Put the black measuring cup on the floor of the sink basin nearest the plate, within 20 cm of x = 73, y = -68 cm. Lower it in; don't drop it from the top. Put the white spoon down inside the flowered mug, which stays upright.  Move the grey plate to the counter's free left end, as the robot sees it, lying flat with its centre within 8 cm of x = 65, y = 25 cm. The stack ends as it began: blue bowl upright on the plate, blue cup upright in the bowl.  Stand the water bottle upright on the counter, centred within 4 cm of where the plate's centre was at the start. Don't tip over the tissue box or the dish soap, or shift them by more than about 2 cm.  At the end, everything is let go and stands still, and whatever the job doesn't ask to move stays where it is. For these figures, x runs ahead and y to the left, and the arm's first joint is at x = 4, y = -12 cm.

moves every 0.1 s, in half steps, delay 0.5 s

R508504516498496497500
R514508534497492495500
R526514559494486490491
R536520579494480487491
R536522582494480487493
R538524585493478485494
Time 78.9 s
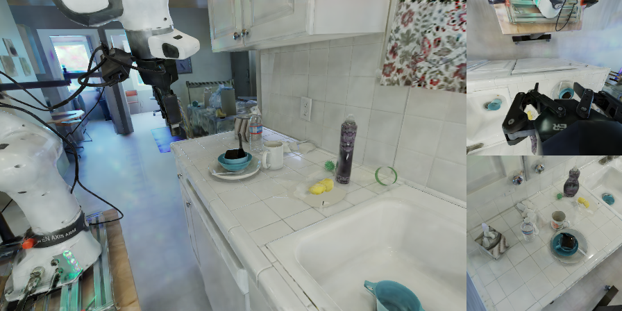C523 R459538388495596528457473586087e344472356

R541522586493478485494
R542522587493476485495
R543522589493476485495
R544522591493476485494
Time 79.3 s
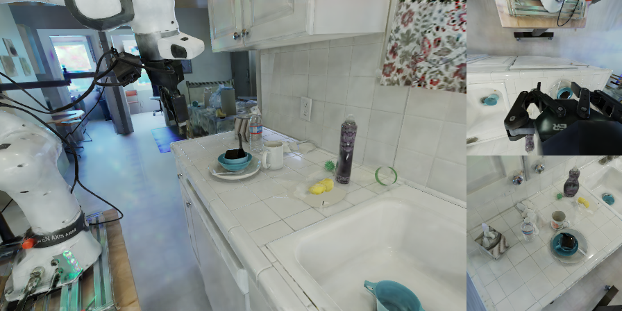C523 R462540395498597525451477584078e346471356

R544522588493476485495
R547520589490474485494
R549518587490474485493
R552516588490474485495
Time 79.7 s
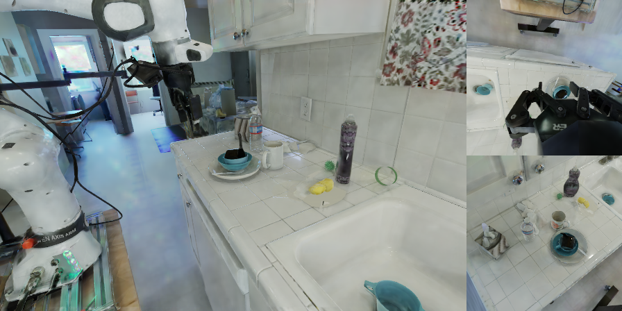C523 R467543408502598521441484579072e352469358

R553514587489474483494
R556516588489474483494
R555516586489476483494
R556516588488476484492
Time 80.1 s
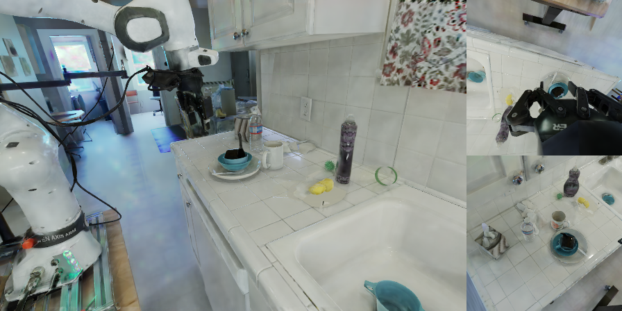C523 R472548421507598518432491573063e358466361

R556516588488474484494
R556516588488474484495
R557516589489474483493
R558516591489474483493
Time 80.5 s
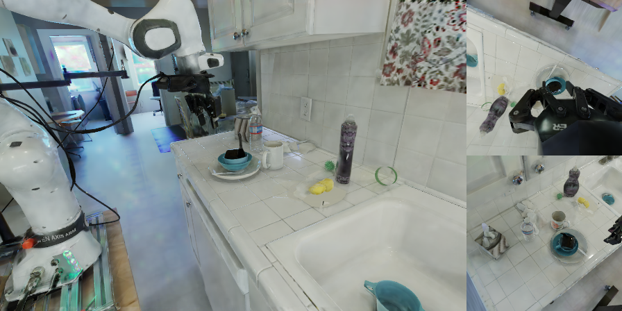C523 R478551434513598516424499565055e366464367

R555516586489476483495
R545510566491480487500
R539508558492484488494
R537504550494484490494
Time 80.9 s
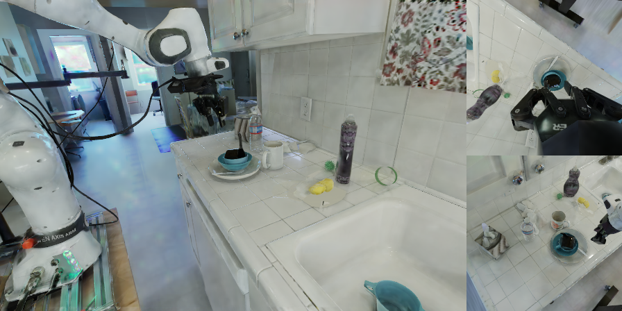C523 R483554447518597514418507556047e374463374

R534500545494486490494
R531500542494486490500
R528500537495488492500
R525500532496490493500
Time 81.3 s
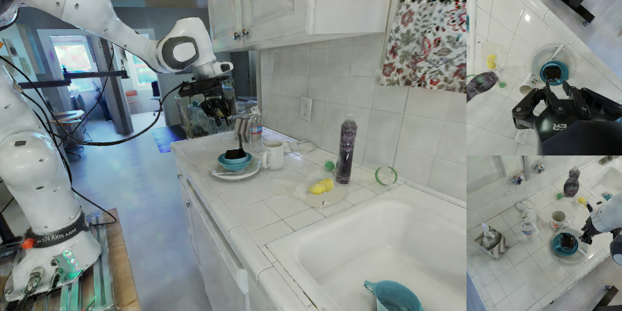C523 R489557458523597512413515548040e381463381

R523498528496490493500
R522498526496490493500
R522496526496492493500
R522496526496492493500
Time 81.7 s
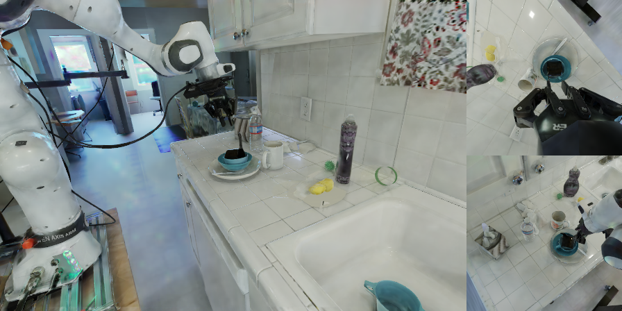C523 R491559464526596511412519543034e385464385

R518496521497492495500
R515496516498494494500
R515494512500496496500
R513494509498496497500
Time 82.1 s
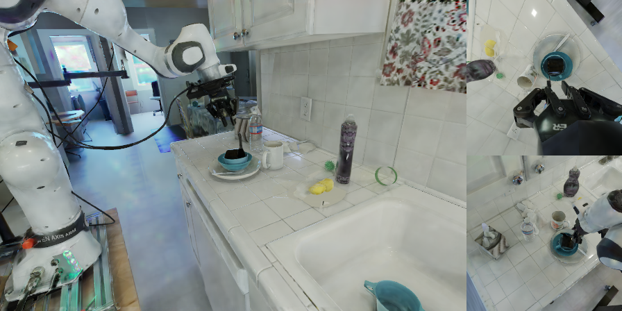C523 R493559467527596511411521540034e387464387

R510494508498496497500
R510494508498496497500
R509494506
R506496506
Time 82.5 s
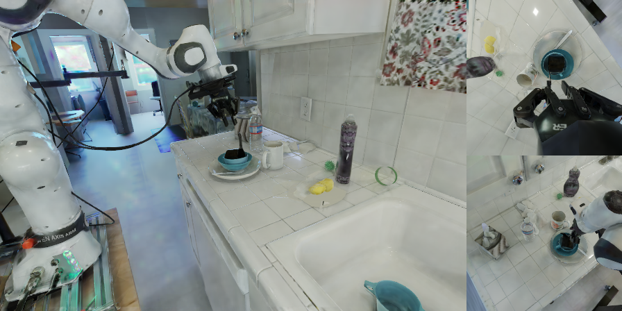C523 R494560469528595511410522539034e388465389

R504498502
hold
hold
hold
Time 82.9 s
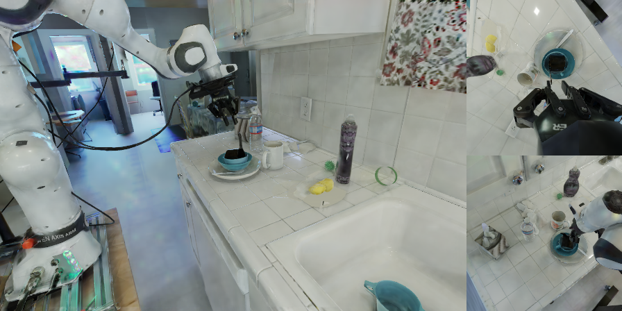C523 R495559469529595511410523538034e388465389

hold
R503512501
R507524503
R515552509500498500500
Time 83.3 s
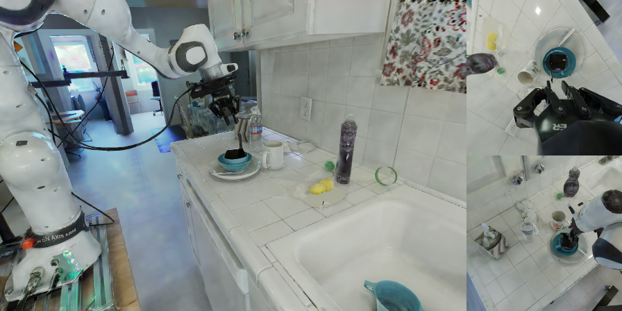C523 R496559470529595510410524537034e389465390

R522570512
R520564509
R520562506500498500500
R520552501
R521542499
R518530498
R517524496
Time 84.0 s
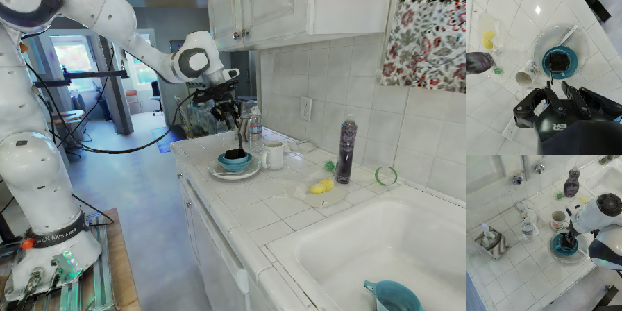C523 R497565472529595510410523536034e391466392

R517520496
R517520496
R518520495
R516516495
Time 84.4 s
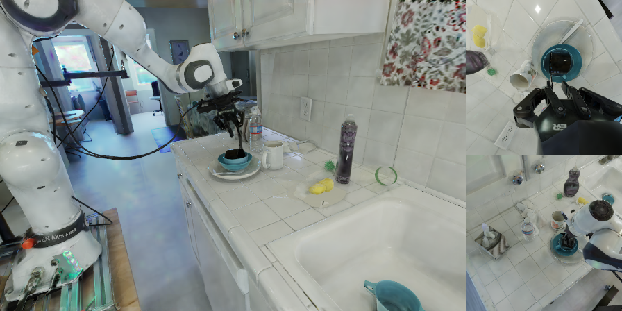C523 R499573473528595510409523535034e396468396

R516516495
R516516495
R516512495
R515508493
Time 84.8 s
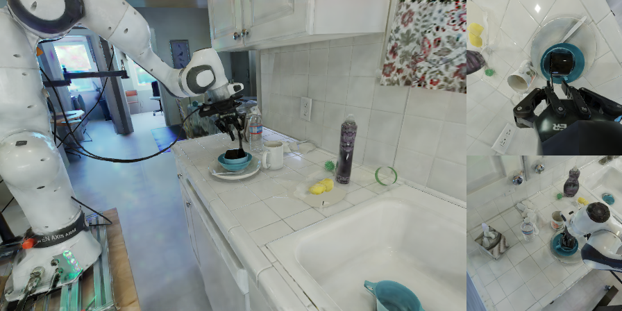C523 R499577474528595510409523535034e397469398

R512504492
R512500492
R509500492
R507500493
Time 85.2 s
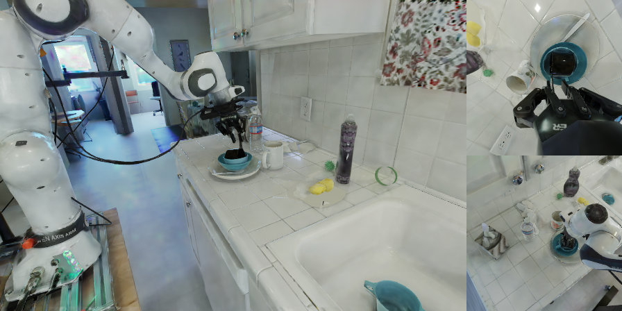C523 R500579474528595510409523535034e399470399

R504500495
R502500499502500499465
R500502500500498500465
R497502499500498500467
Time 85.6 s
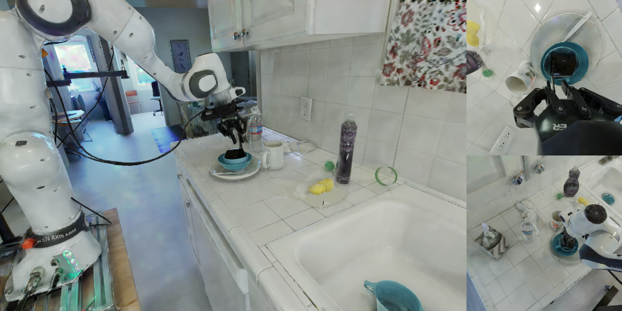C523 R501580474528595510409523535034e400470399

R497502499500500500477
R497500499500500500486
R497500499500500500495
hold
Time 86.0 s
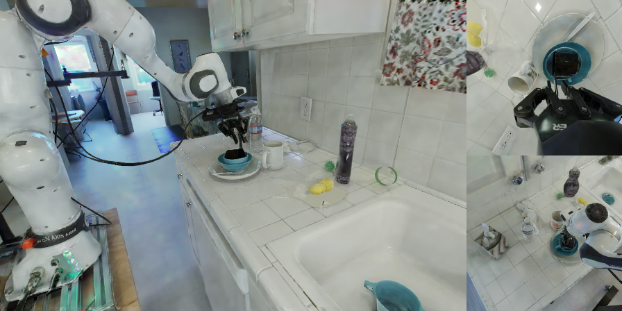C523 R502580473529595511409524535028e400470399

hold
hold
hold
hold
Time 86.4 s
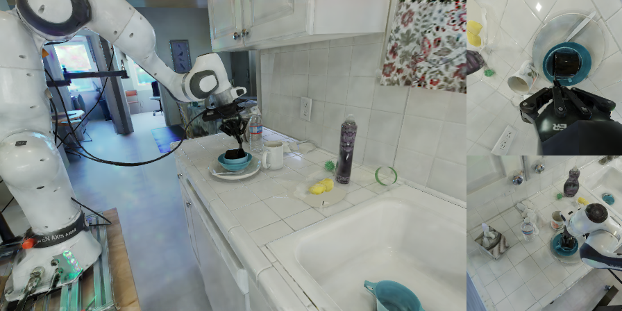C523 R502580473529595511409524535003e400470399

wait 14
R497480499
R497462499
R497418499
R497380499
R509358477497498502497
R522352457497494502497
R535396435496490505497
R544442420495490508497
R548480415495488508497
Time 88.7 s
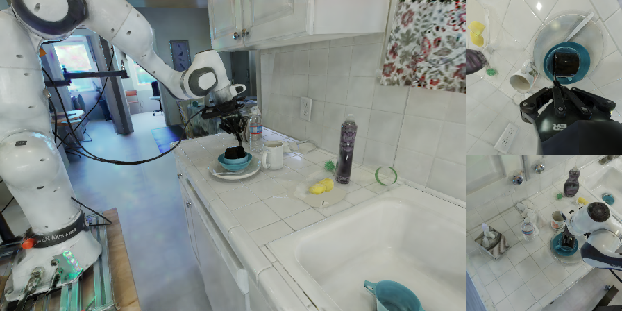C523 R502576473530595511410524535003e398469397

R538498440496490509497
R538502445498490508497
R537504443498490508497
R543506434498488508497
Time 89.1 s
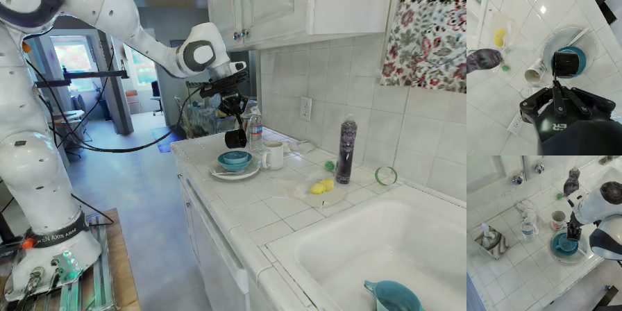C523 R505557466531595510409526532003e392466391

R538504447498490508497
R541506445497490507497
R544504443497490507497
R549506435497488507497
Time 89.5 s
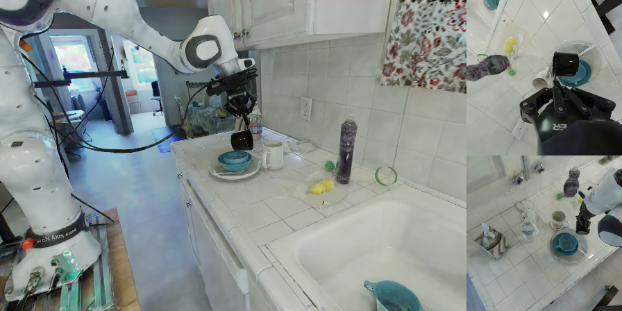C523 R510556454529595509407526527003e392466389

R543502449498490508497
R548502445498490508497
R552500443498490508497
R556502436498488508497
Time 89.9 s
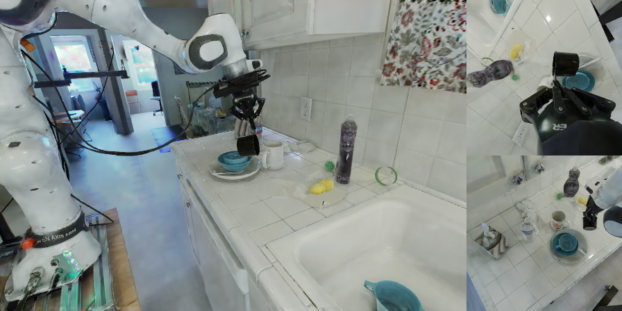C523 R515558443527596507406525522003e393466388

R549502450500490507497
R552502448499490506497
R553502445499490506497
R556502436497488507497
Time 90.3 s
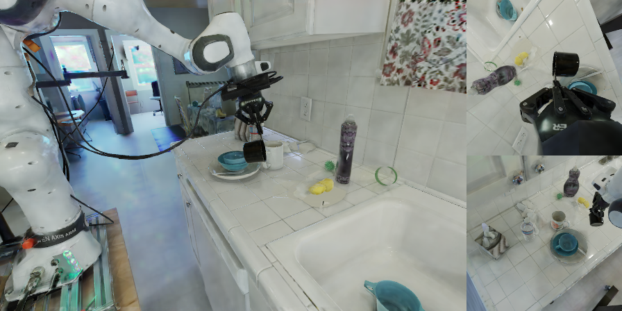C523 R520559432526596506404524516003e395466387

R550500449500490507497
R554502447500490507497
R556502443500490507497
R561504435497488507497
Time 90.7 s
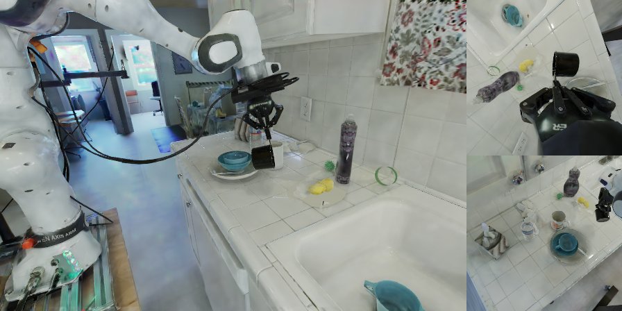C523 R525560422524597505403523511003e398467386

R553502449499490506497
R554502447499490506497
R557504444500488507497
R561504435500488507497
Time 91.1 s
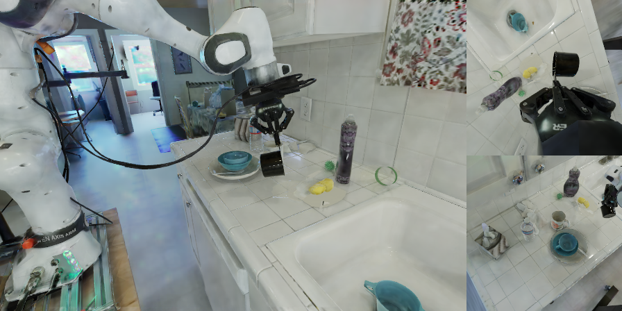C523 R530561411522597503403522506003e402468386

R555502448502490506497
R557504444500490504497
R559504443500488504497
R562504434499488506497
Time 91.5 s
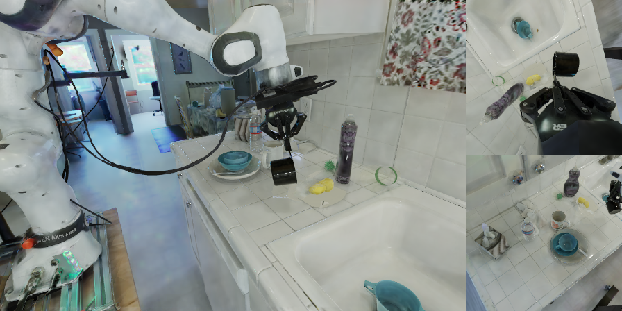C523 R535562401521598501402521501003e406470386

R555502448502490506497
R557504444502490506497
R560504442500488504497
R564506433499488506497
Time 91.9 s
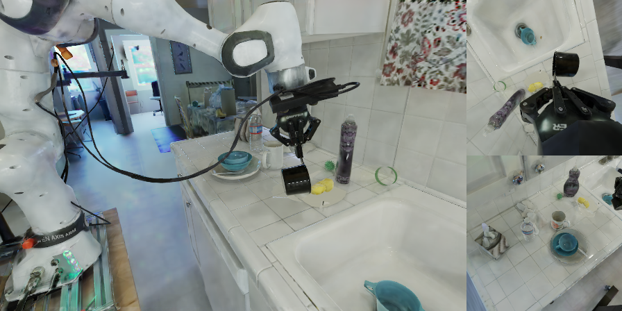C523 R540564390520598500402520496003e411473385

R556504447500490504497
R560506445500490504497
R560508442500488504497
R565508435500486504497
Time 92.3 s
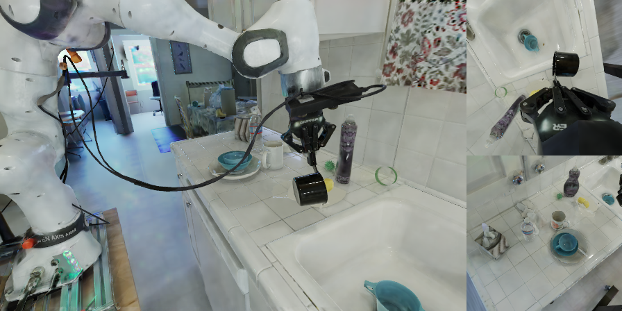C523 R546565379518598499402518491003e417476384

R558506446502488503497
R560514445502488503497
R562522444500488504497
R566528439502488506497
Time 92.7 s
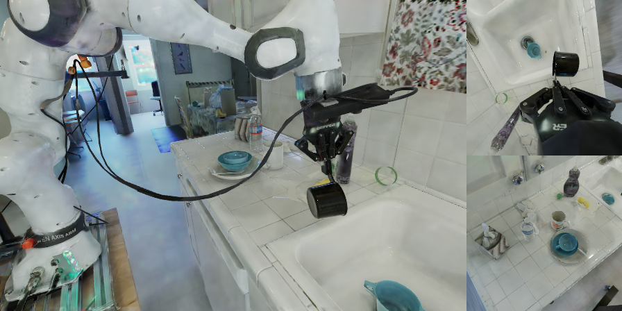C523 R551566369517599497402516486003e423479383

R556524454503490505497
R556538457504490502497
R555550460504490502497
R557562459504488502497
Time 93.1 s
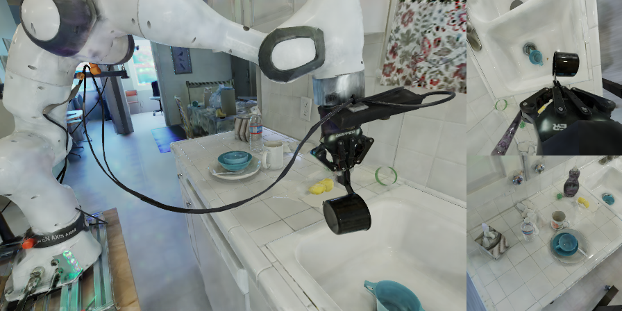C523 R556567358516599495403514481003e429485380

R550552470504490502497
R544564479506492501497
R539572487507492500497
R538584490507492500497
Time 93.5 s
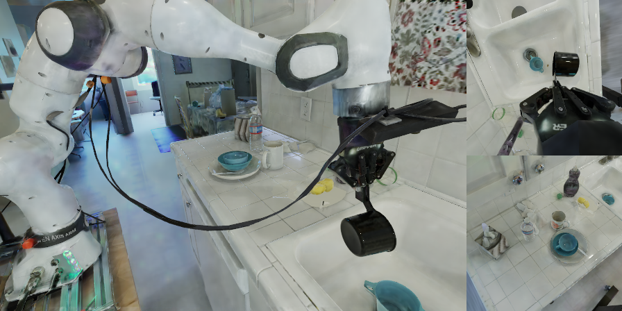C523 R561571348514599493403512477003e435491377

R539568494508494497497
R538574500507496496497
R535580503507496496497
R531590508508496495497
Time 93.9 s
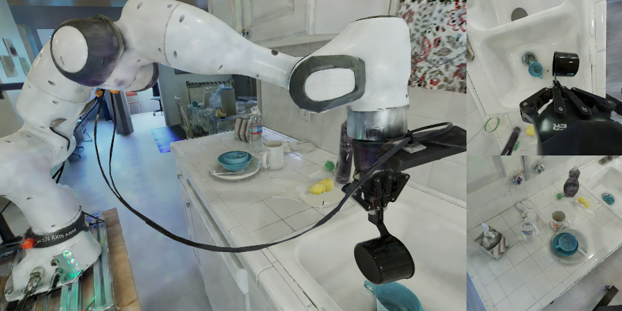C523 R564580341512599492404509473003e441499374

R530574509508498495497
R527578509508498495497
R524582508508498495497
R523592509508498495497
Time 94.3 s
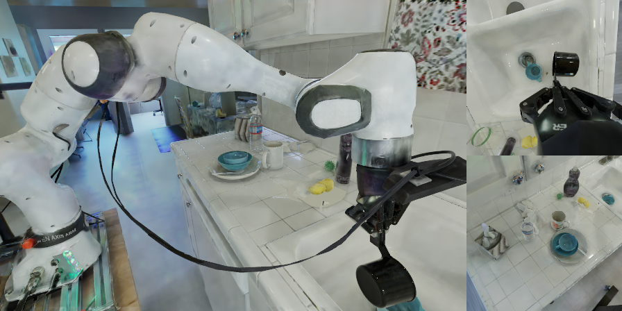C523 R566592339510599491404508472003e444504373

R521578510508498495497
R520582509508498495497
R518586510508498495497
R518590510508498495497
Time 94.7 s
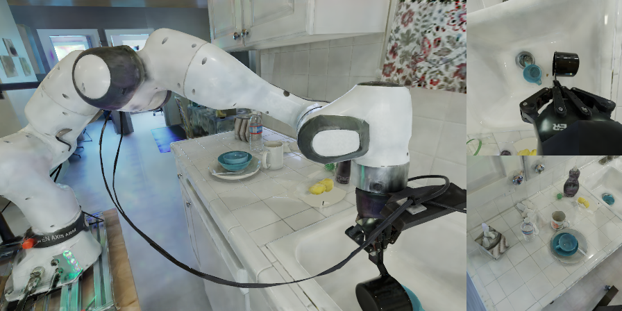C523 R567603339511599491405508471003e447509373

R518578510510500496497
R520572509510500496497
R521560508508500495497
R526552507508500495497
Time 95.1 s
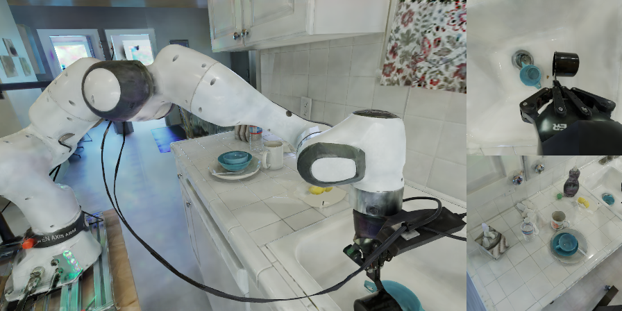C523 R567615339511599491405508471003e449515372

R527546509508500495497
R527540509508500495497
R527536509508500495497
R527532509508500495497
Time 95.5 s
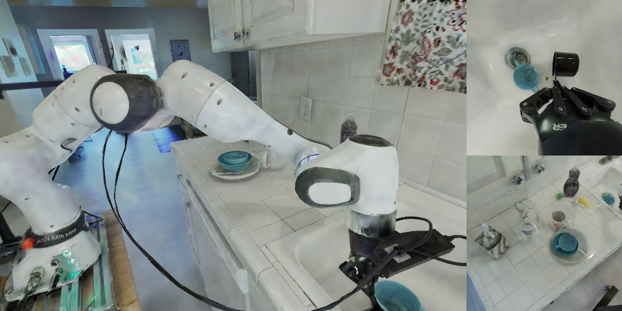C523 R566627339510599491405507471003e451520372

R524530508508500495497
R524528508510500494497
R524528508510500494497
R524524508508500495497
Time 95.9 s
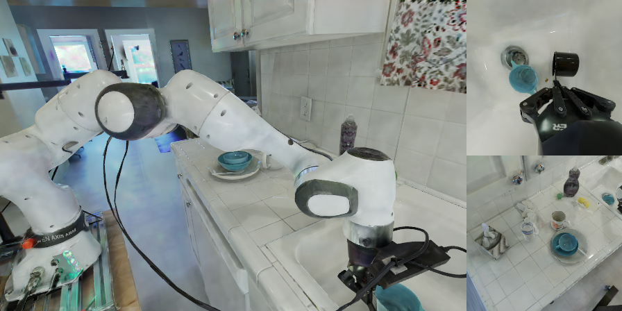C523 R566632339510599491405507470003e452524372

R524518508508500495497
R524512508508500495497
R524510508508500495497
R524508508508500495497
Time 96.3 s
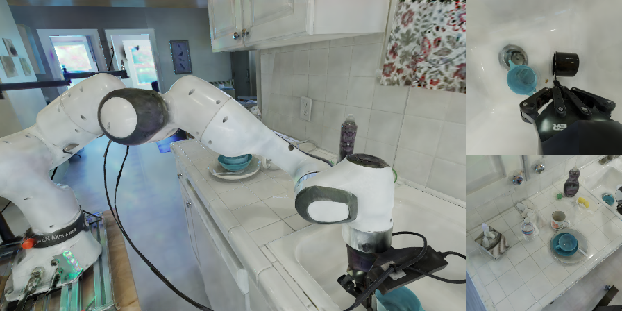C523 R566636339510599491405507470003e453526371

R523510509508500495497
R520508506507500496497
R517504504505500497497
R511500502
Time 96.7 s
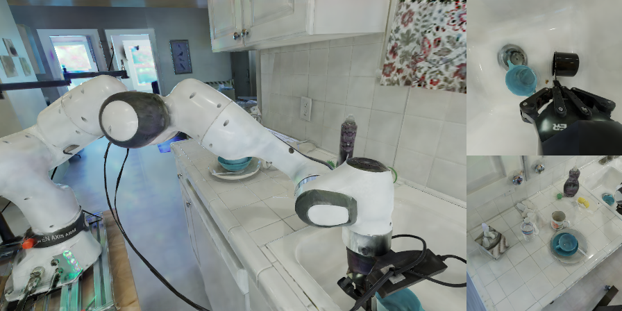C523 R566637339510599491405507470003e453527371

R507496503
R500496504
R498496504
R494498502
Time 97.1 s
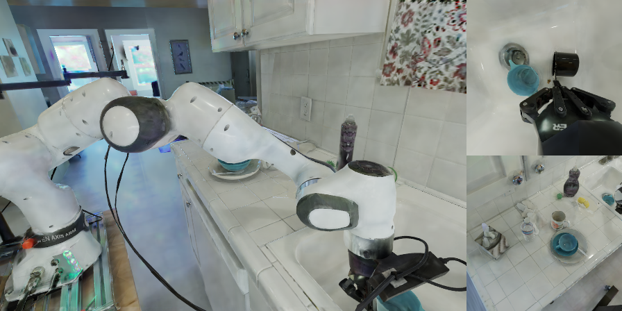C523 R568639339512599494405510471003e453529370

R493498500
R493500500
R493498500
R496498500
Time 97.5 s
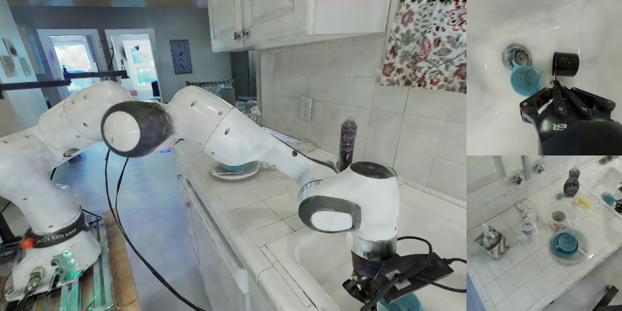C523 R570638340513599495405511471003e454531370

R497498499
R497498499
R497496499
R497496499
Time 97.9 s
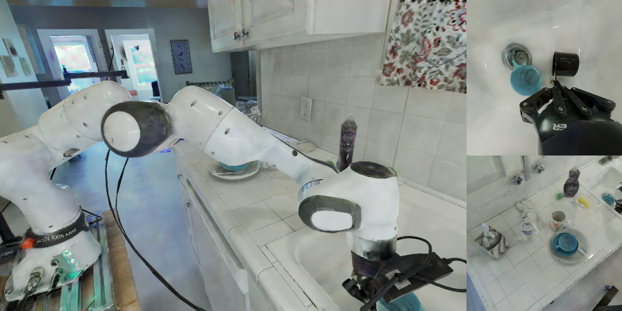C523 R570639340513599495405511471003e454531370

R497496499
R497496499
R497496499
R497498499
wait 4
R497500499500500500531
R497498499500500500531
R497498499500500500530
R497498499500500500521
R497500499500500500512
hold
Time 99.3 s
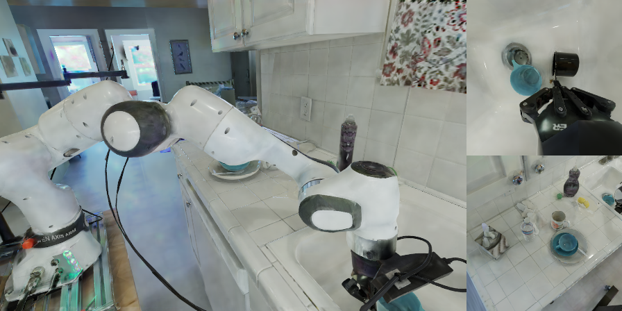C523 R570638340513599495405511471004e454531370

R498482501
R499464503499502498500
R496424505502506499500
R493392507502510499500
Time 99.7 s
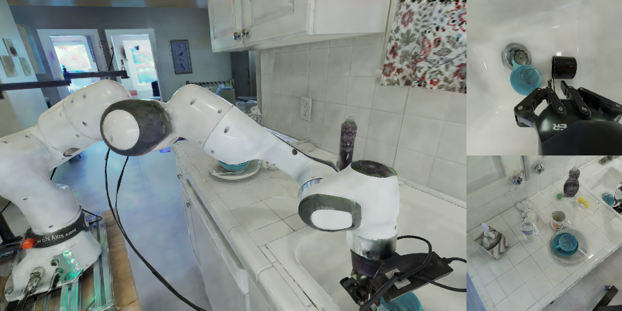C523 R569638340512599496405511471032e453530370

R485364510503512501500
R479350511503516501500
R475348513504518502500
R474350514504520502500
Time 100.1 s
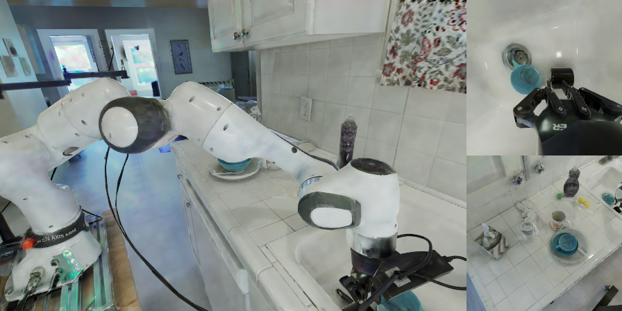C523 R569636340513599496405511471034e453527370

R465358523506522501500
R460364530506526501500
R441384552507532503500
R427400571508536502500
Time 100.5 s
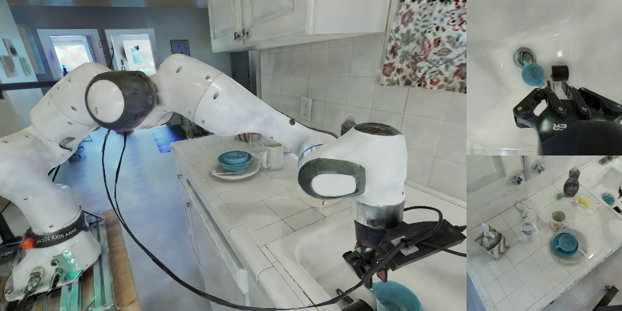C523 R569616340514599497404513474034e450516371

R420434579508536502500
R417462582507536500500
R418480576507534500500
R445492547503526498500
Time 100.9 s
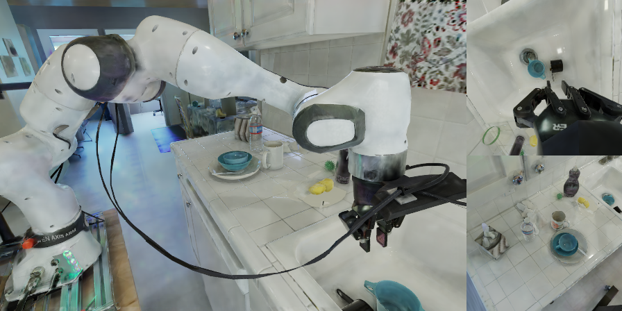C523 R566594344514599499402514483034e443502373

R448498545502526496500
R452500547501528494500
R447500558503530493500
R463498545501524494500
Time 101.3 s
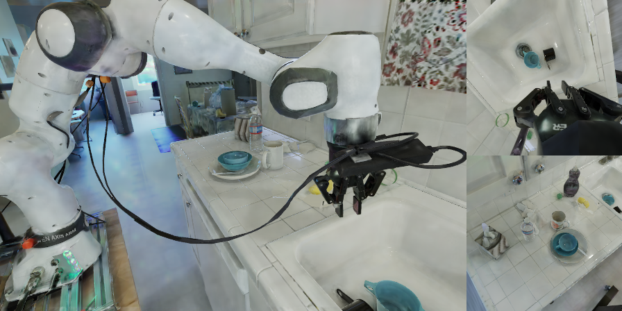C523 R556583356512599502401512499034e434490378

R460494549501524494500
R457492551503526493500
R451494557503530493500
R465494542501524494500
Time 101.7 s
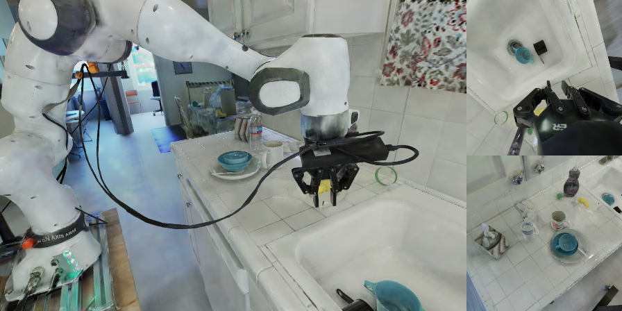C523 R547583364512599504401511510034e426482380

R463492545501524494500
R462492548500526493500
R456492557502528492500
R468492542500522493500
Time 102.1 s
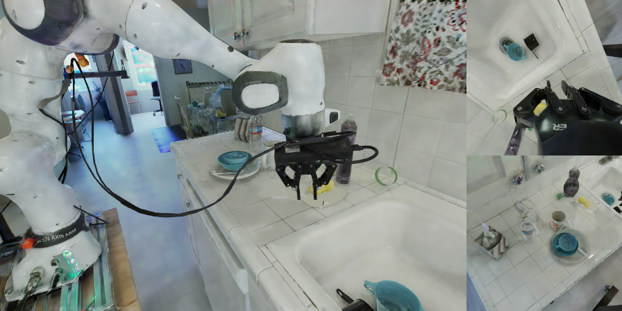C523 R539583373512599506403511521034e420477382

R464490544500522493500
R464488547500526493500
R456490557503530493500
R471488544500522493500
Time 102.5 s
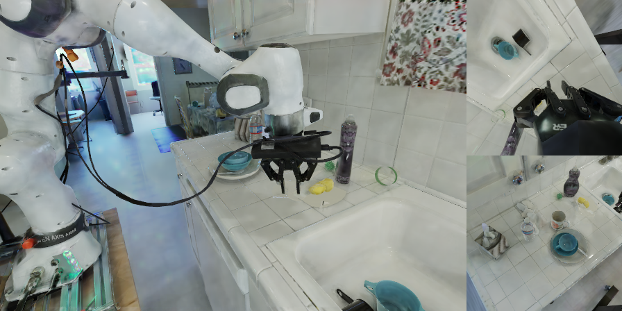C523 R531584382513599508405510531034e413473383

R469488548502522492500
R467488552502526492500
R459488562503528493500
R472488549502522492500
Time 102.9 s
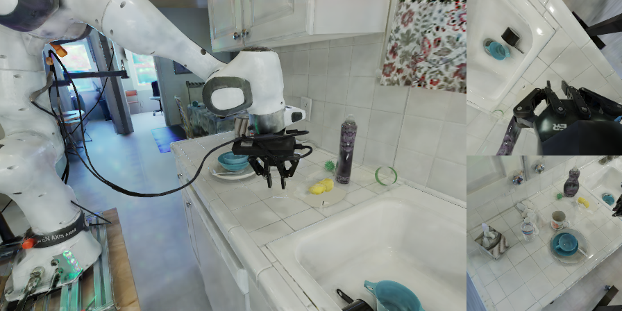C523 R524585390514599509409509541034e407470384

R472486553502522492500
R469486555504526491500
R463488564505528492500
R476486551502522492500
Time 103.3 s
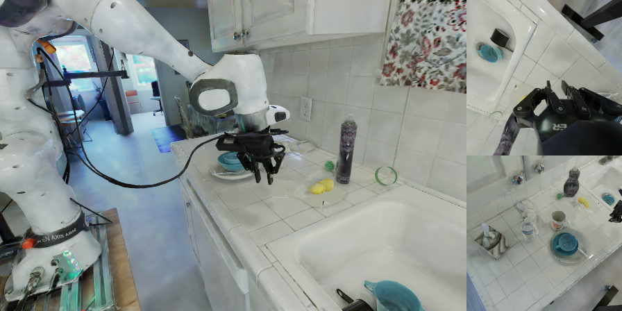C523 R516585398515598510414508550034e401468383

R472486553502522492500
R472486556504526491500
R464486566506528491500
R477486553504522491500
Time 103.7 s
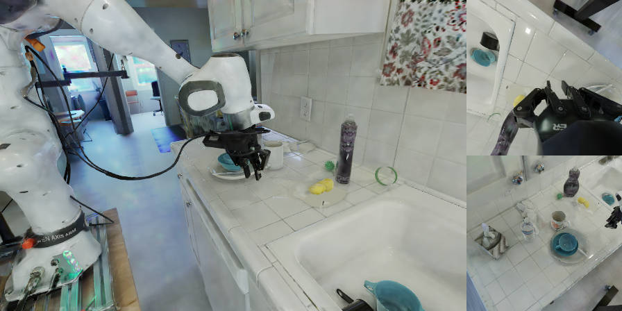C523 R508585407516598511419506559034e395466383

R473484555504522491500
R471484559505524492500
R464486570506528491500
R478486555506522491500
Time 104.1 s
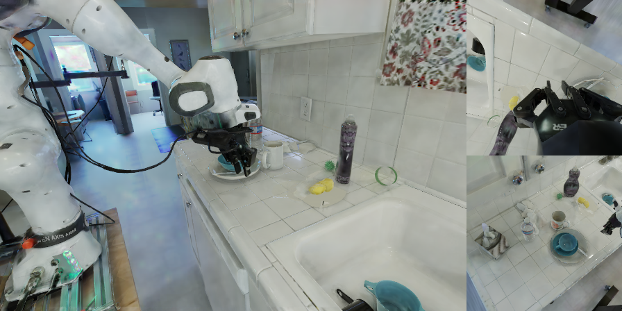C523 R501586415518598512426505567034e391465382

R476486558506522491500
R472484561506526491500
R469484567506526491500
R477484560506522491500
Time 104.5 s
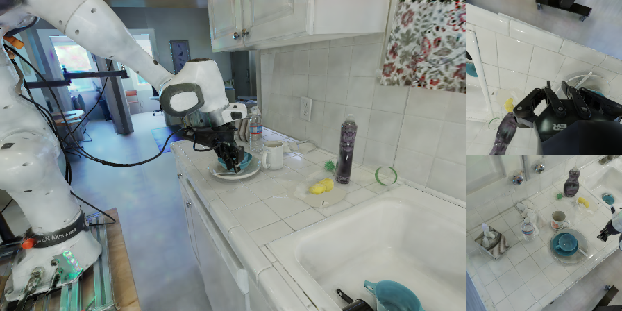C523 R494586424519597512433504574034e386464381

R481484552506520491500
R489484545505518492500
R492484543505516492500
R495484541505514492500
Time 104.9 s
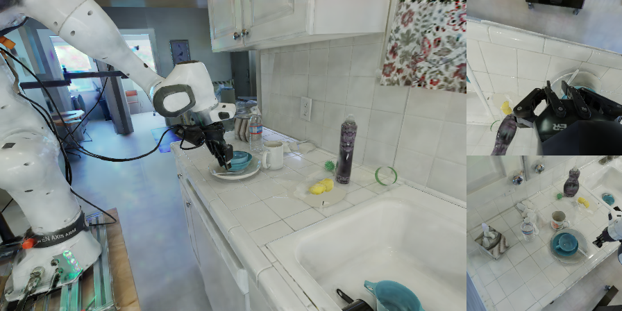C523 R486587432521597513441502581034e383463381

R499484536505514492500
R503484531505512492500
R505484530505510492500
R507484529503510493500
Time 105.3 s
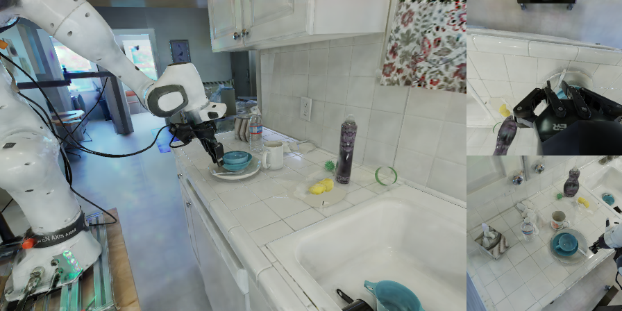C523 R480587439522597513448501585034e380463381

R506486532503510493500
R506484532502510492500
R510484527502508492500
R514484522503506493500
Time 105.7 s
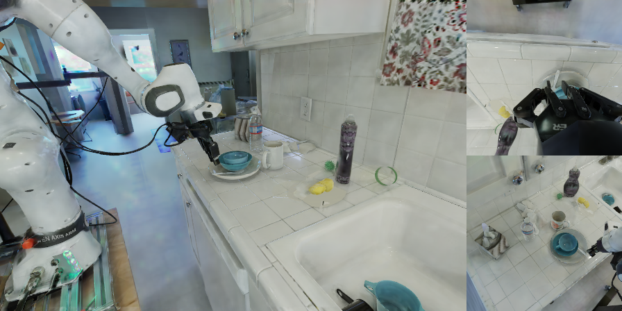C523 R477587442523596513452500588034e378463381

R517484515503504493500
R520484513503504493500
R520484513503504493500
R520484513503504493500
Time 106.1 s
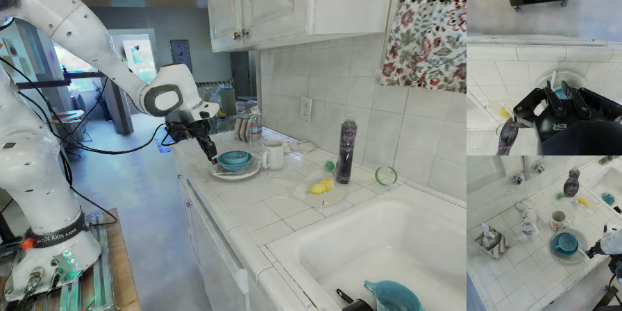C523 R475587444524596513455500589034e378463381

R518486513501504494500
R514490510
R512494507
R509498504
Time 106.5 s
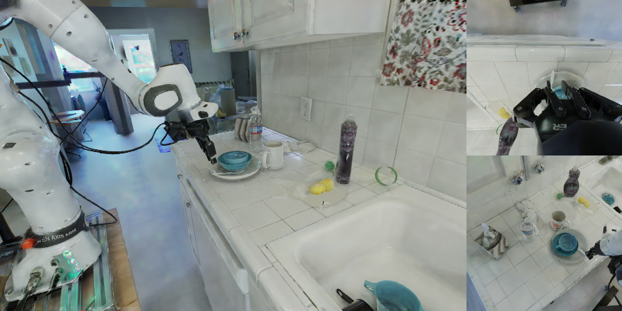C523 R475587445524596513455500589034e377463381

R507500500
R504504500
R503506501
R501506502
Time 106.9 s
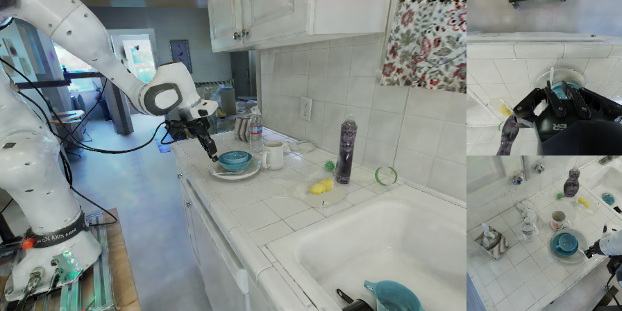C523 R476585446527595513457500590034e377463381

R501506502
hold
hold
hold
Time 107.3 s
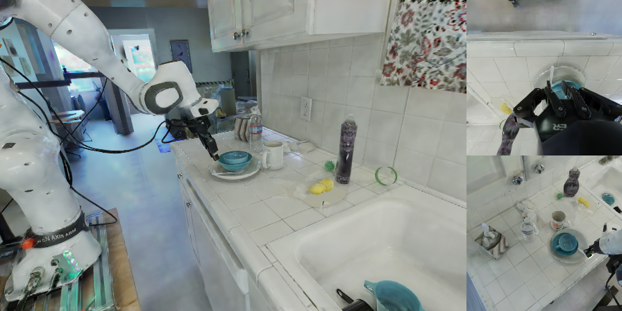C523 R477584447528595513457500590034e377463381

hold
hold
hold
R503512501
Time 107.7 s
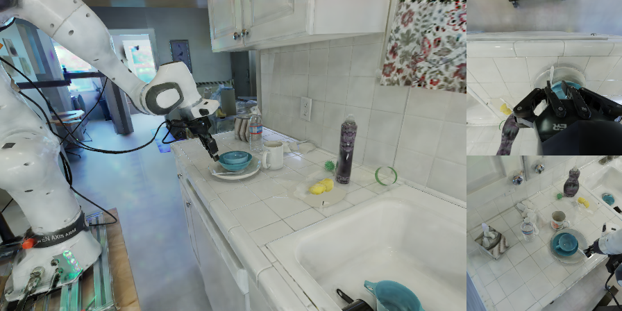C523 R477585447527595513457500590034e378463382

R508524502
R516546506502498499500
R522560512
R521554510
R521552510
R521544510
R518536510
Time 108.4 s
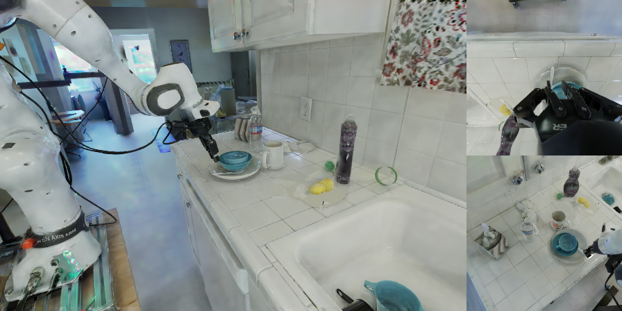C523 R478586447527595513457500590034e380463383

R514526507
R512522507
R512518507
R510518505
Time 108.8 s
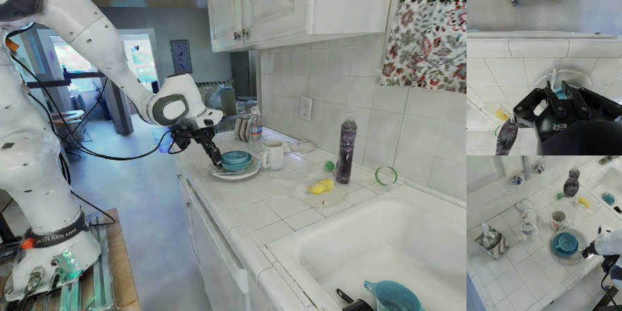C523 R480594448527595513456500590034e386464387

R510518505
R512518504
R512518504
R511512502
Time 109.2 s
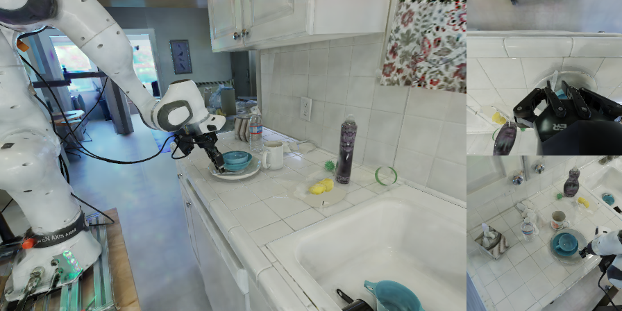C523 R481599448527596513456500590034e391466389

R508508502
R507502500
R504500500
R504498500
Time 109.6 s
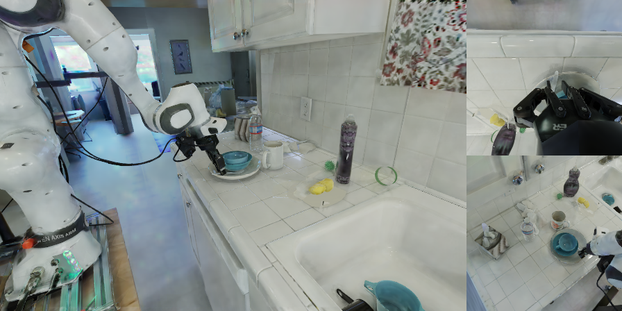C523 R482601449527596513456500590034e394466390

R504498500
R503500498
R502502496
R500502496501500497466
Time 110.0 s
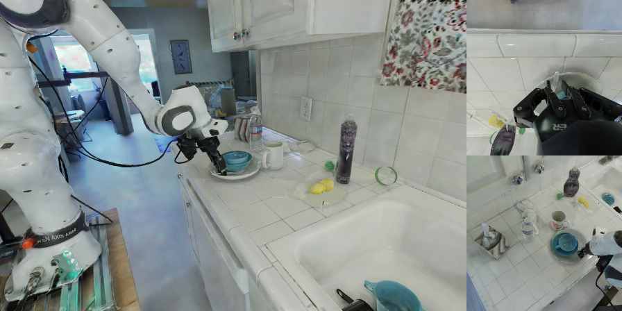C523 R482603450527596513456500590034e395467391

R498502497500500500466
R496502498500500500468
R494500499500500500477
R496500500500500500486
R496500500500500500493
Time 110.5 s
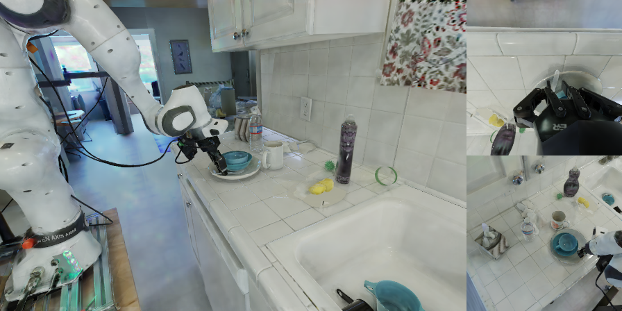C523 R483602450528595514456500590033e395467391

R496500500500500500493
R496500500500500500493
R496500500
R494500499
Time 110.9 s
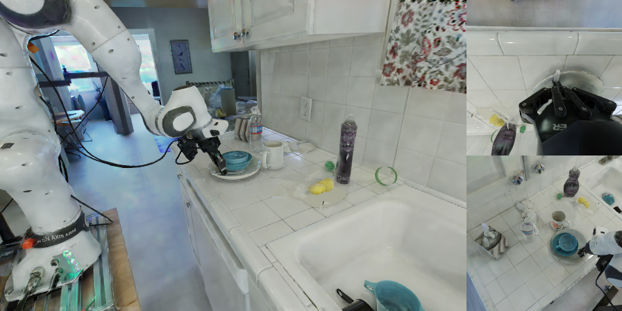C523 R484603449528595514456500590007e396467391

R494500499
R496500498
R496500498
R496500498
R496500498
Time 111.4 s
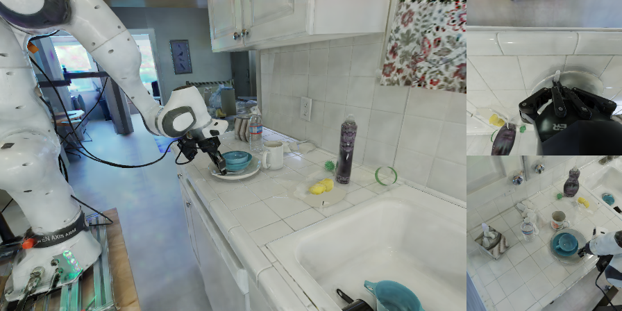C523 R484603450528595514456500590007e396467391

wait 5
R502492485
R505482471
R508464452502504503493
R512446440504504507493
R514406441508512516493
R513374446513516525493
R515348471519522530493
R518336495525524532493
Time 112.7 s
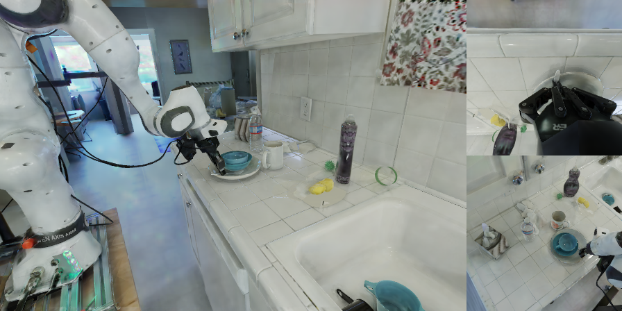C523 R483602448528595514457500590007e394466390

R525356517526524533493
R533384529527524535493
R544418539526526538493
R554440544528530539493
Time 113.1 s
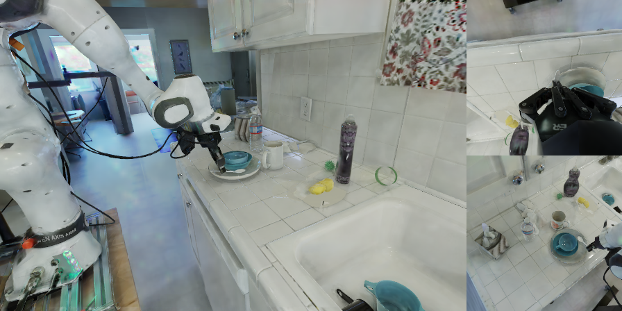C523 R484593438521597514466493594007e387464385

R565458549526532540493
R571468552526532540493
R575476554526532540493
R577478557528532539493
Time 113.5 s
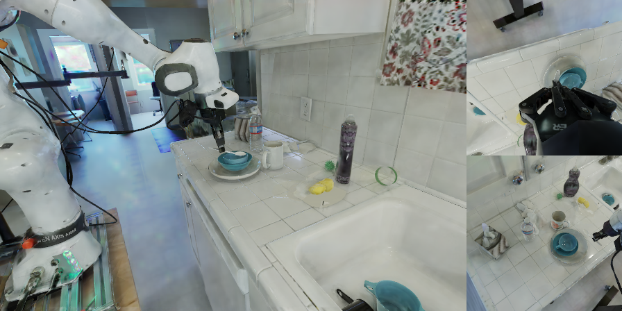C523 R485572438508597523482478596007e380463379

R578478559529532541493
R580478558529532541493
R580478558528532539493
R582478557528530539493
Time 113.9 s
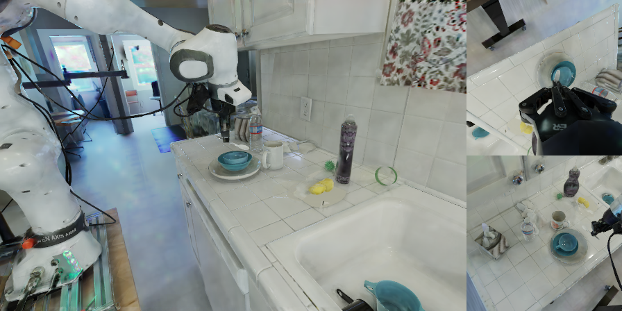C523 R490566441494594534504466594007e387464382

R580478558529530538493
R580476558529532538493
R582476557529532538493
R581476555529532538493
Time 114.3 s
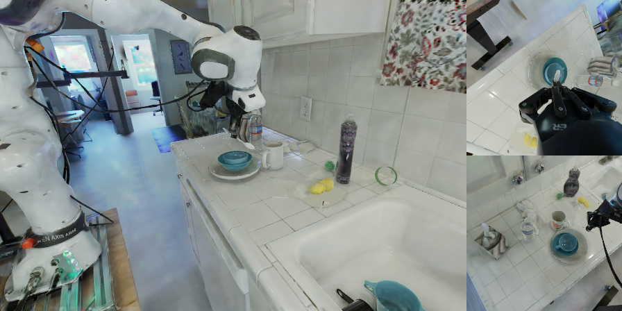C523 R497564446484587547528458587007e398467386

R581474555529532538493
R582474554531532537493
R582474554531532537493
R581472553531532537493
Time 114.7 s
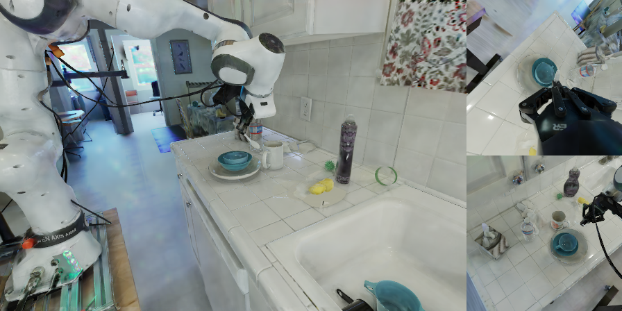C523 R505562452477577560550457575007e408472389

R577472550530530536493
R571472547528526532493
R563474543526522526493
R550476534521514518493
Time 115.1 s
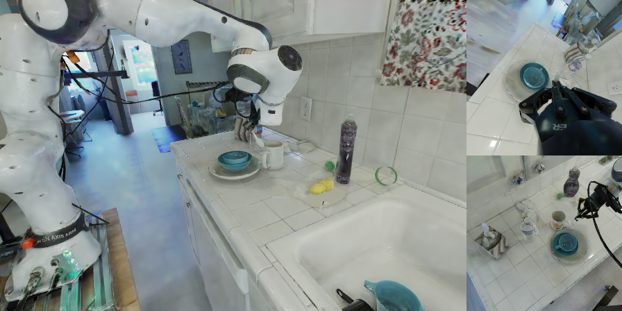C523 R513561458475565572570461560007e417477391

R545476530519512514493
R542474528518510513493
R542472528519512514493
R543474527520512513493
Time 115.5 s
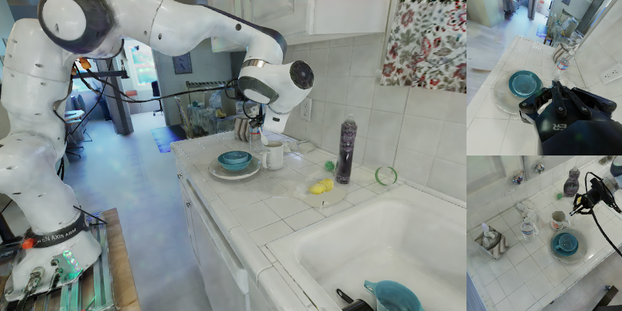C523 R520559462477553582584469544007e423481391

R543476527519512511493
R544476524519512511493
R537478521515508509493
R533478519513506506493
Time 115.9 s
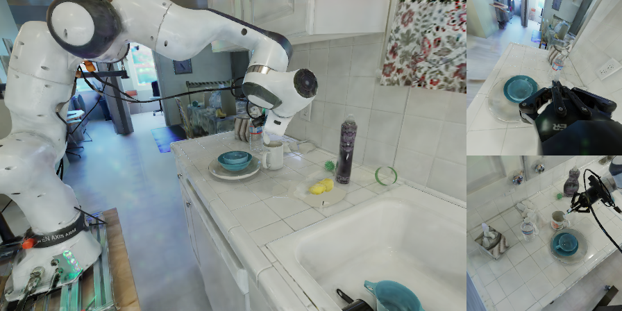C523 R523559465479548585589474537007e426483392

R530478517513502501493
R529478515513502501493
R529478515512502500493
R527480513512502500493
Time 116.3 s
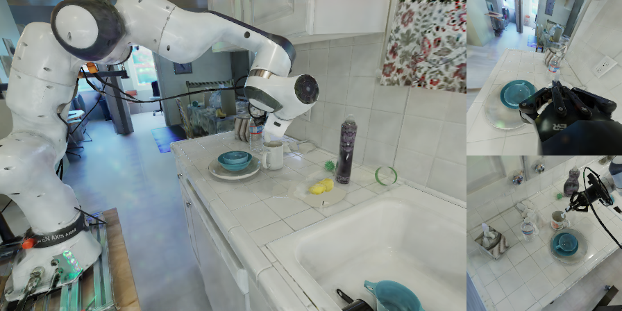C523 R525558466481543588593478531007e427485392

R524484511510500501493
R516490506507500500493
R510496505
R504498502
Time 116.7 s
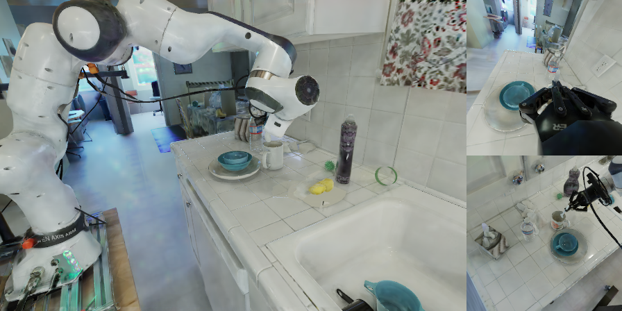C523 R526558467481542589593479529007e428485392

hold
R496498500
R497498499
R496500498
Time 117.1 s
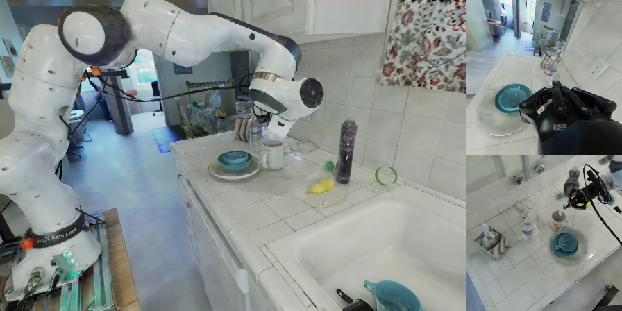C523 R529556468482538591594478528007e430487391

R496500498
R496500498
R496500498
R496500498
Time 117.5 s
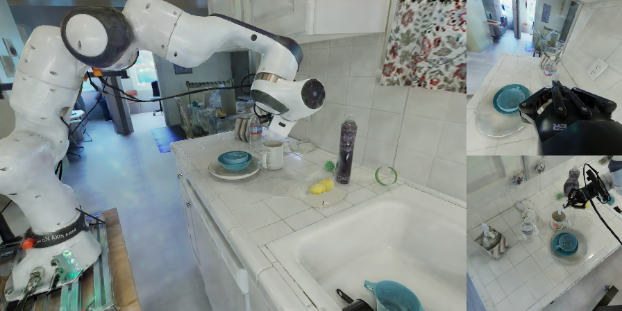C523 R530556469482537591594478528007e431488391

R496500498
R496500498
R496500498
R496500498
R496500498
R496500498
R496500498
R497502499
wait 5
R504514502498500501493
R505526504497500502493
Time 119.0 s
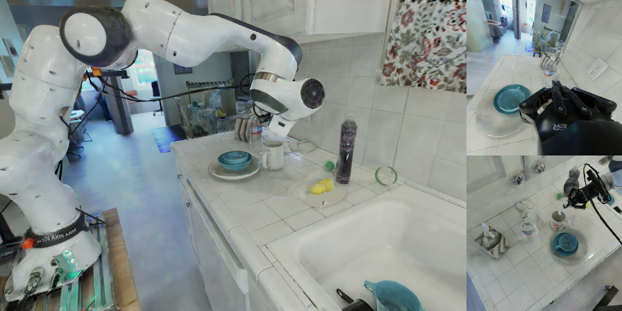C523 R529555469482537591594478528007e431488391

R513552509494500506493
R520576513492500510493
R527594516489500512493
R532596517489500512493
R535586518490500511493
R533560514491500508493
R534548512492498505493
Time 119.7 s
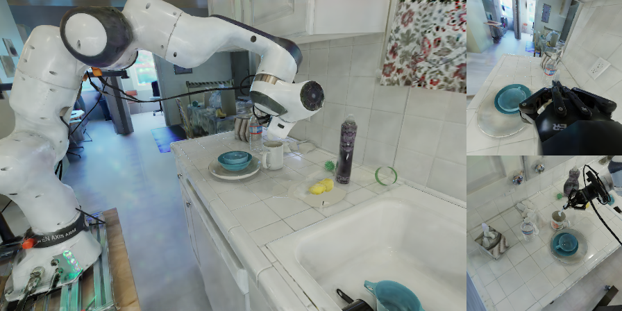C523 R529558469481537591594480528007e431488391

R531540511492498505493
R531538511492498503493
R528538511493498504493
R525538510493498504493
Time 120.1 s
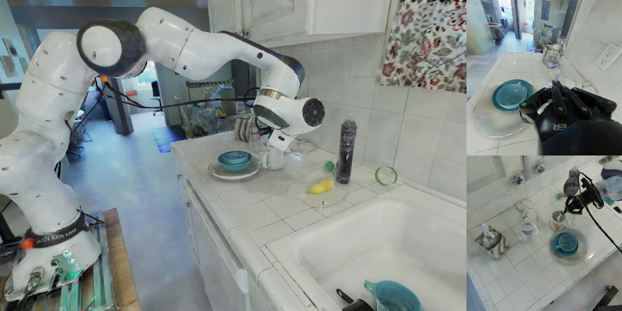C523 R530569470479539590595487528007e435493393

R524536508495500503493
R523534509495500503493
R521534508495500503493
R521528508494498502493
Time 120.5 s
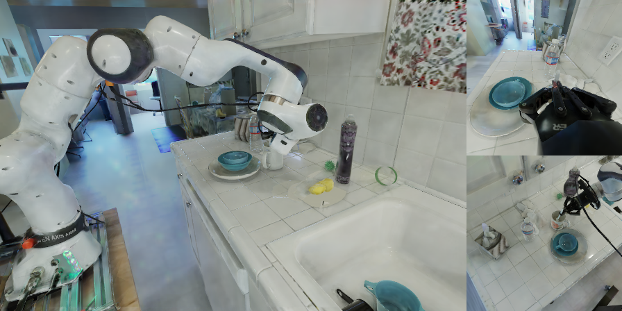C523 R531574471478540589595490528007e438497394

R521524508
R520520506
R520516506
R518516505
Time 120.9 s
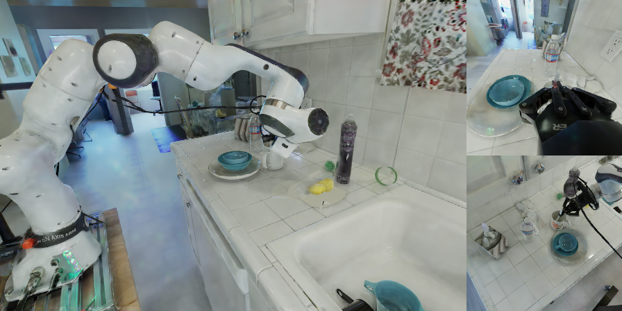C523 R532577472477541588596492528007e439499395

R518514505
R515512505
R512508504
R509502504
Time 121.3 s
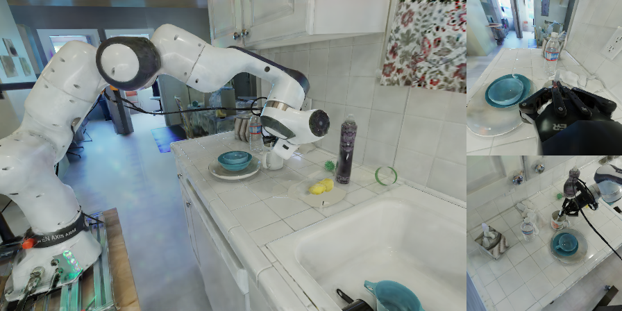C523 R533579472477541588595492529007e440501395

R506498501
R502496499
R499496498
R496496498
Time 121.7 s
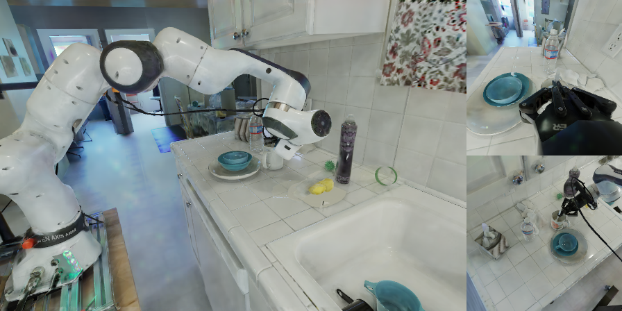C523 R534580472476543587595493529007e441503395

R496498498
R496498498
R496498498
R496498498
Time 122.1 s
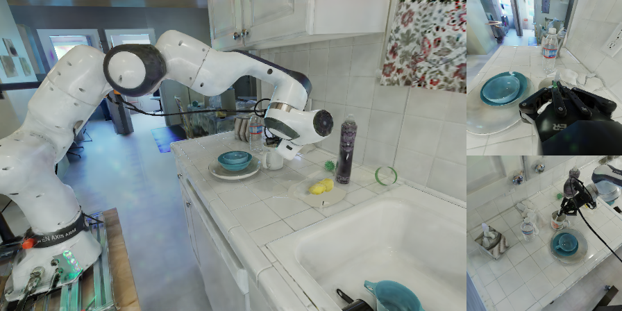C523 R535581473476543587595493529007e442504396

R496498498
R496498498
R496498498
R496498498
R496498498
R496498498
R496498498
R496498498
R496496500
R496496500
R497496499500500500517
R497496499500500500517
R497498499500500500516
R498498501500500500515
R500500500500500500505
hold
R504488488501498497500
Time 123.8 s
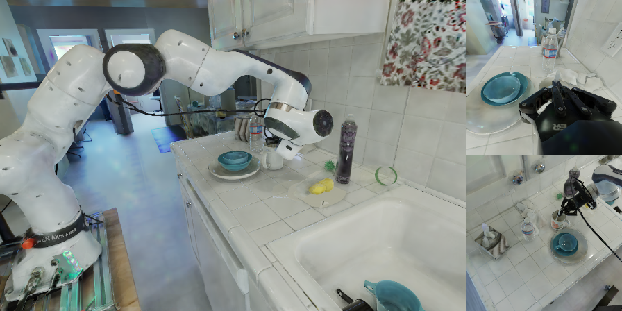C523 R535581472476543587595493529008e442504395

R507476474502498496500
R510450446504492488500
R514430422504488481500
R501438416506480468500
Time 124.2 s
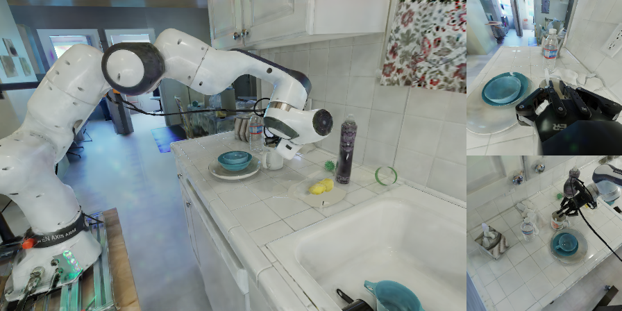C523 R535580472476543587595493529023e442503395

R490454421507474460500
R473482439509470454500
R458506453509470451500
R449518461509468451500
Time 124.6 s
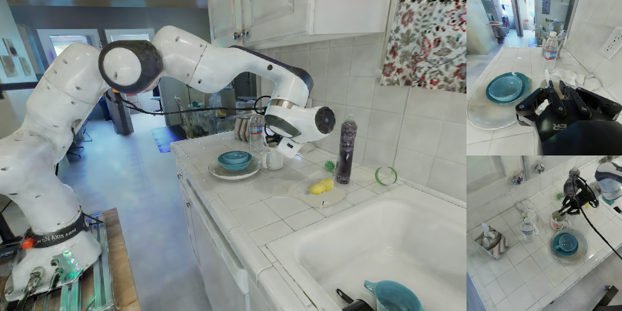C523 R535577469476543587595491530023e441502394

R445520462511468450500
R445516459511468450500
R446514456510470449500
R448516455510470449500
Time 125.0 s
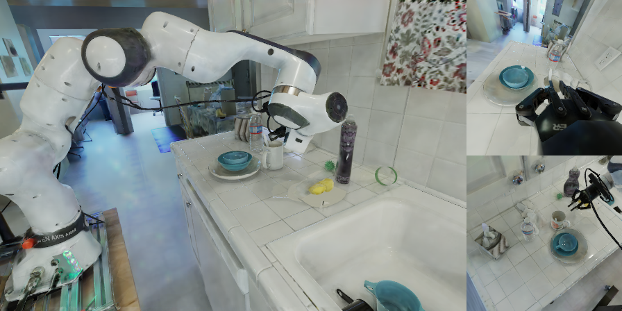C523 R534569456474544586588474540023e439497389

R449520457510470449500
R453528459510470449500
R455534463509472447500
R458542465509472447500
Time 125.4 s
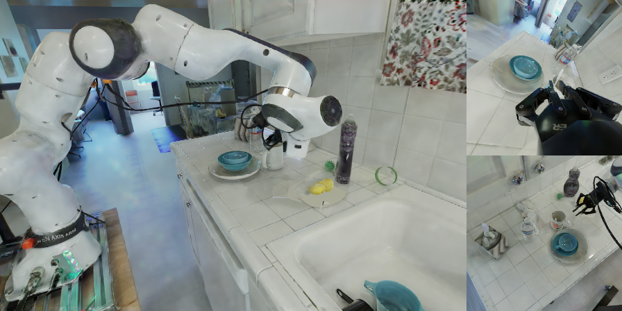C523 R527572451471547583572453551023e436493387

R461546465509472447500
R462550467509472447500
R465554468508472445500
R467556471507474448500
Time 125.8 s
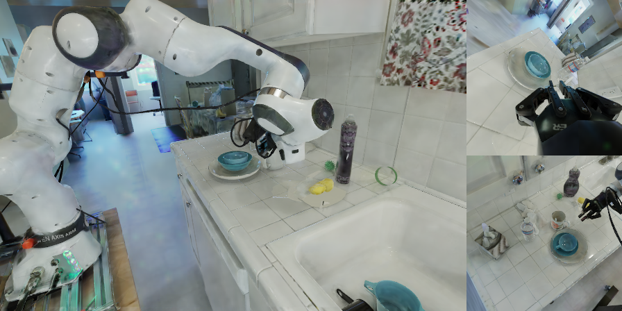C523 R518575445468549581550436558023e432488386

R472552475508476452500
R480546480506480458500
R486538483503484465505
R493532485502486470505
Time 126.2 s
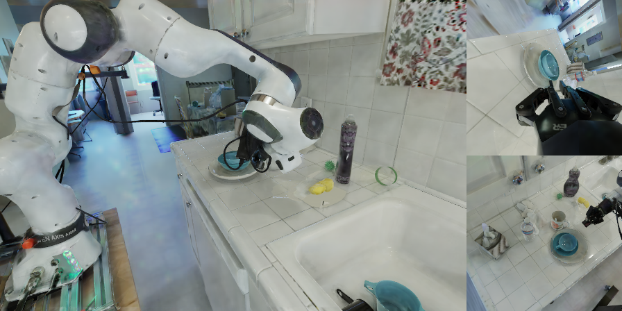C523 R511582440468552579525424560023e429485385

R498526489502488473505
R502522492501490476500
R503520493500492478500
R503520493501492480500
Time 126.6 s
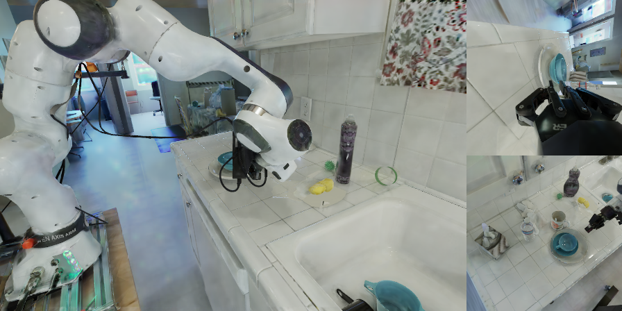C523 R505589437469555578503419558023e428484384

R503520493501492480500
R506518494500494481500
R510512496499496484500
R511506498500498488500
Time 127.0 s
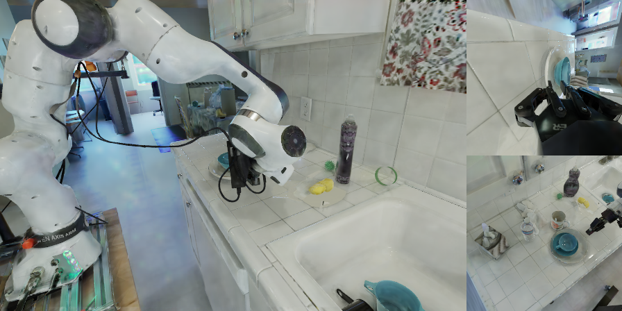C523 R503593435470556577492418557029e427483384

R512502500500498488500
R514502500500500488500
R512502500499500491500
R507502500
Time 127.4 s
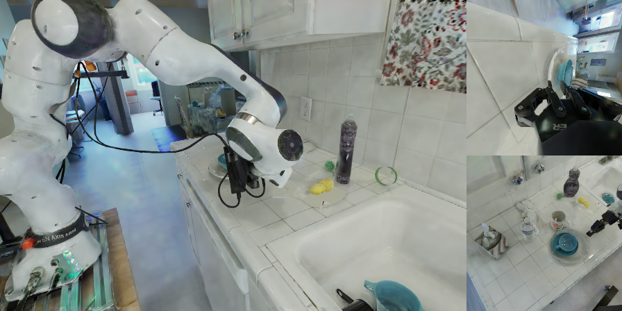C523 R502595434470557577486418556029e427483384

R504500500
hold
hold
hold
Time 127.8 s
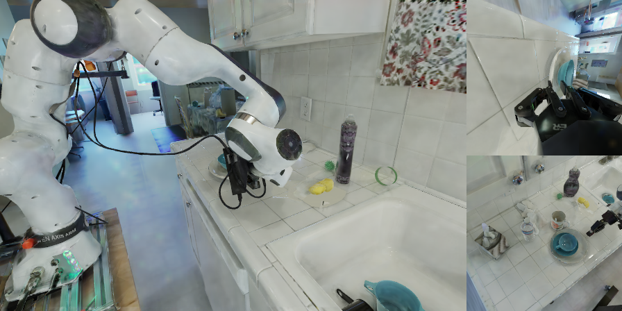C523 R502596434472558576482419556029e427483384

hold
hold
R499508510
R499514517
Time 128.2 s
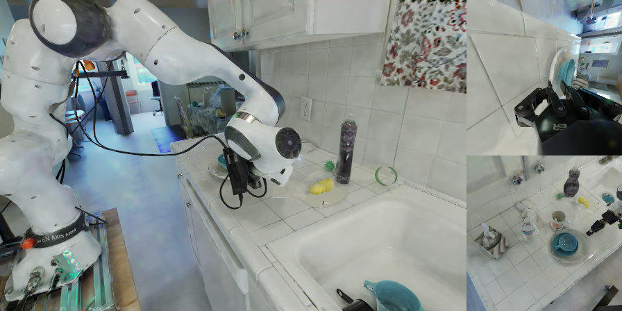C523 R503596434473559576481419556029e426483384

R498524530
R497528535
R499530536
R502526529
R505526526
R506522525
R506522525
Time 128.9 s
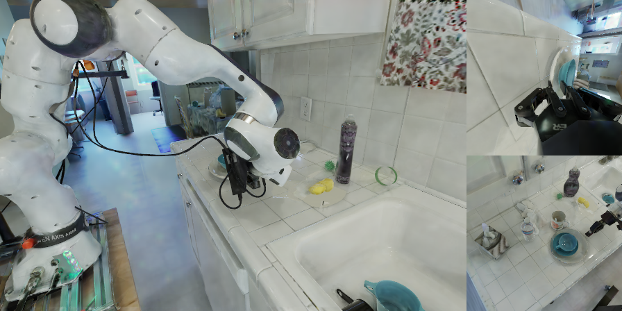C523 R502597436473559576481420556029e427483384

R505522526
R506520520
R506520520
R506520520
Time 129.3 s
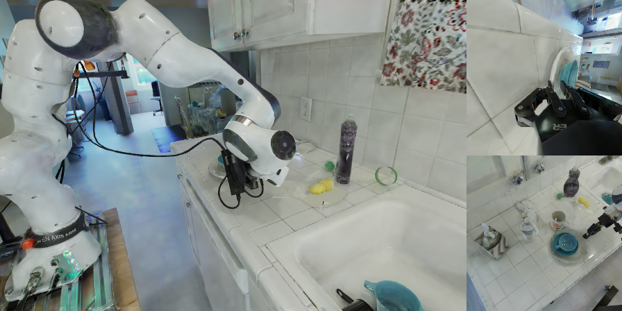C523 R501600439472560575481420556029e427483385

R506516517
R507514515
R509512513
R509510511
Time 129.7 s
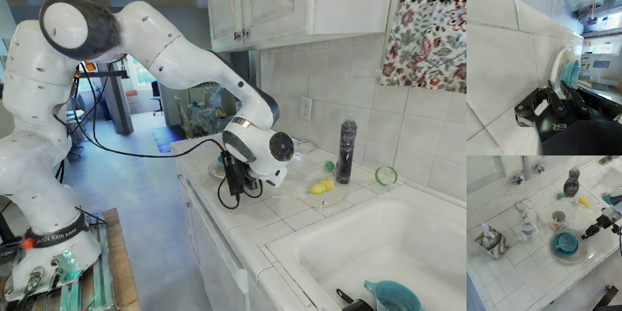C523 R500601441472560575481420556029e428484386

R509510511
R508510509
R506508506
R507504500
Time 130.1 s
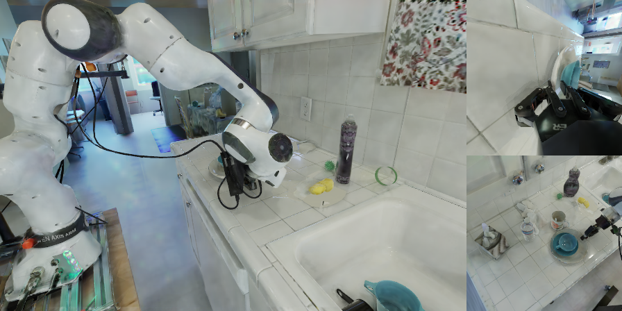C523 R500602442472560575481420556029e428484387

R508500497500500500471
R508498497500500500471
R504498500501500502473
R500498500501500502483
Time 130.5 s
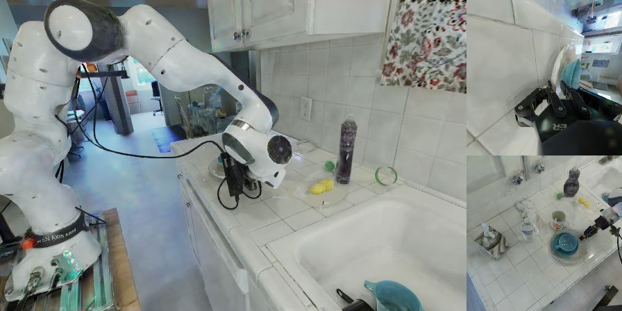C523 R500603444473559576481419556029e428485387

R498496504503500501492
R498492504503500501492
R498490504503500501493
R498490504
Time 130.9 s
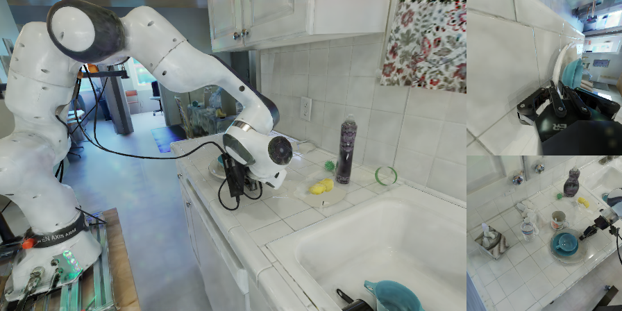C523 R501604444474559576481419556013e429485388

R498490504
R498490504
R499492503
R498492501
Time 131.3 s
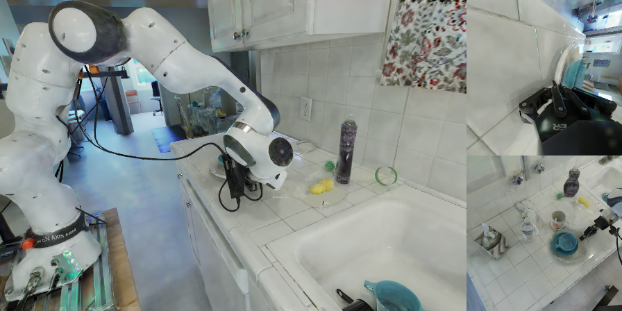C523 R501605443474559576481419556007e429486388

R498492501
R498492501
R498492501
R498492501
R500494500
R501494497
R501496497
R501496497
hold
R496486498
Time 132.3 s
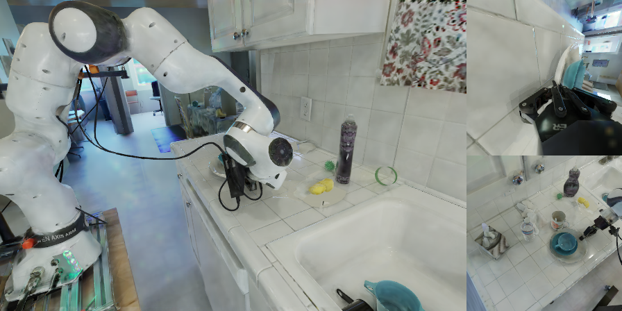C523 R501604444473558577481419555007e429486388

R493474497
R484458505
R475446513
R461456539
R450472563495502503493
R450488570493502504493
R450502582492504503493
R454508584491506501493
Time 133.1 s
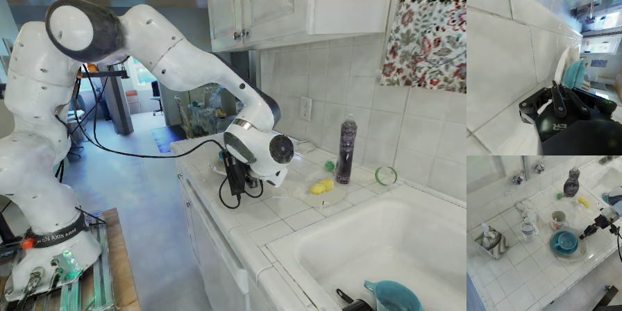C523 R501600444474558577480418554007e428484388

R455510586491506501493
R467508559491506501493
R467506559493506500493
R466506562493508500493
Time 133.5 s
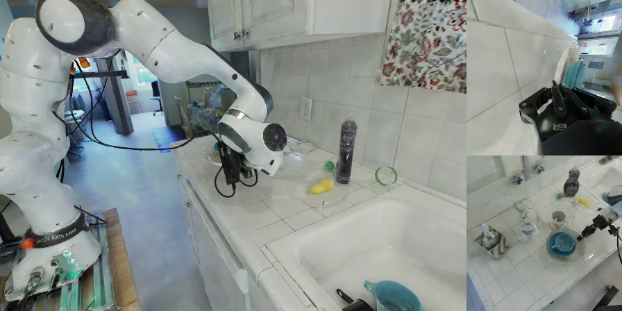C523 R497595452472556578480417552007e424481389

R462506574493508500493
R467506557491508501493
R463506561491506501493
R463506564493506500493
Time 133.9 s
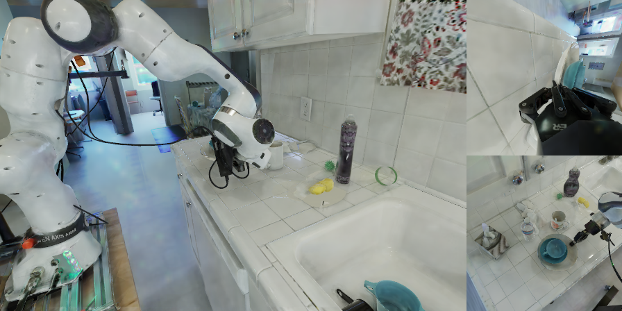C523 R491595464471557577479418553007e421480393

R460506575493506500493
R469508555493506500493
R467508559491506501493
R464510563493508500493
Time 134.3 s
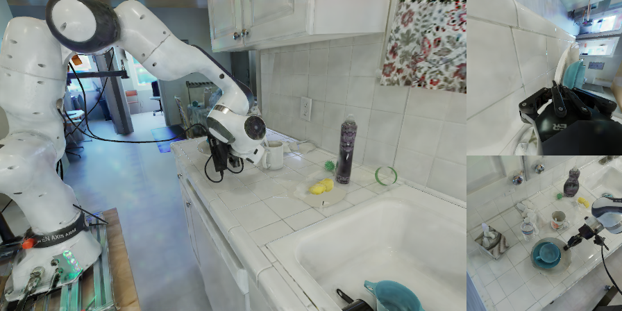C523 R486595475472556577480417553007e419479395

R462510574493508500493
R469510555493506500493
R467512559491506501493
R467512564491506501493
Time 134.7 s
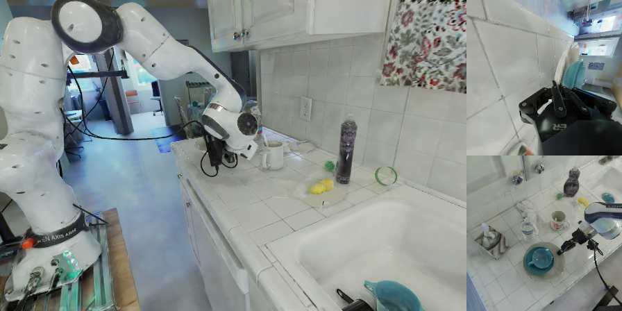C523 R481595485471556577480417552007e418479398

R467512571493508500493
R476514558492506498493
R478520555492506498493
R486526549493506500493
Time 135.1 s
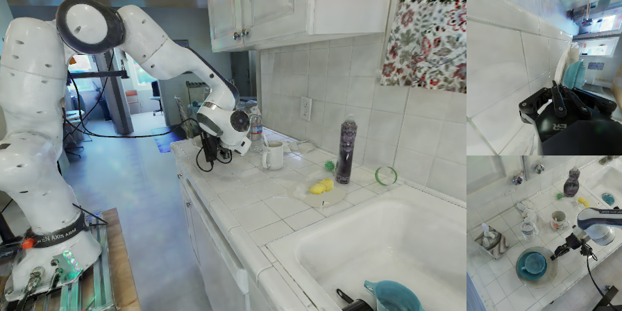C523 R476594495471556578480417552007e416479401

R490528547493506500493
R495530544494506499493
R500536533494506499493
R506538525494506499493
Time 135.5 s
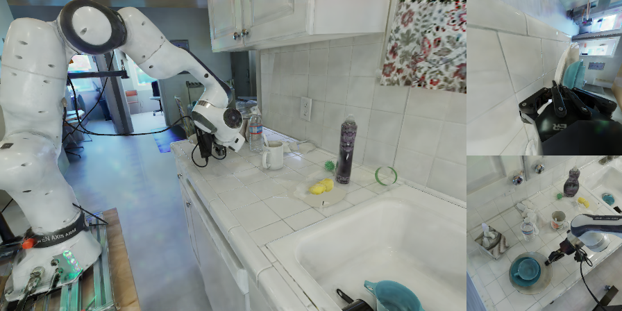C523 R471594504471557577480418553007e415479404

R509540518494506499493
R511540517494506499493
R510538515495504496493
R508538516495504496493
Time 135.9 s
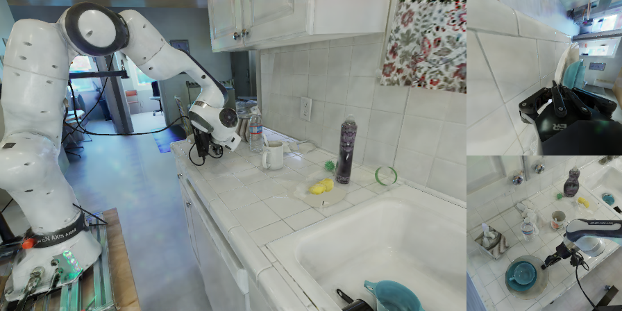C523 R467596509471557577480418553007e415480406

R508536516497504495493
R507530515497502495493
R507526515496502493493
R508520512496502493493
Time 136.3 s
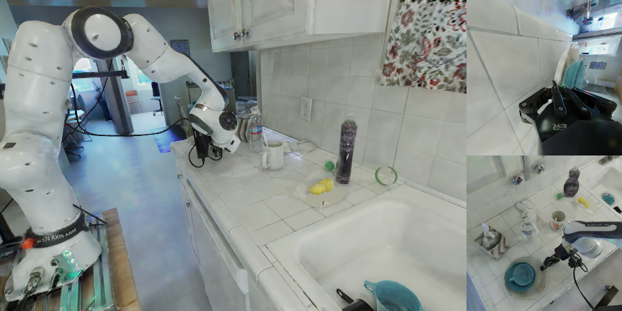C523 R467599510471557577482418554007e416481408

R508518512496502493493
R506518513496502493493
R505518511496502493493
R504516510
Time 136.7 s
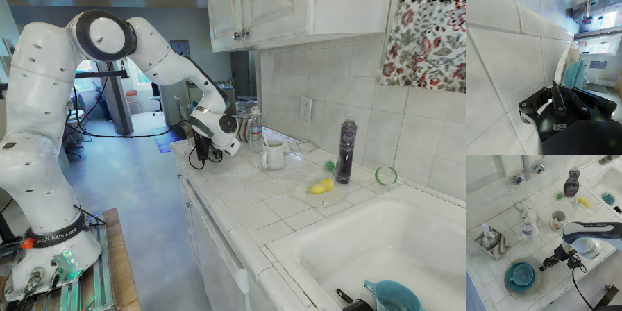C523 R467601511471557577483418554007e417483409

R503512508
R502506503
R504502500
R503498498
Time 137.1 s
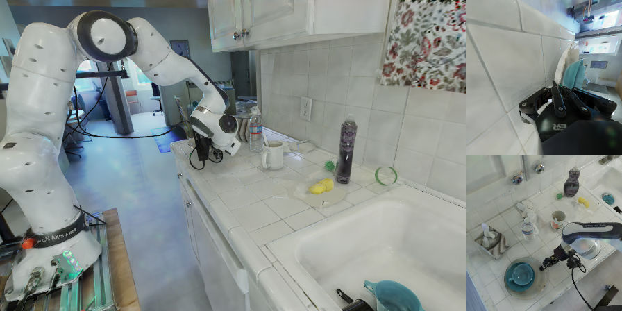C523 R468602511472558577482418555007e417483409

R503498498
R501496497
hold
hold
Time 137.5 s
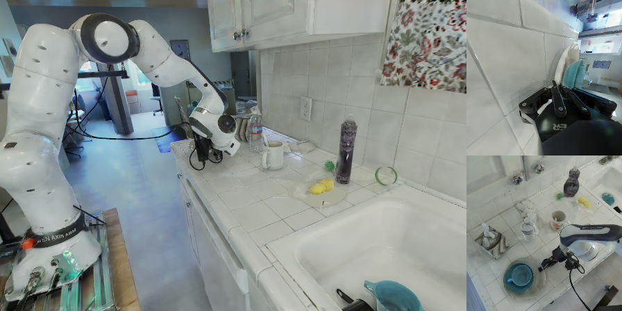C523 R468604512474559576481419556007e418484410

R500498496501500502517
R500498496501500502517
R500498496501500502517
R498498497500500500515
R494502494498498501506
R493506493
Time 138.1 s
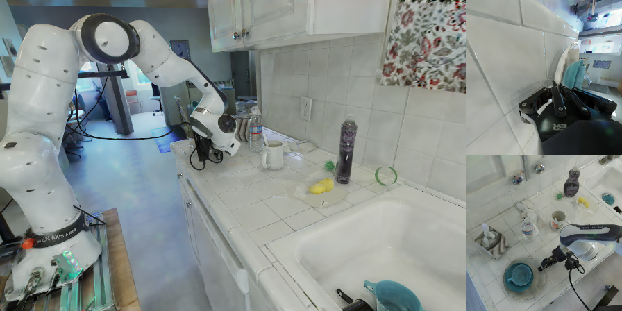C523 R468604513474559576481419556007e418484410

R496498479
R501488464
R514460441497496495500
R526434422494496487500
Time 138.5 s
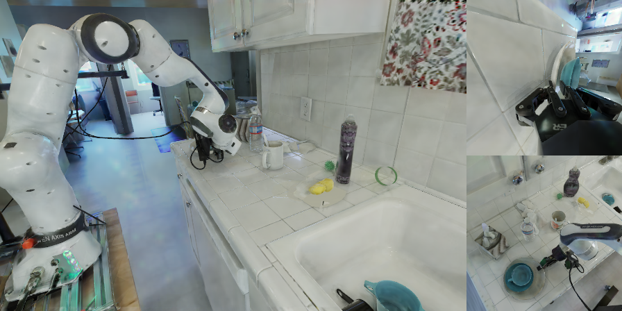C523 R469602513475558577481419555024e418484410

R535418428492492472500
R535412444489490460500
R531414463486488452500
R533422474484488446500
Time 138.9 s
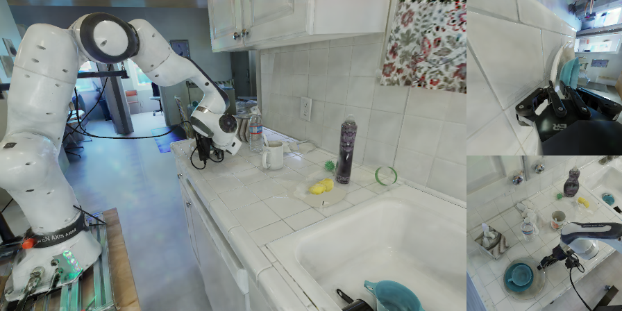C523 R470601512475558578482418555024e417483409

R535430477483488444500
R541434479483488444500
R546436480483490444500
R549434480484490441500
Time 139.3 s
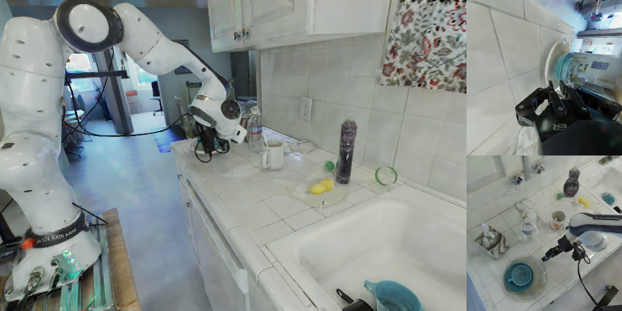C523 R477588505480561577470421554024e412477403

R555436486484490441500
R560436490484490441500
R569440501487490442507
R579442509487488442507
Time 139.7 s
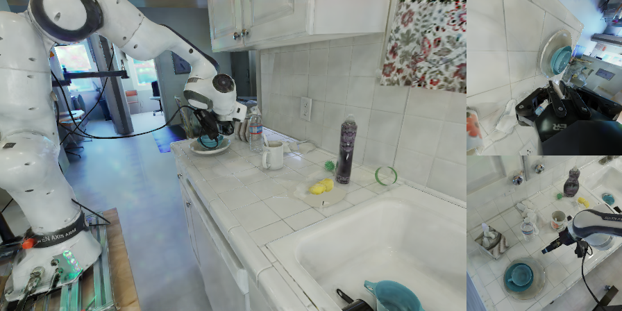C523 R484574504493567574448435555024e404472400

R588448519488488444516
R587458525489490450510
R581470526489492457508
R576486530491494463511
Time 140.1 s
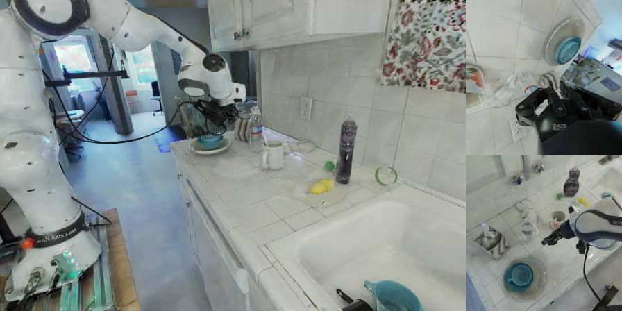C523 R491563503508571570430455555025e399469398

R569496530491496470511
R563500528493496474510
R557502525493496478500
R550502523494498480500
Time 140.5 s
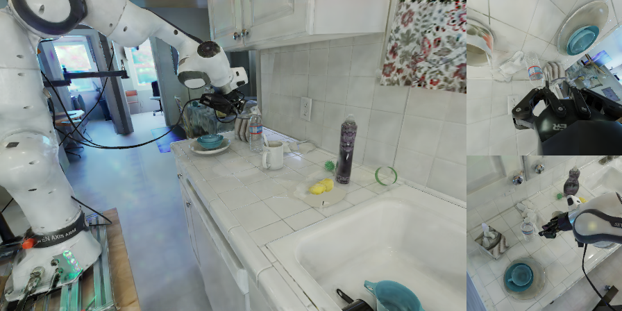C523 R501553504523569568418476552041e398469398

R545502521494498483500
R541502519494498483500
R539502520494498483500
R538502518495500484500
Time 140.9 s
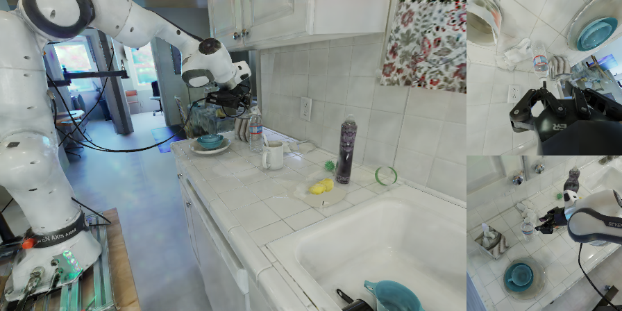C523 R508550507529568568414487550053e400471400

R535504518496500486500
R530508514495500489500
R525510513496500490500
R524510511495500492500
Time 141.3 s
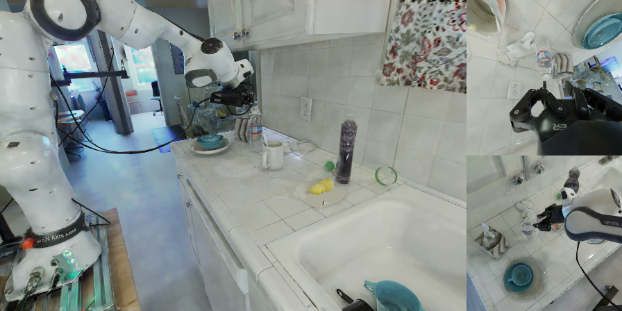C523 R511548508532567568413492549053e402472402

R521510510495502492500
R521508510495502492500
R516508511497502495500
R512506507
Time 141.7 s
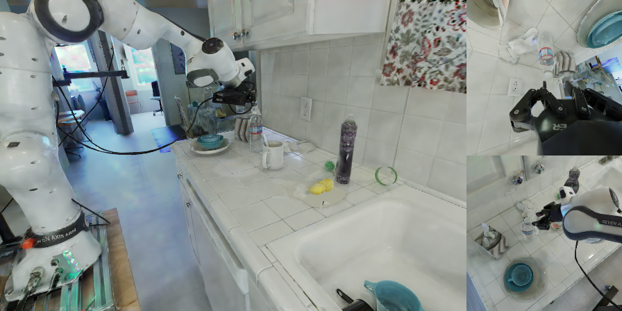C523 R513548509533566568413495548053e403472402

R508504505
R504500500
hold
R498496497
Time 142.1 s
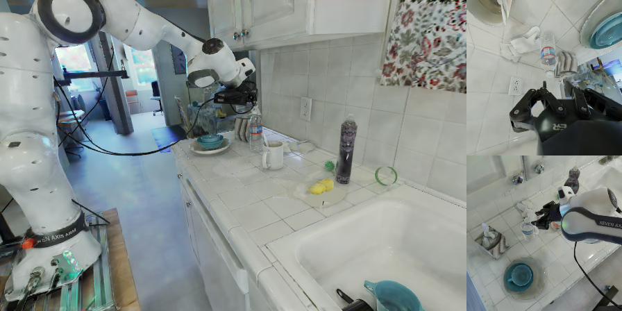C523 R515548510535566566412498548053e404473403

R496498498
R496498498
R496498498
R496498498
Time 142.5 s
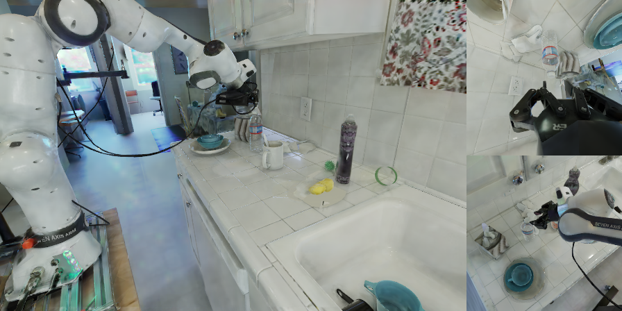C523 R516549511536566566412500548053e405474405

R496498498
R496498498
R496498498
R496498498
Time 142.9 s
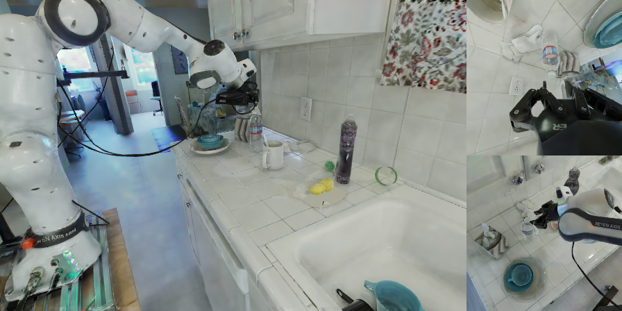C523 R517549511536566566413499549053e405474405

R496498498
R496500498
R496500498
R496502498
R496502498
R496502498
R502514506
R507524515
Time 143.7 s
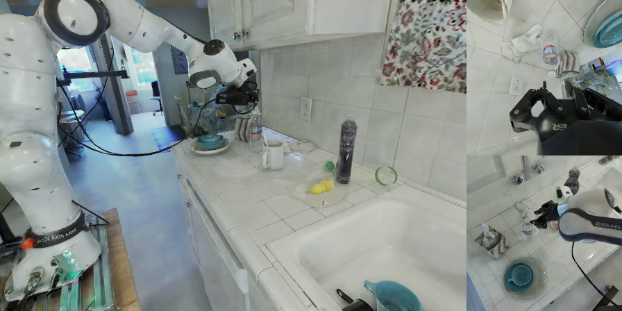C523 R517549511536566566413499549053e405474405

R516538528
R522548538499498498500
R529550545
R531536542
R536530541
R535522537503500493500
R533518536503500493500
R532518534503500493500
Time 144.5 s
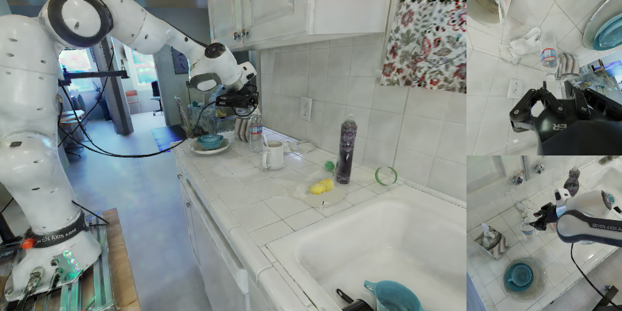C523 R516553512535567565413498548053e407475406

R530516533503500493500
R529516531503500493500
R529516531501500494500
R528516529501498494500
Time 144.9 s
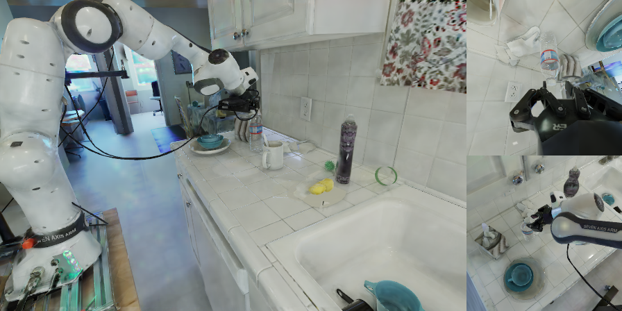C523 R518557515535567565413498548053e410478409

R526512526501500494500
R523508521
R521506518
R520504516
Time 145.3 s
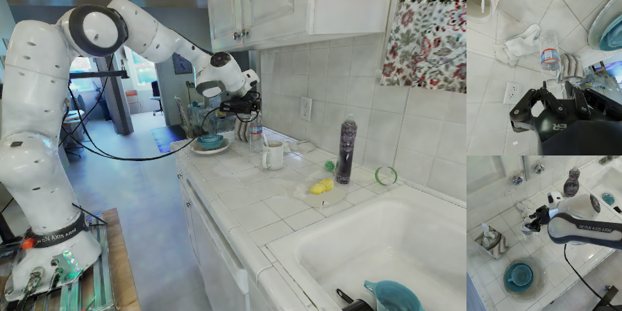C523 R519559517535567565413498549053e412480411

R521504515
R519506514
R514506510
R507504507
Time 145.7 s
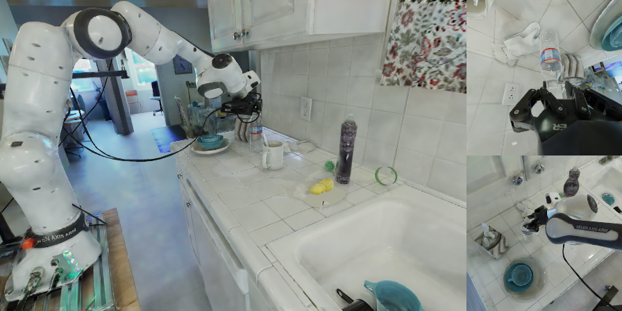C523 R520561519534567565412498548053e413481412

R502500503501498497460
R498496501501498497460
R496496498500498500460
R497496495500498500460
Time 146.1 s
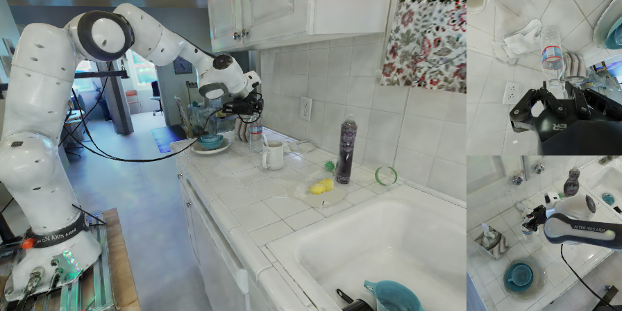C523 R522561520536566566413499549053e414483413

R497498495501500502468
R497498495501500502472
R497498495501500502472
R495498496501500502472
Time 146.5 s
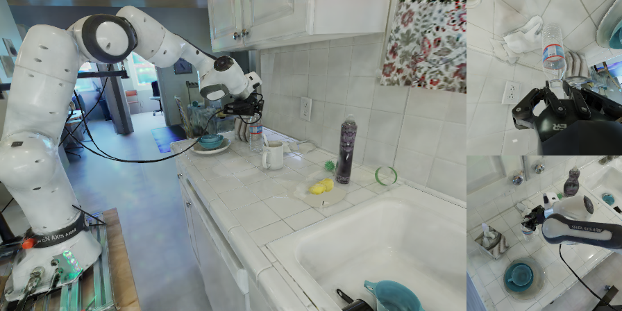C523 R523562521537566566413500549036e415484414

R495498496
R493498497
R493498497
R493498497
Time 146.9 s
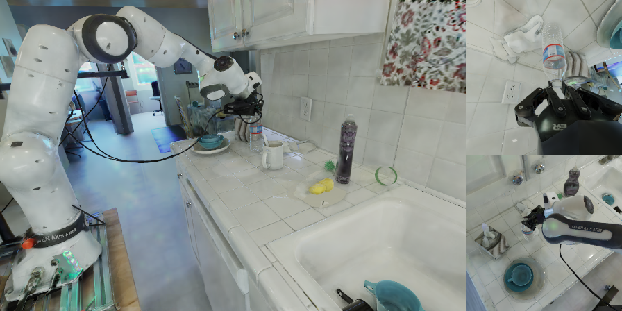C523 R523561521537566566413501548027e415484414

R493500497
R495500496
R495502496
R496502498
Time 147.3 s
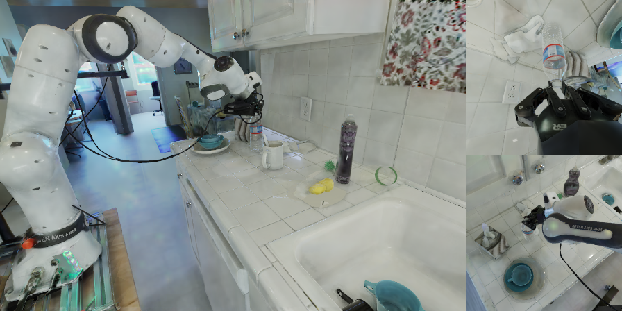C523 R523561521537566566413500549027e415484414

R496502498
hold
hold
R500482500
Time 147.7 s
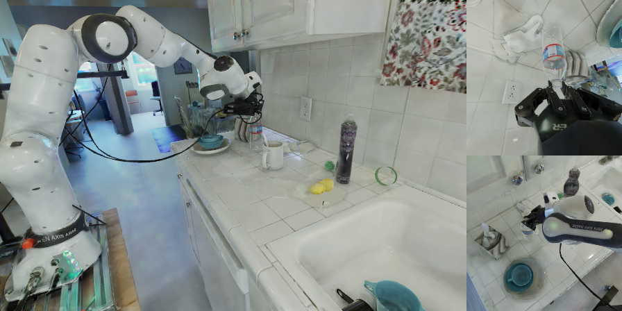C523 R523561521537565566413500549027e415484413

R500464500
R488444474
R477430446
R463448419
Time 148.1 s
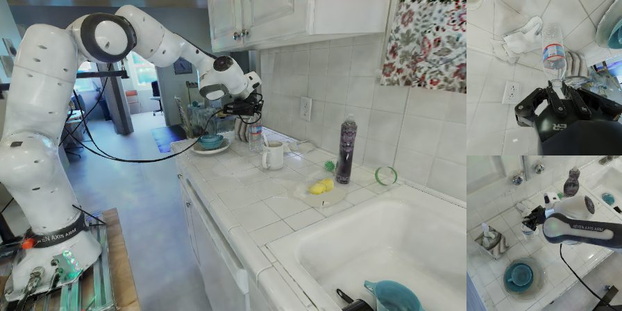C523 R522561521537566566413500549027e414483413

R453470404
R447492399
R455502422
R454504425
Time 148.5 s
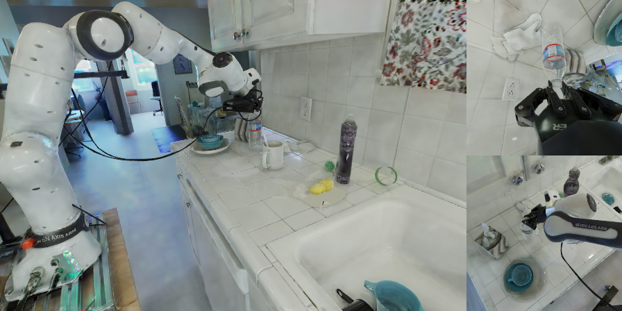C523 R522556520536565567412500548027e413481411

R454502425
R452502417
R461498432
R459496429
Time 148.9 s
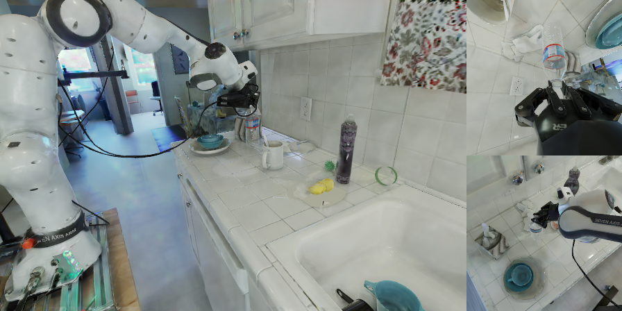C523 R517551508537565567413500549027e405474404

R458494427
R454496418
R464494433
R464494428
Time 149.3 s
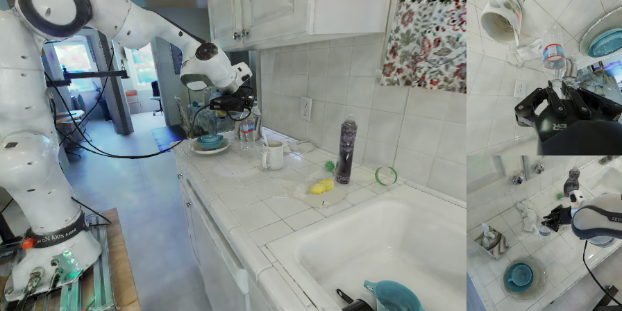C523 R511552497536566566413499549027e399470398

R461492425
R462494418
R469492432
R474502441
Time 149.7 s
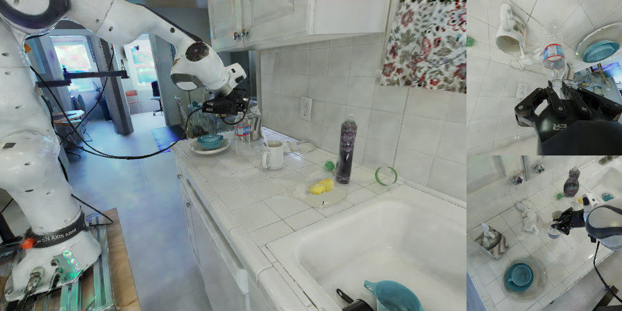C523 R505552487536566566412500548027e392466392

R480512454
R484520460
R491518470
R500518481
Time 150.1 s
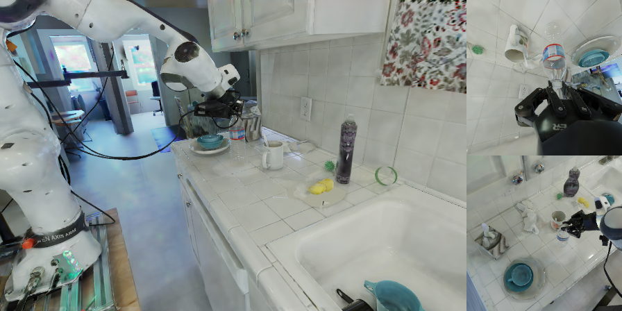C523 R500552477536566566412500548027e384464387

R505514490
R508514495
R511514498
R512516500
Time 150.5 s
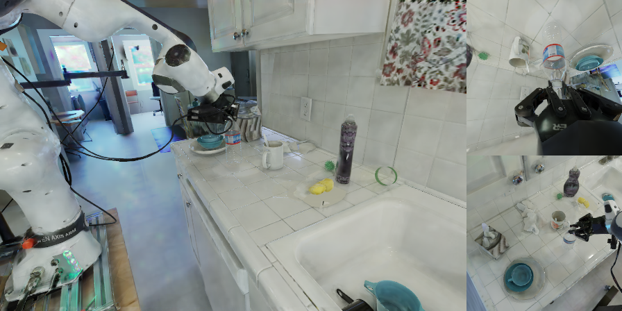C523 R495555470536566566412500548027e380463384

R514518500
R515520502
R518516503
R519512504
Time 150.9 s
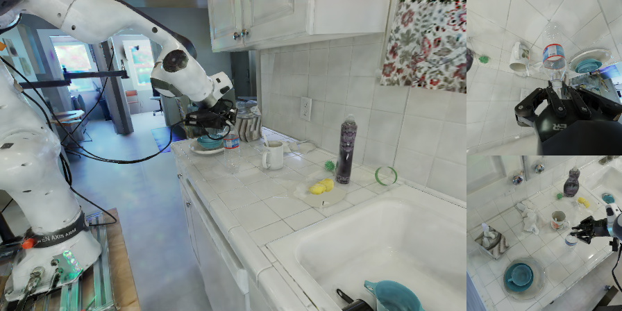C523 R494557468536566566412500548027e379463384

R519506504
R519504504
R519502504
R519502504
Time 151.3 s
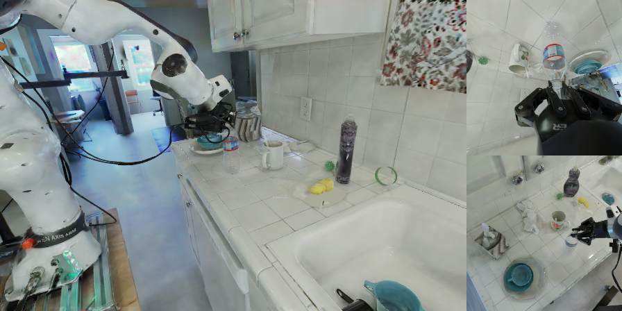C523 R493560467536566566412500548027e380463384

R519500504
R516500506
R513498506
R508500505
R504500502
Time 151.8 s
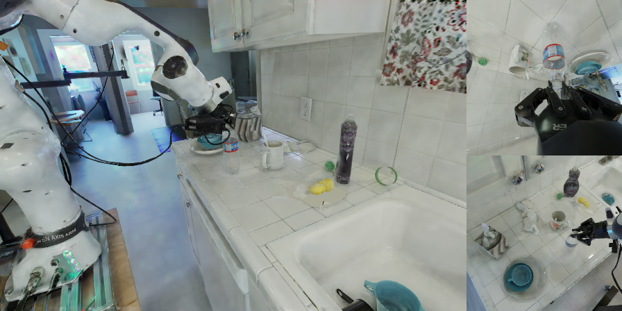C523 R493561467536566566412499548027e380463384

hold
hold
hold
hold
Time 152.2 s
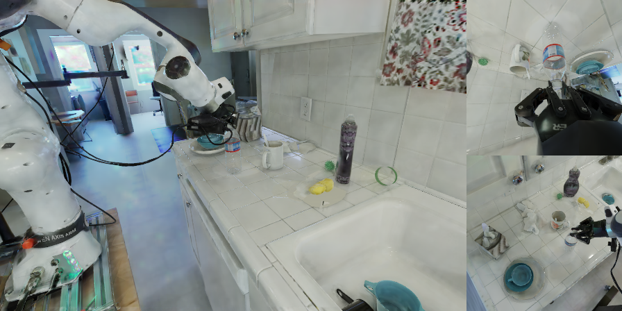C523 R495561468536566566412499548027e382464385

hold
hold
hold
R497498499500500500540
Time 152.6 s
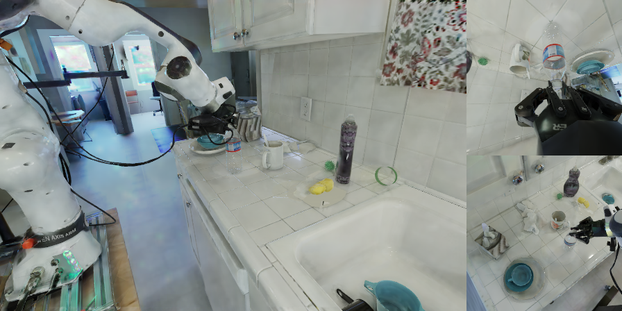C523 R496561468536566566412499548027e383464385

R497498499500498500540
R496498498500498500540
R496498498500500500540
R496498498500500500540
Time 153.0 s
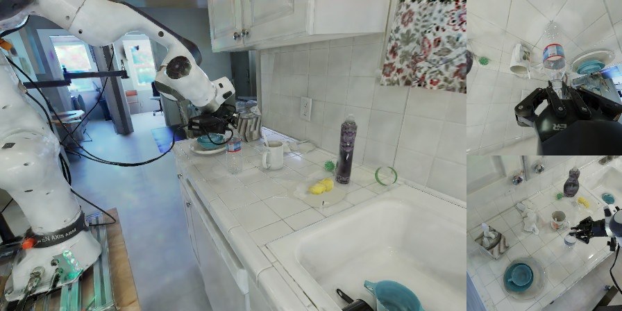C523 R496561468536566566413500548027e383464385

R496498498500500500535
R494488490500500500526
R489478483500500500518
R478454466498500501509
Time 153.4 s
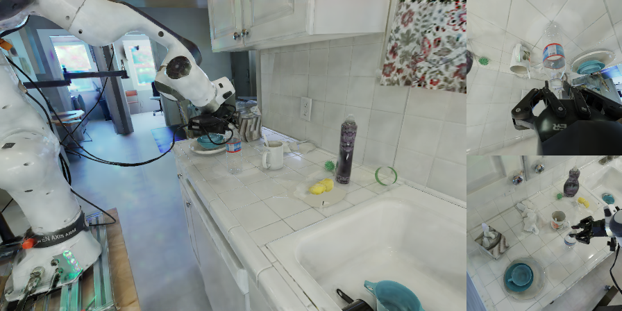C523 R496561468536566566412500548048e383464385

R469438448
R457418433
R447406425
R451432439502500506500
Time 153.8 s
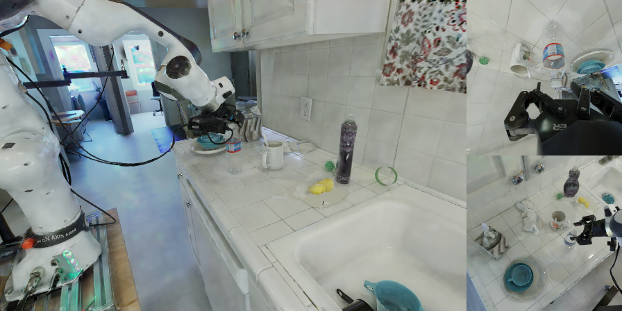C523 R496560468537565566412500548082e382464385

R459462458502500506500
R468494476500498507500
R478512488498498508500
R487518491496500509500
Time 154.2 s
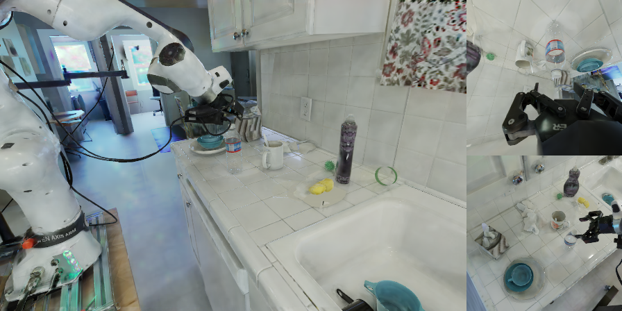C523 R495551463538565565413503548087e375463380

R490516492496500509500
R494510494498500508500
R498504497
hold
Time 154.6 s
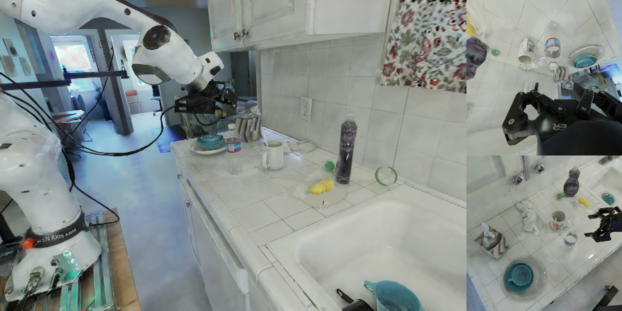C523 R490542457539564567413503548087e365463375

hold
hold
hold
hold
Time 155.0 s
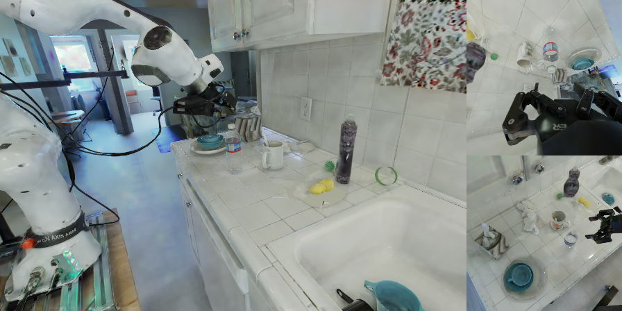C523 R489544456536566566412500548087e364463375

hold
hold
hold
hold
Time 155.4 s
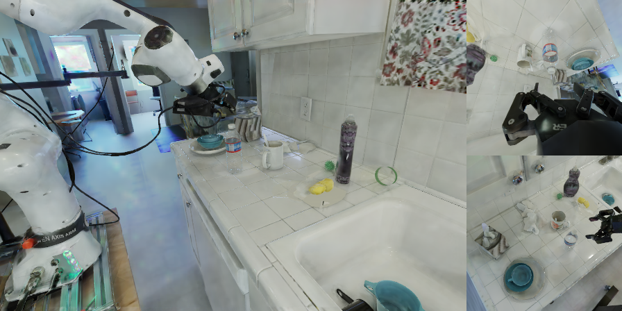C523 R489544456536566566412499548087e364463375

hold
hold
hold
hold
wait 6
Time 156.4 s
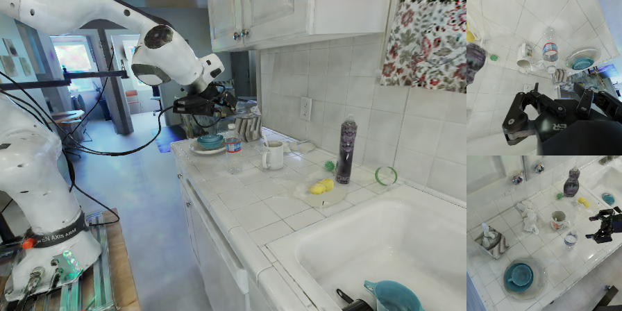C523 R489544456536566566412500548087e364463375

hold
hold
hold
hold
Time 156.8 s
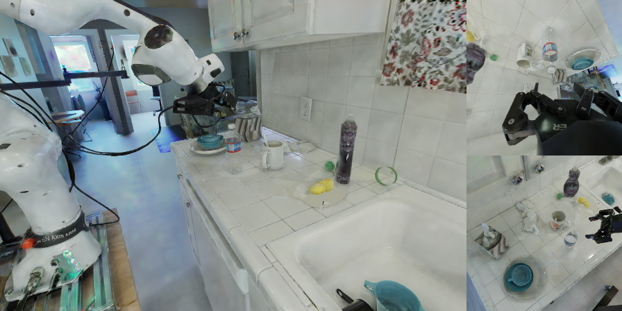C523 R489544456536566566412500548087e364463375

hold
hold
hold
hold
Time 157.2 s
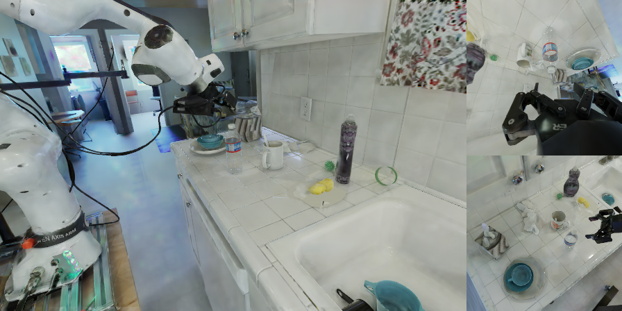C523 R489544456536566566412500548087e364463375

done
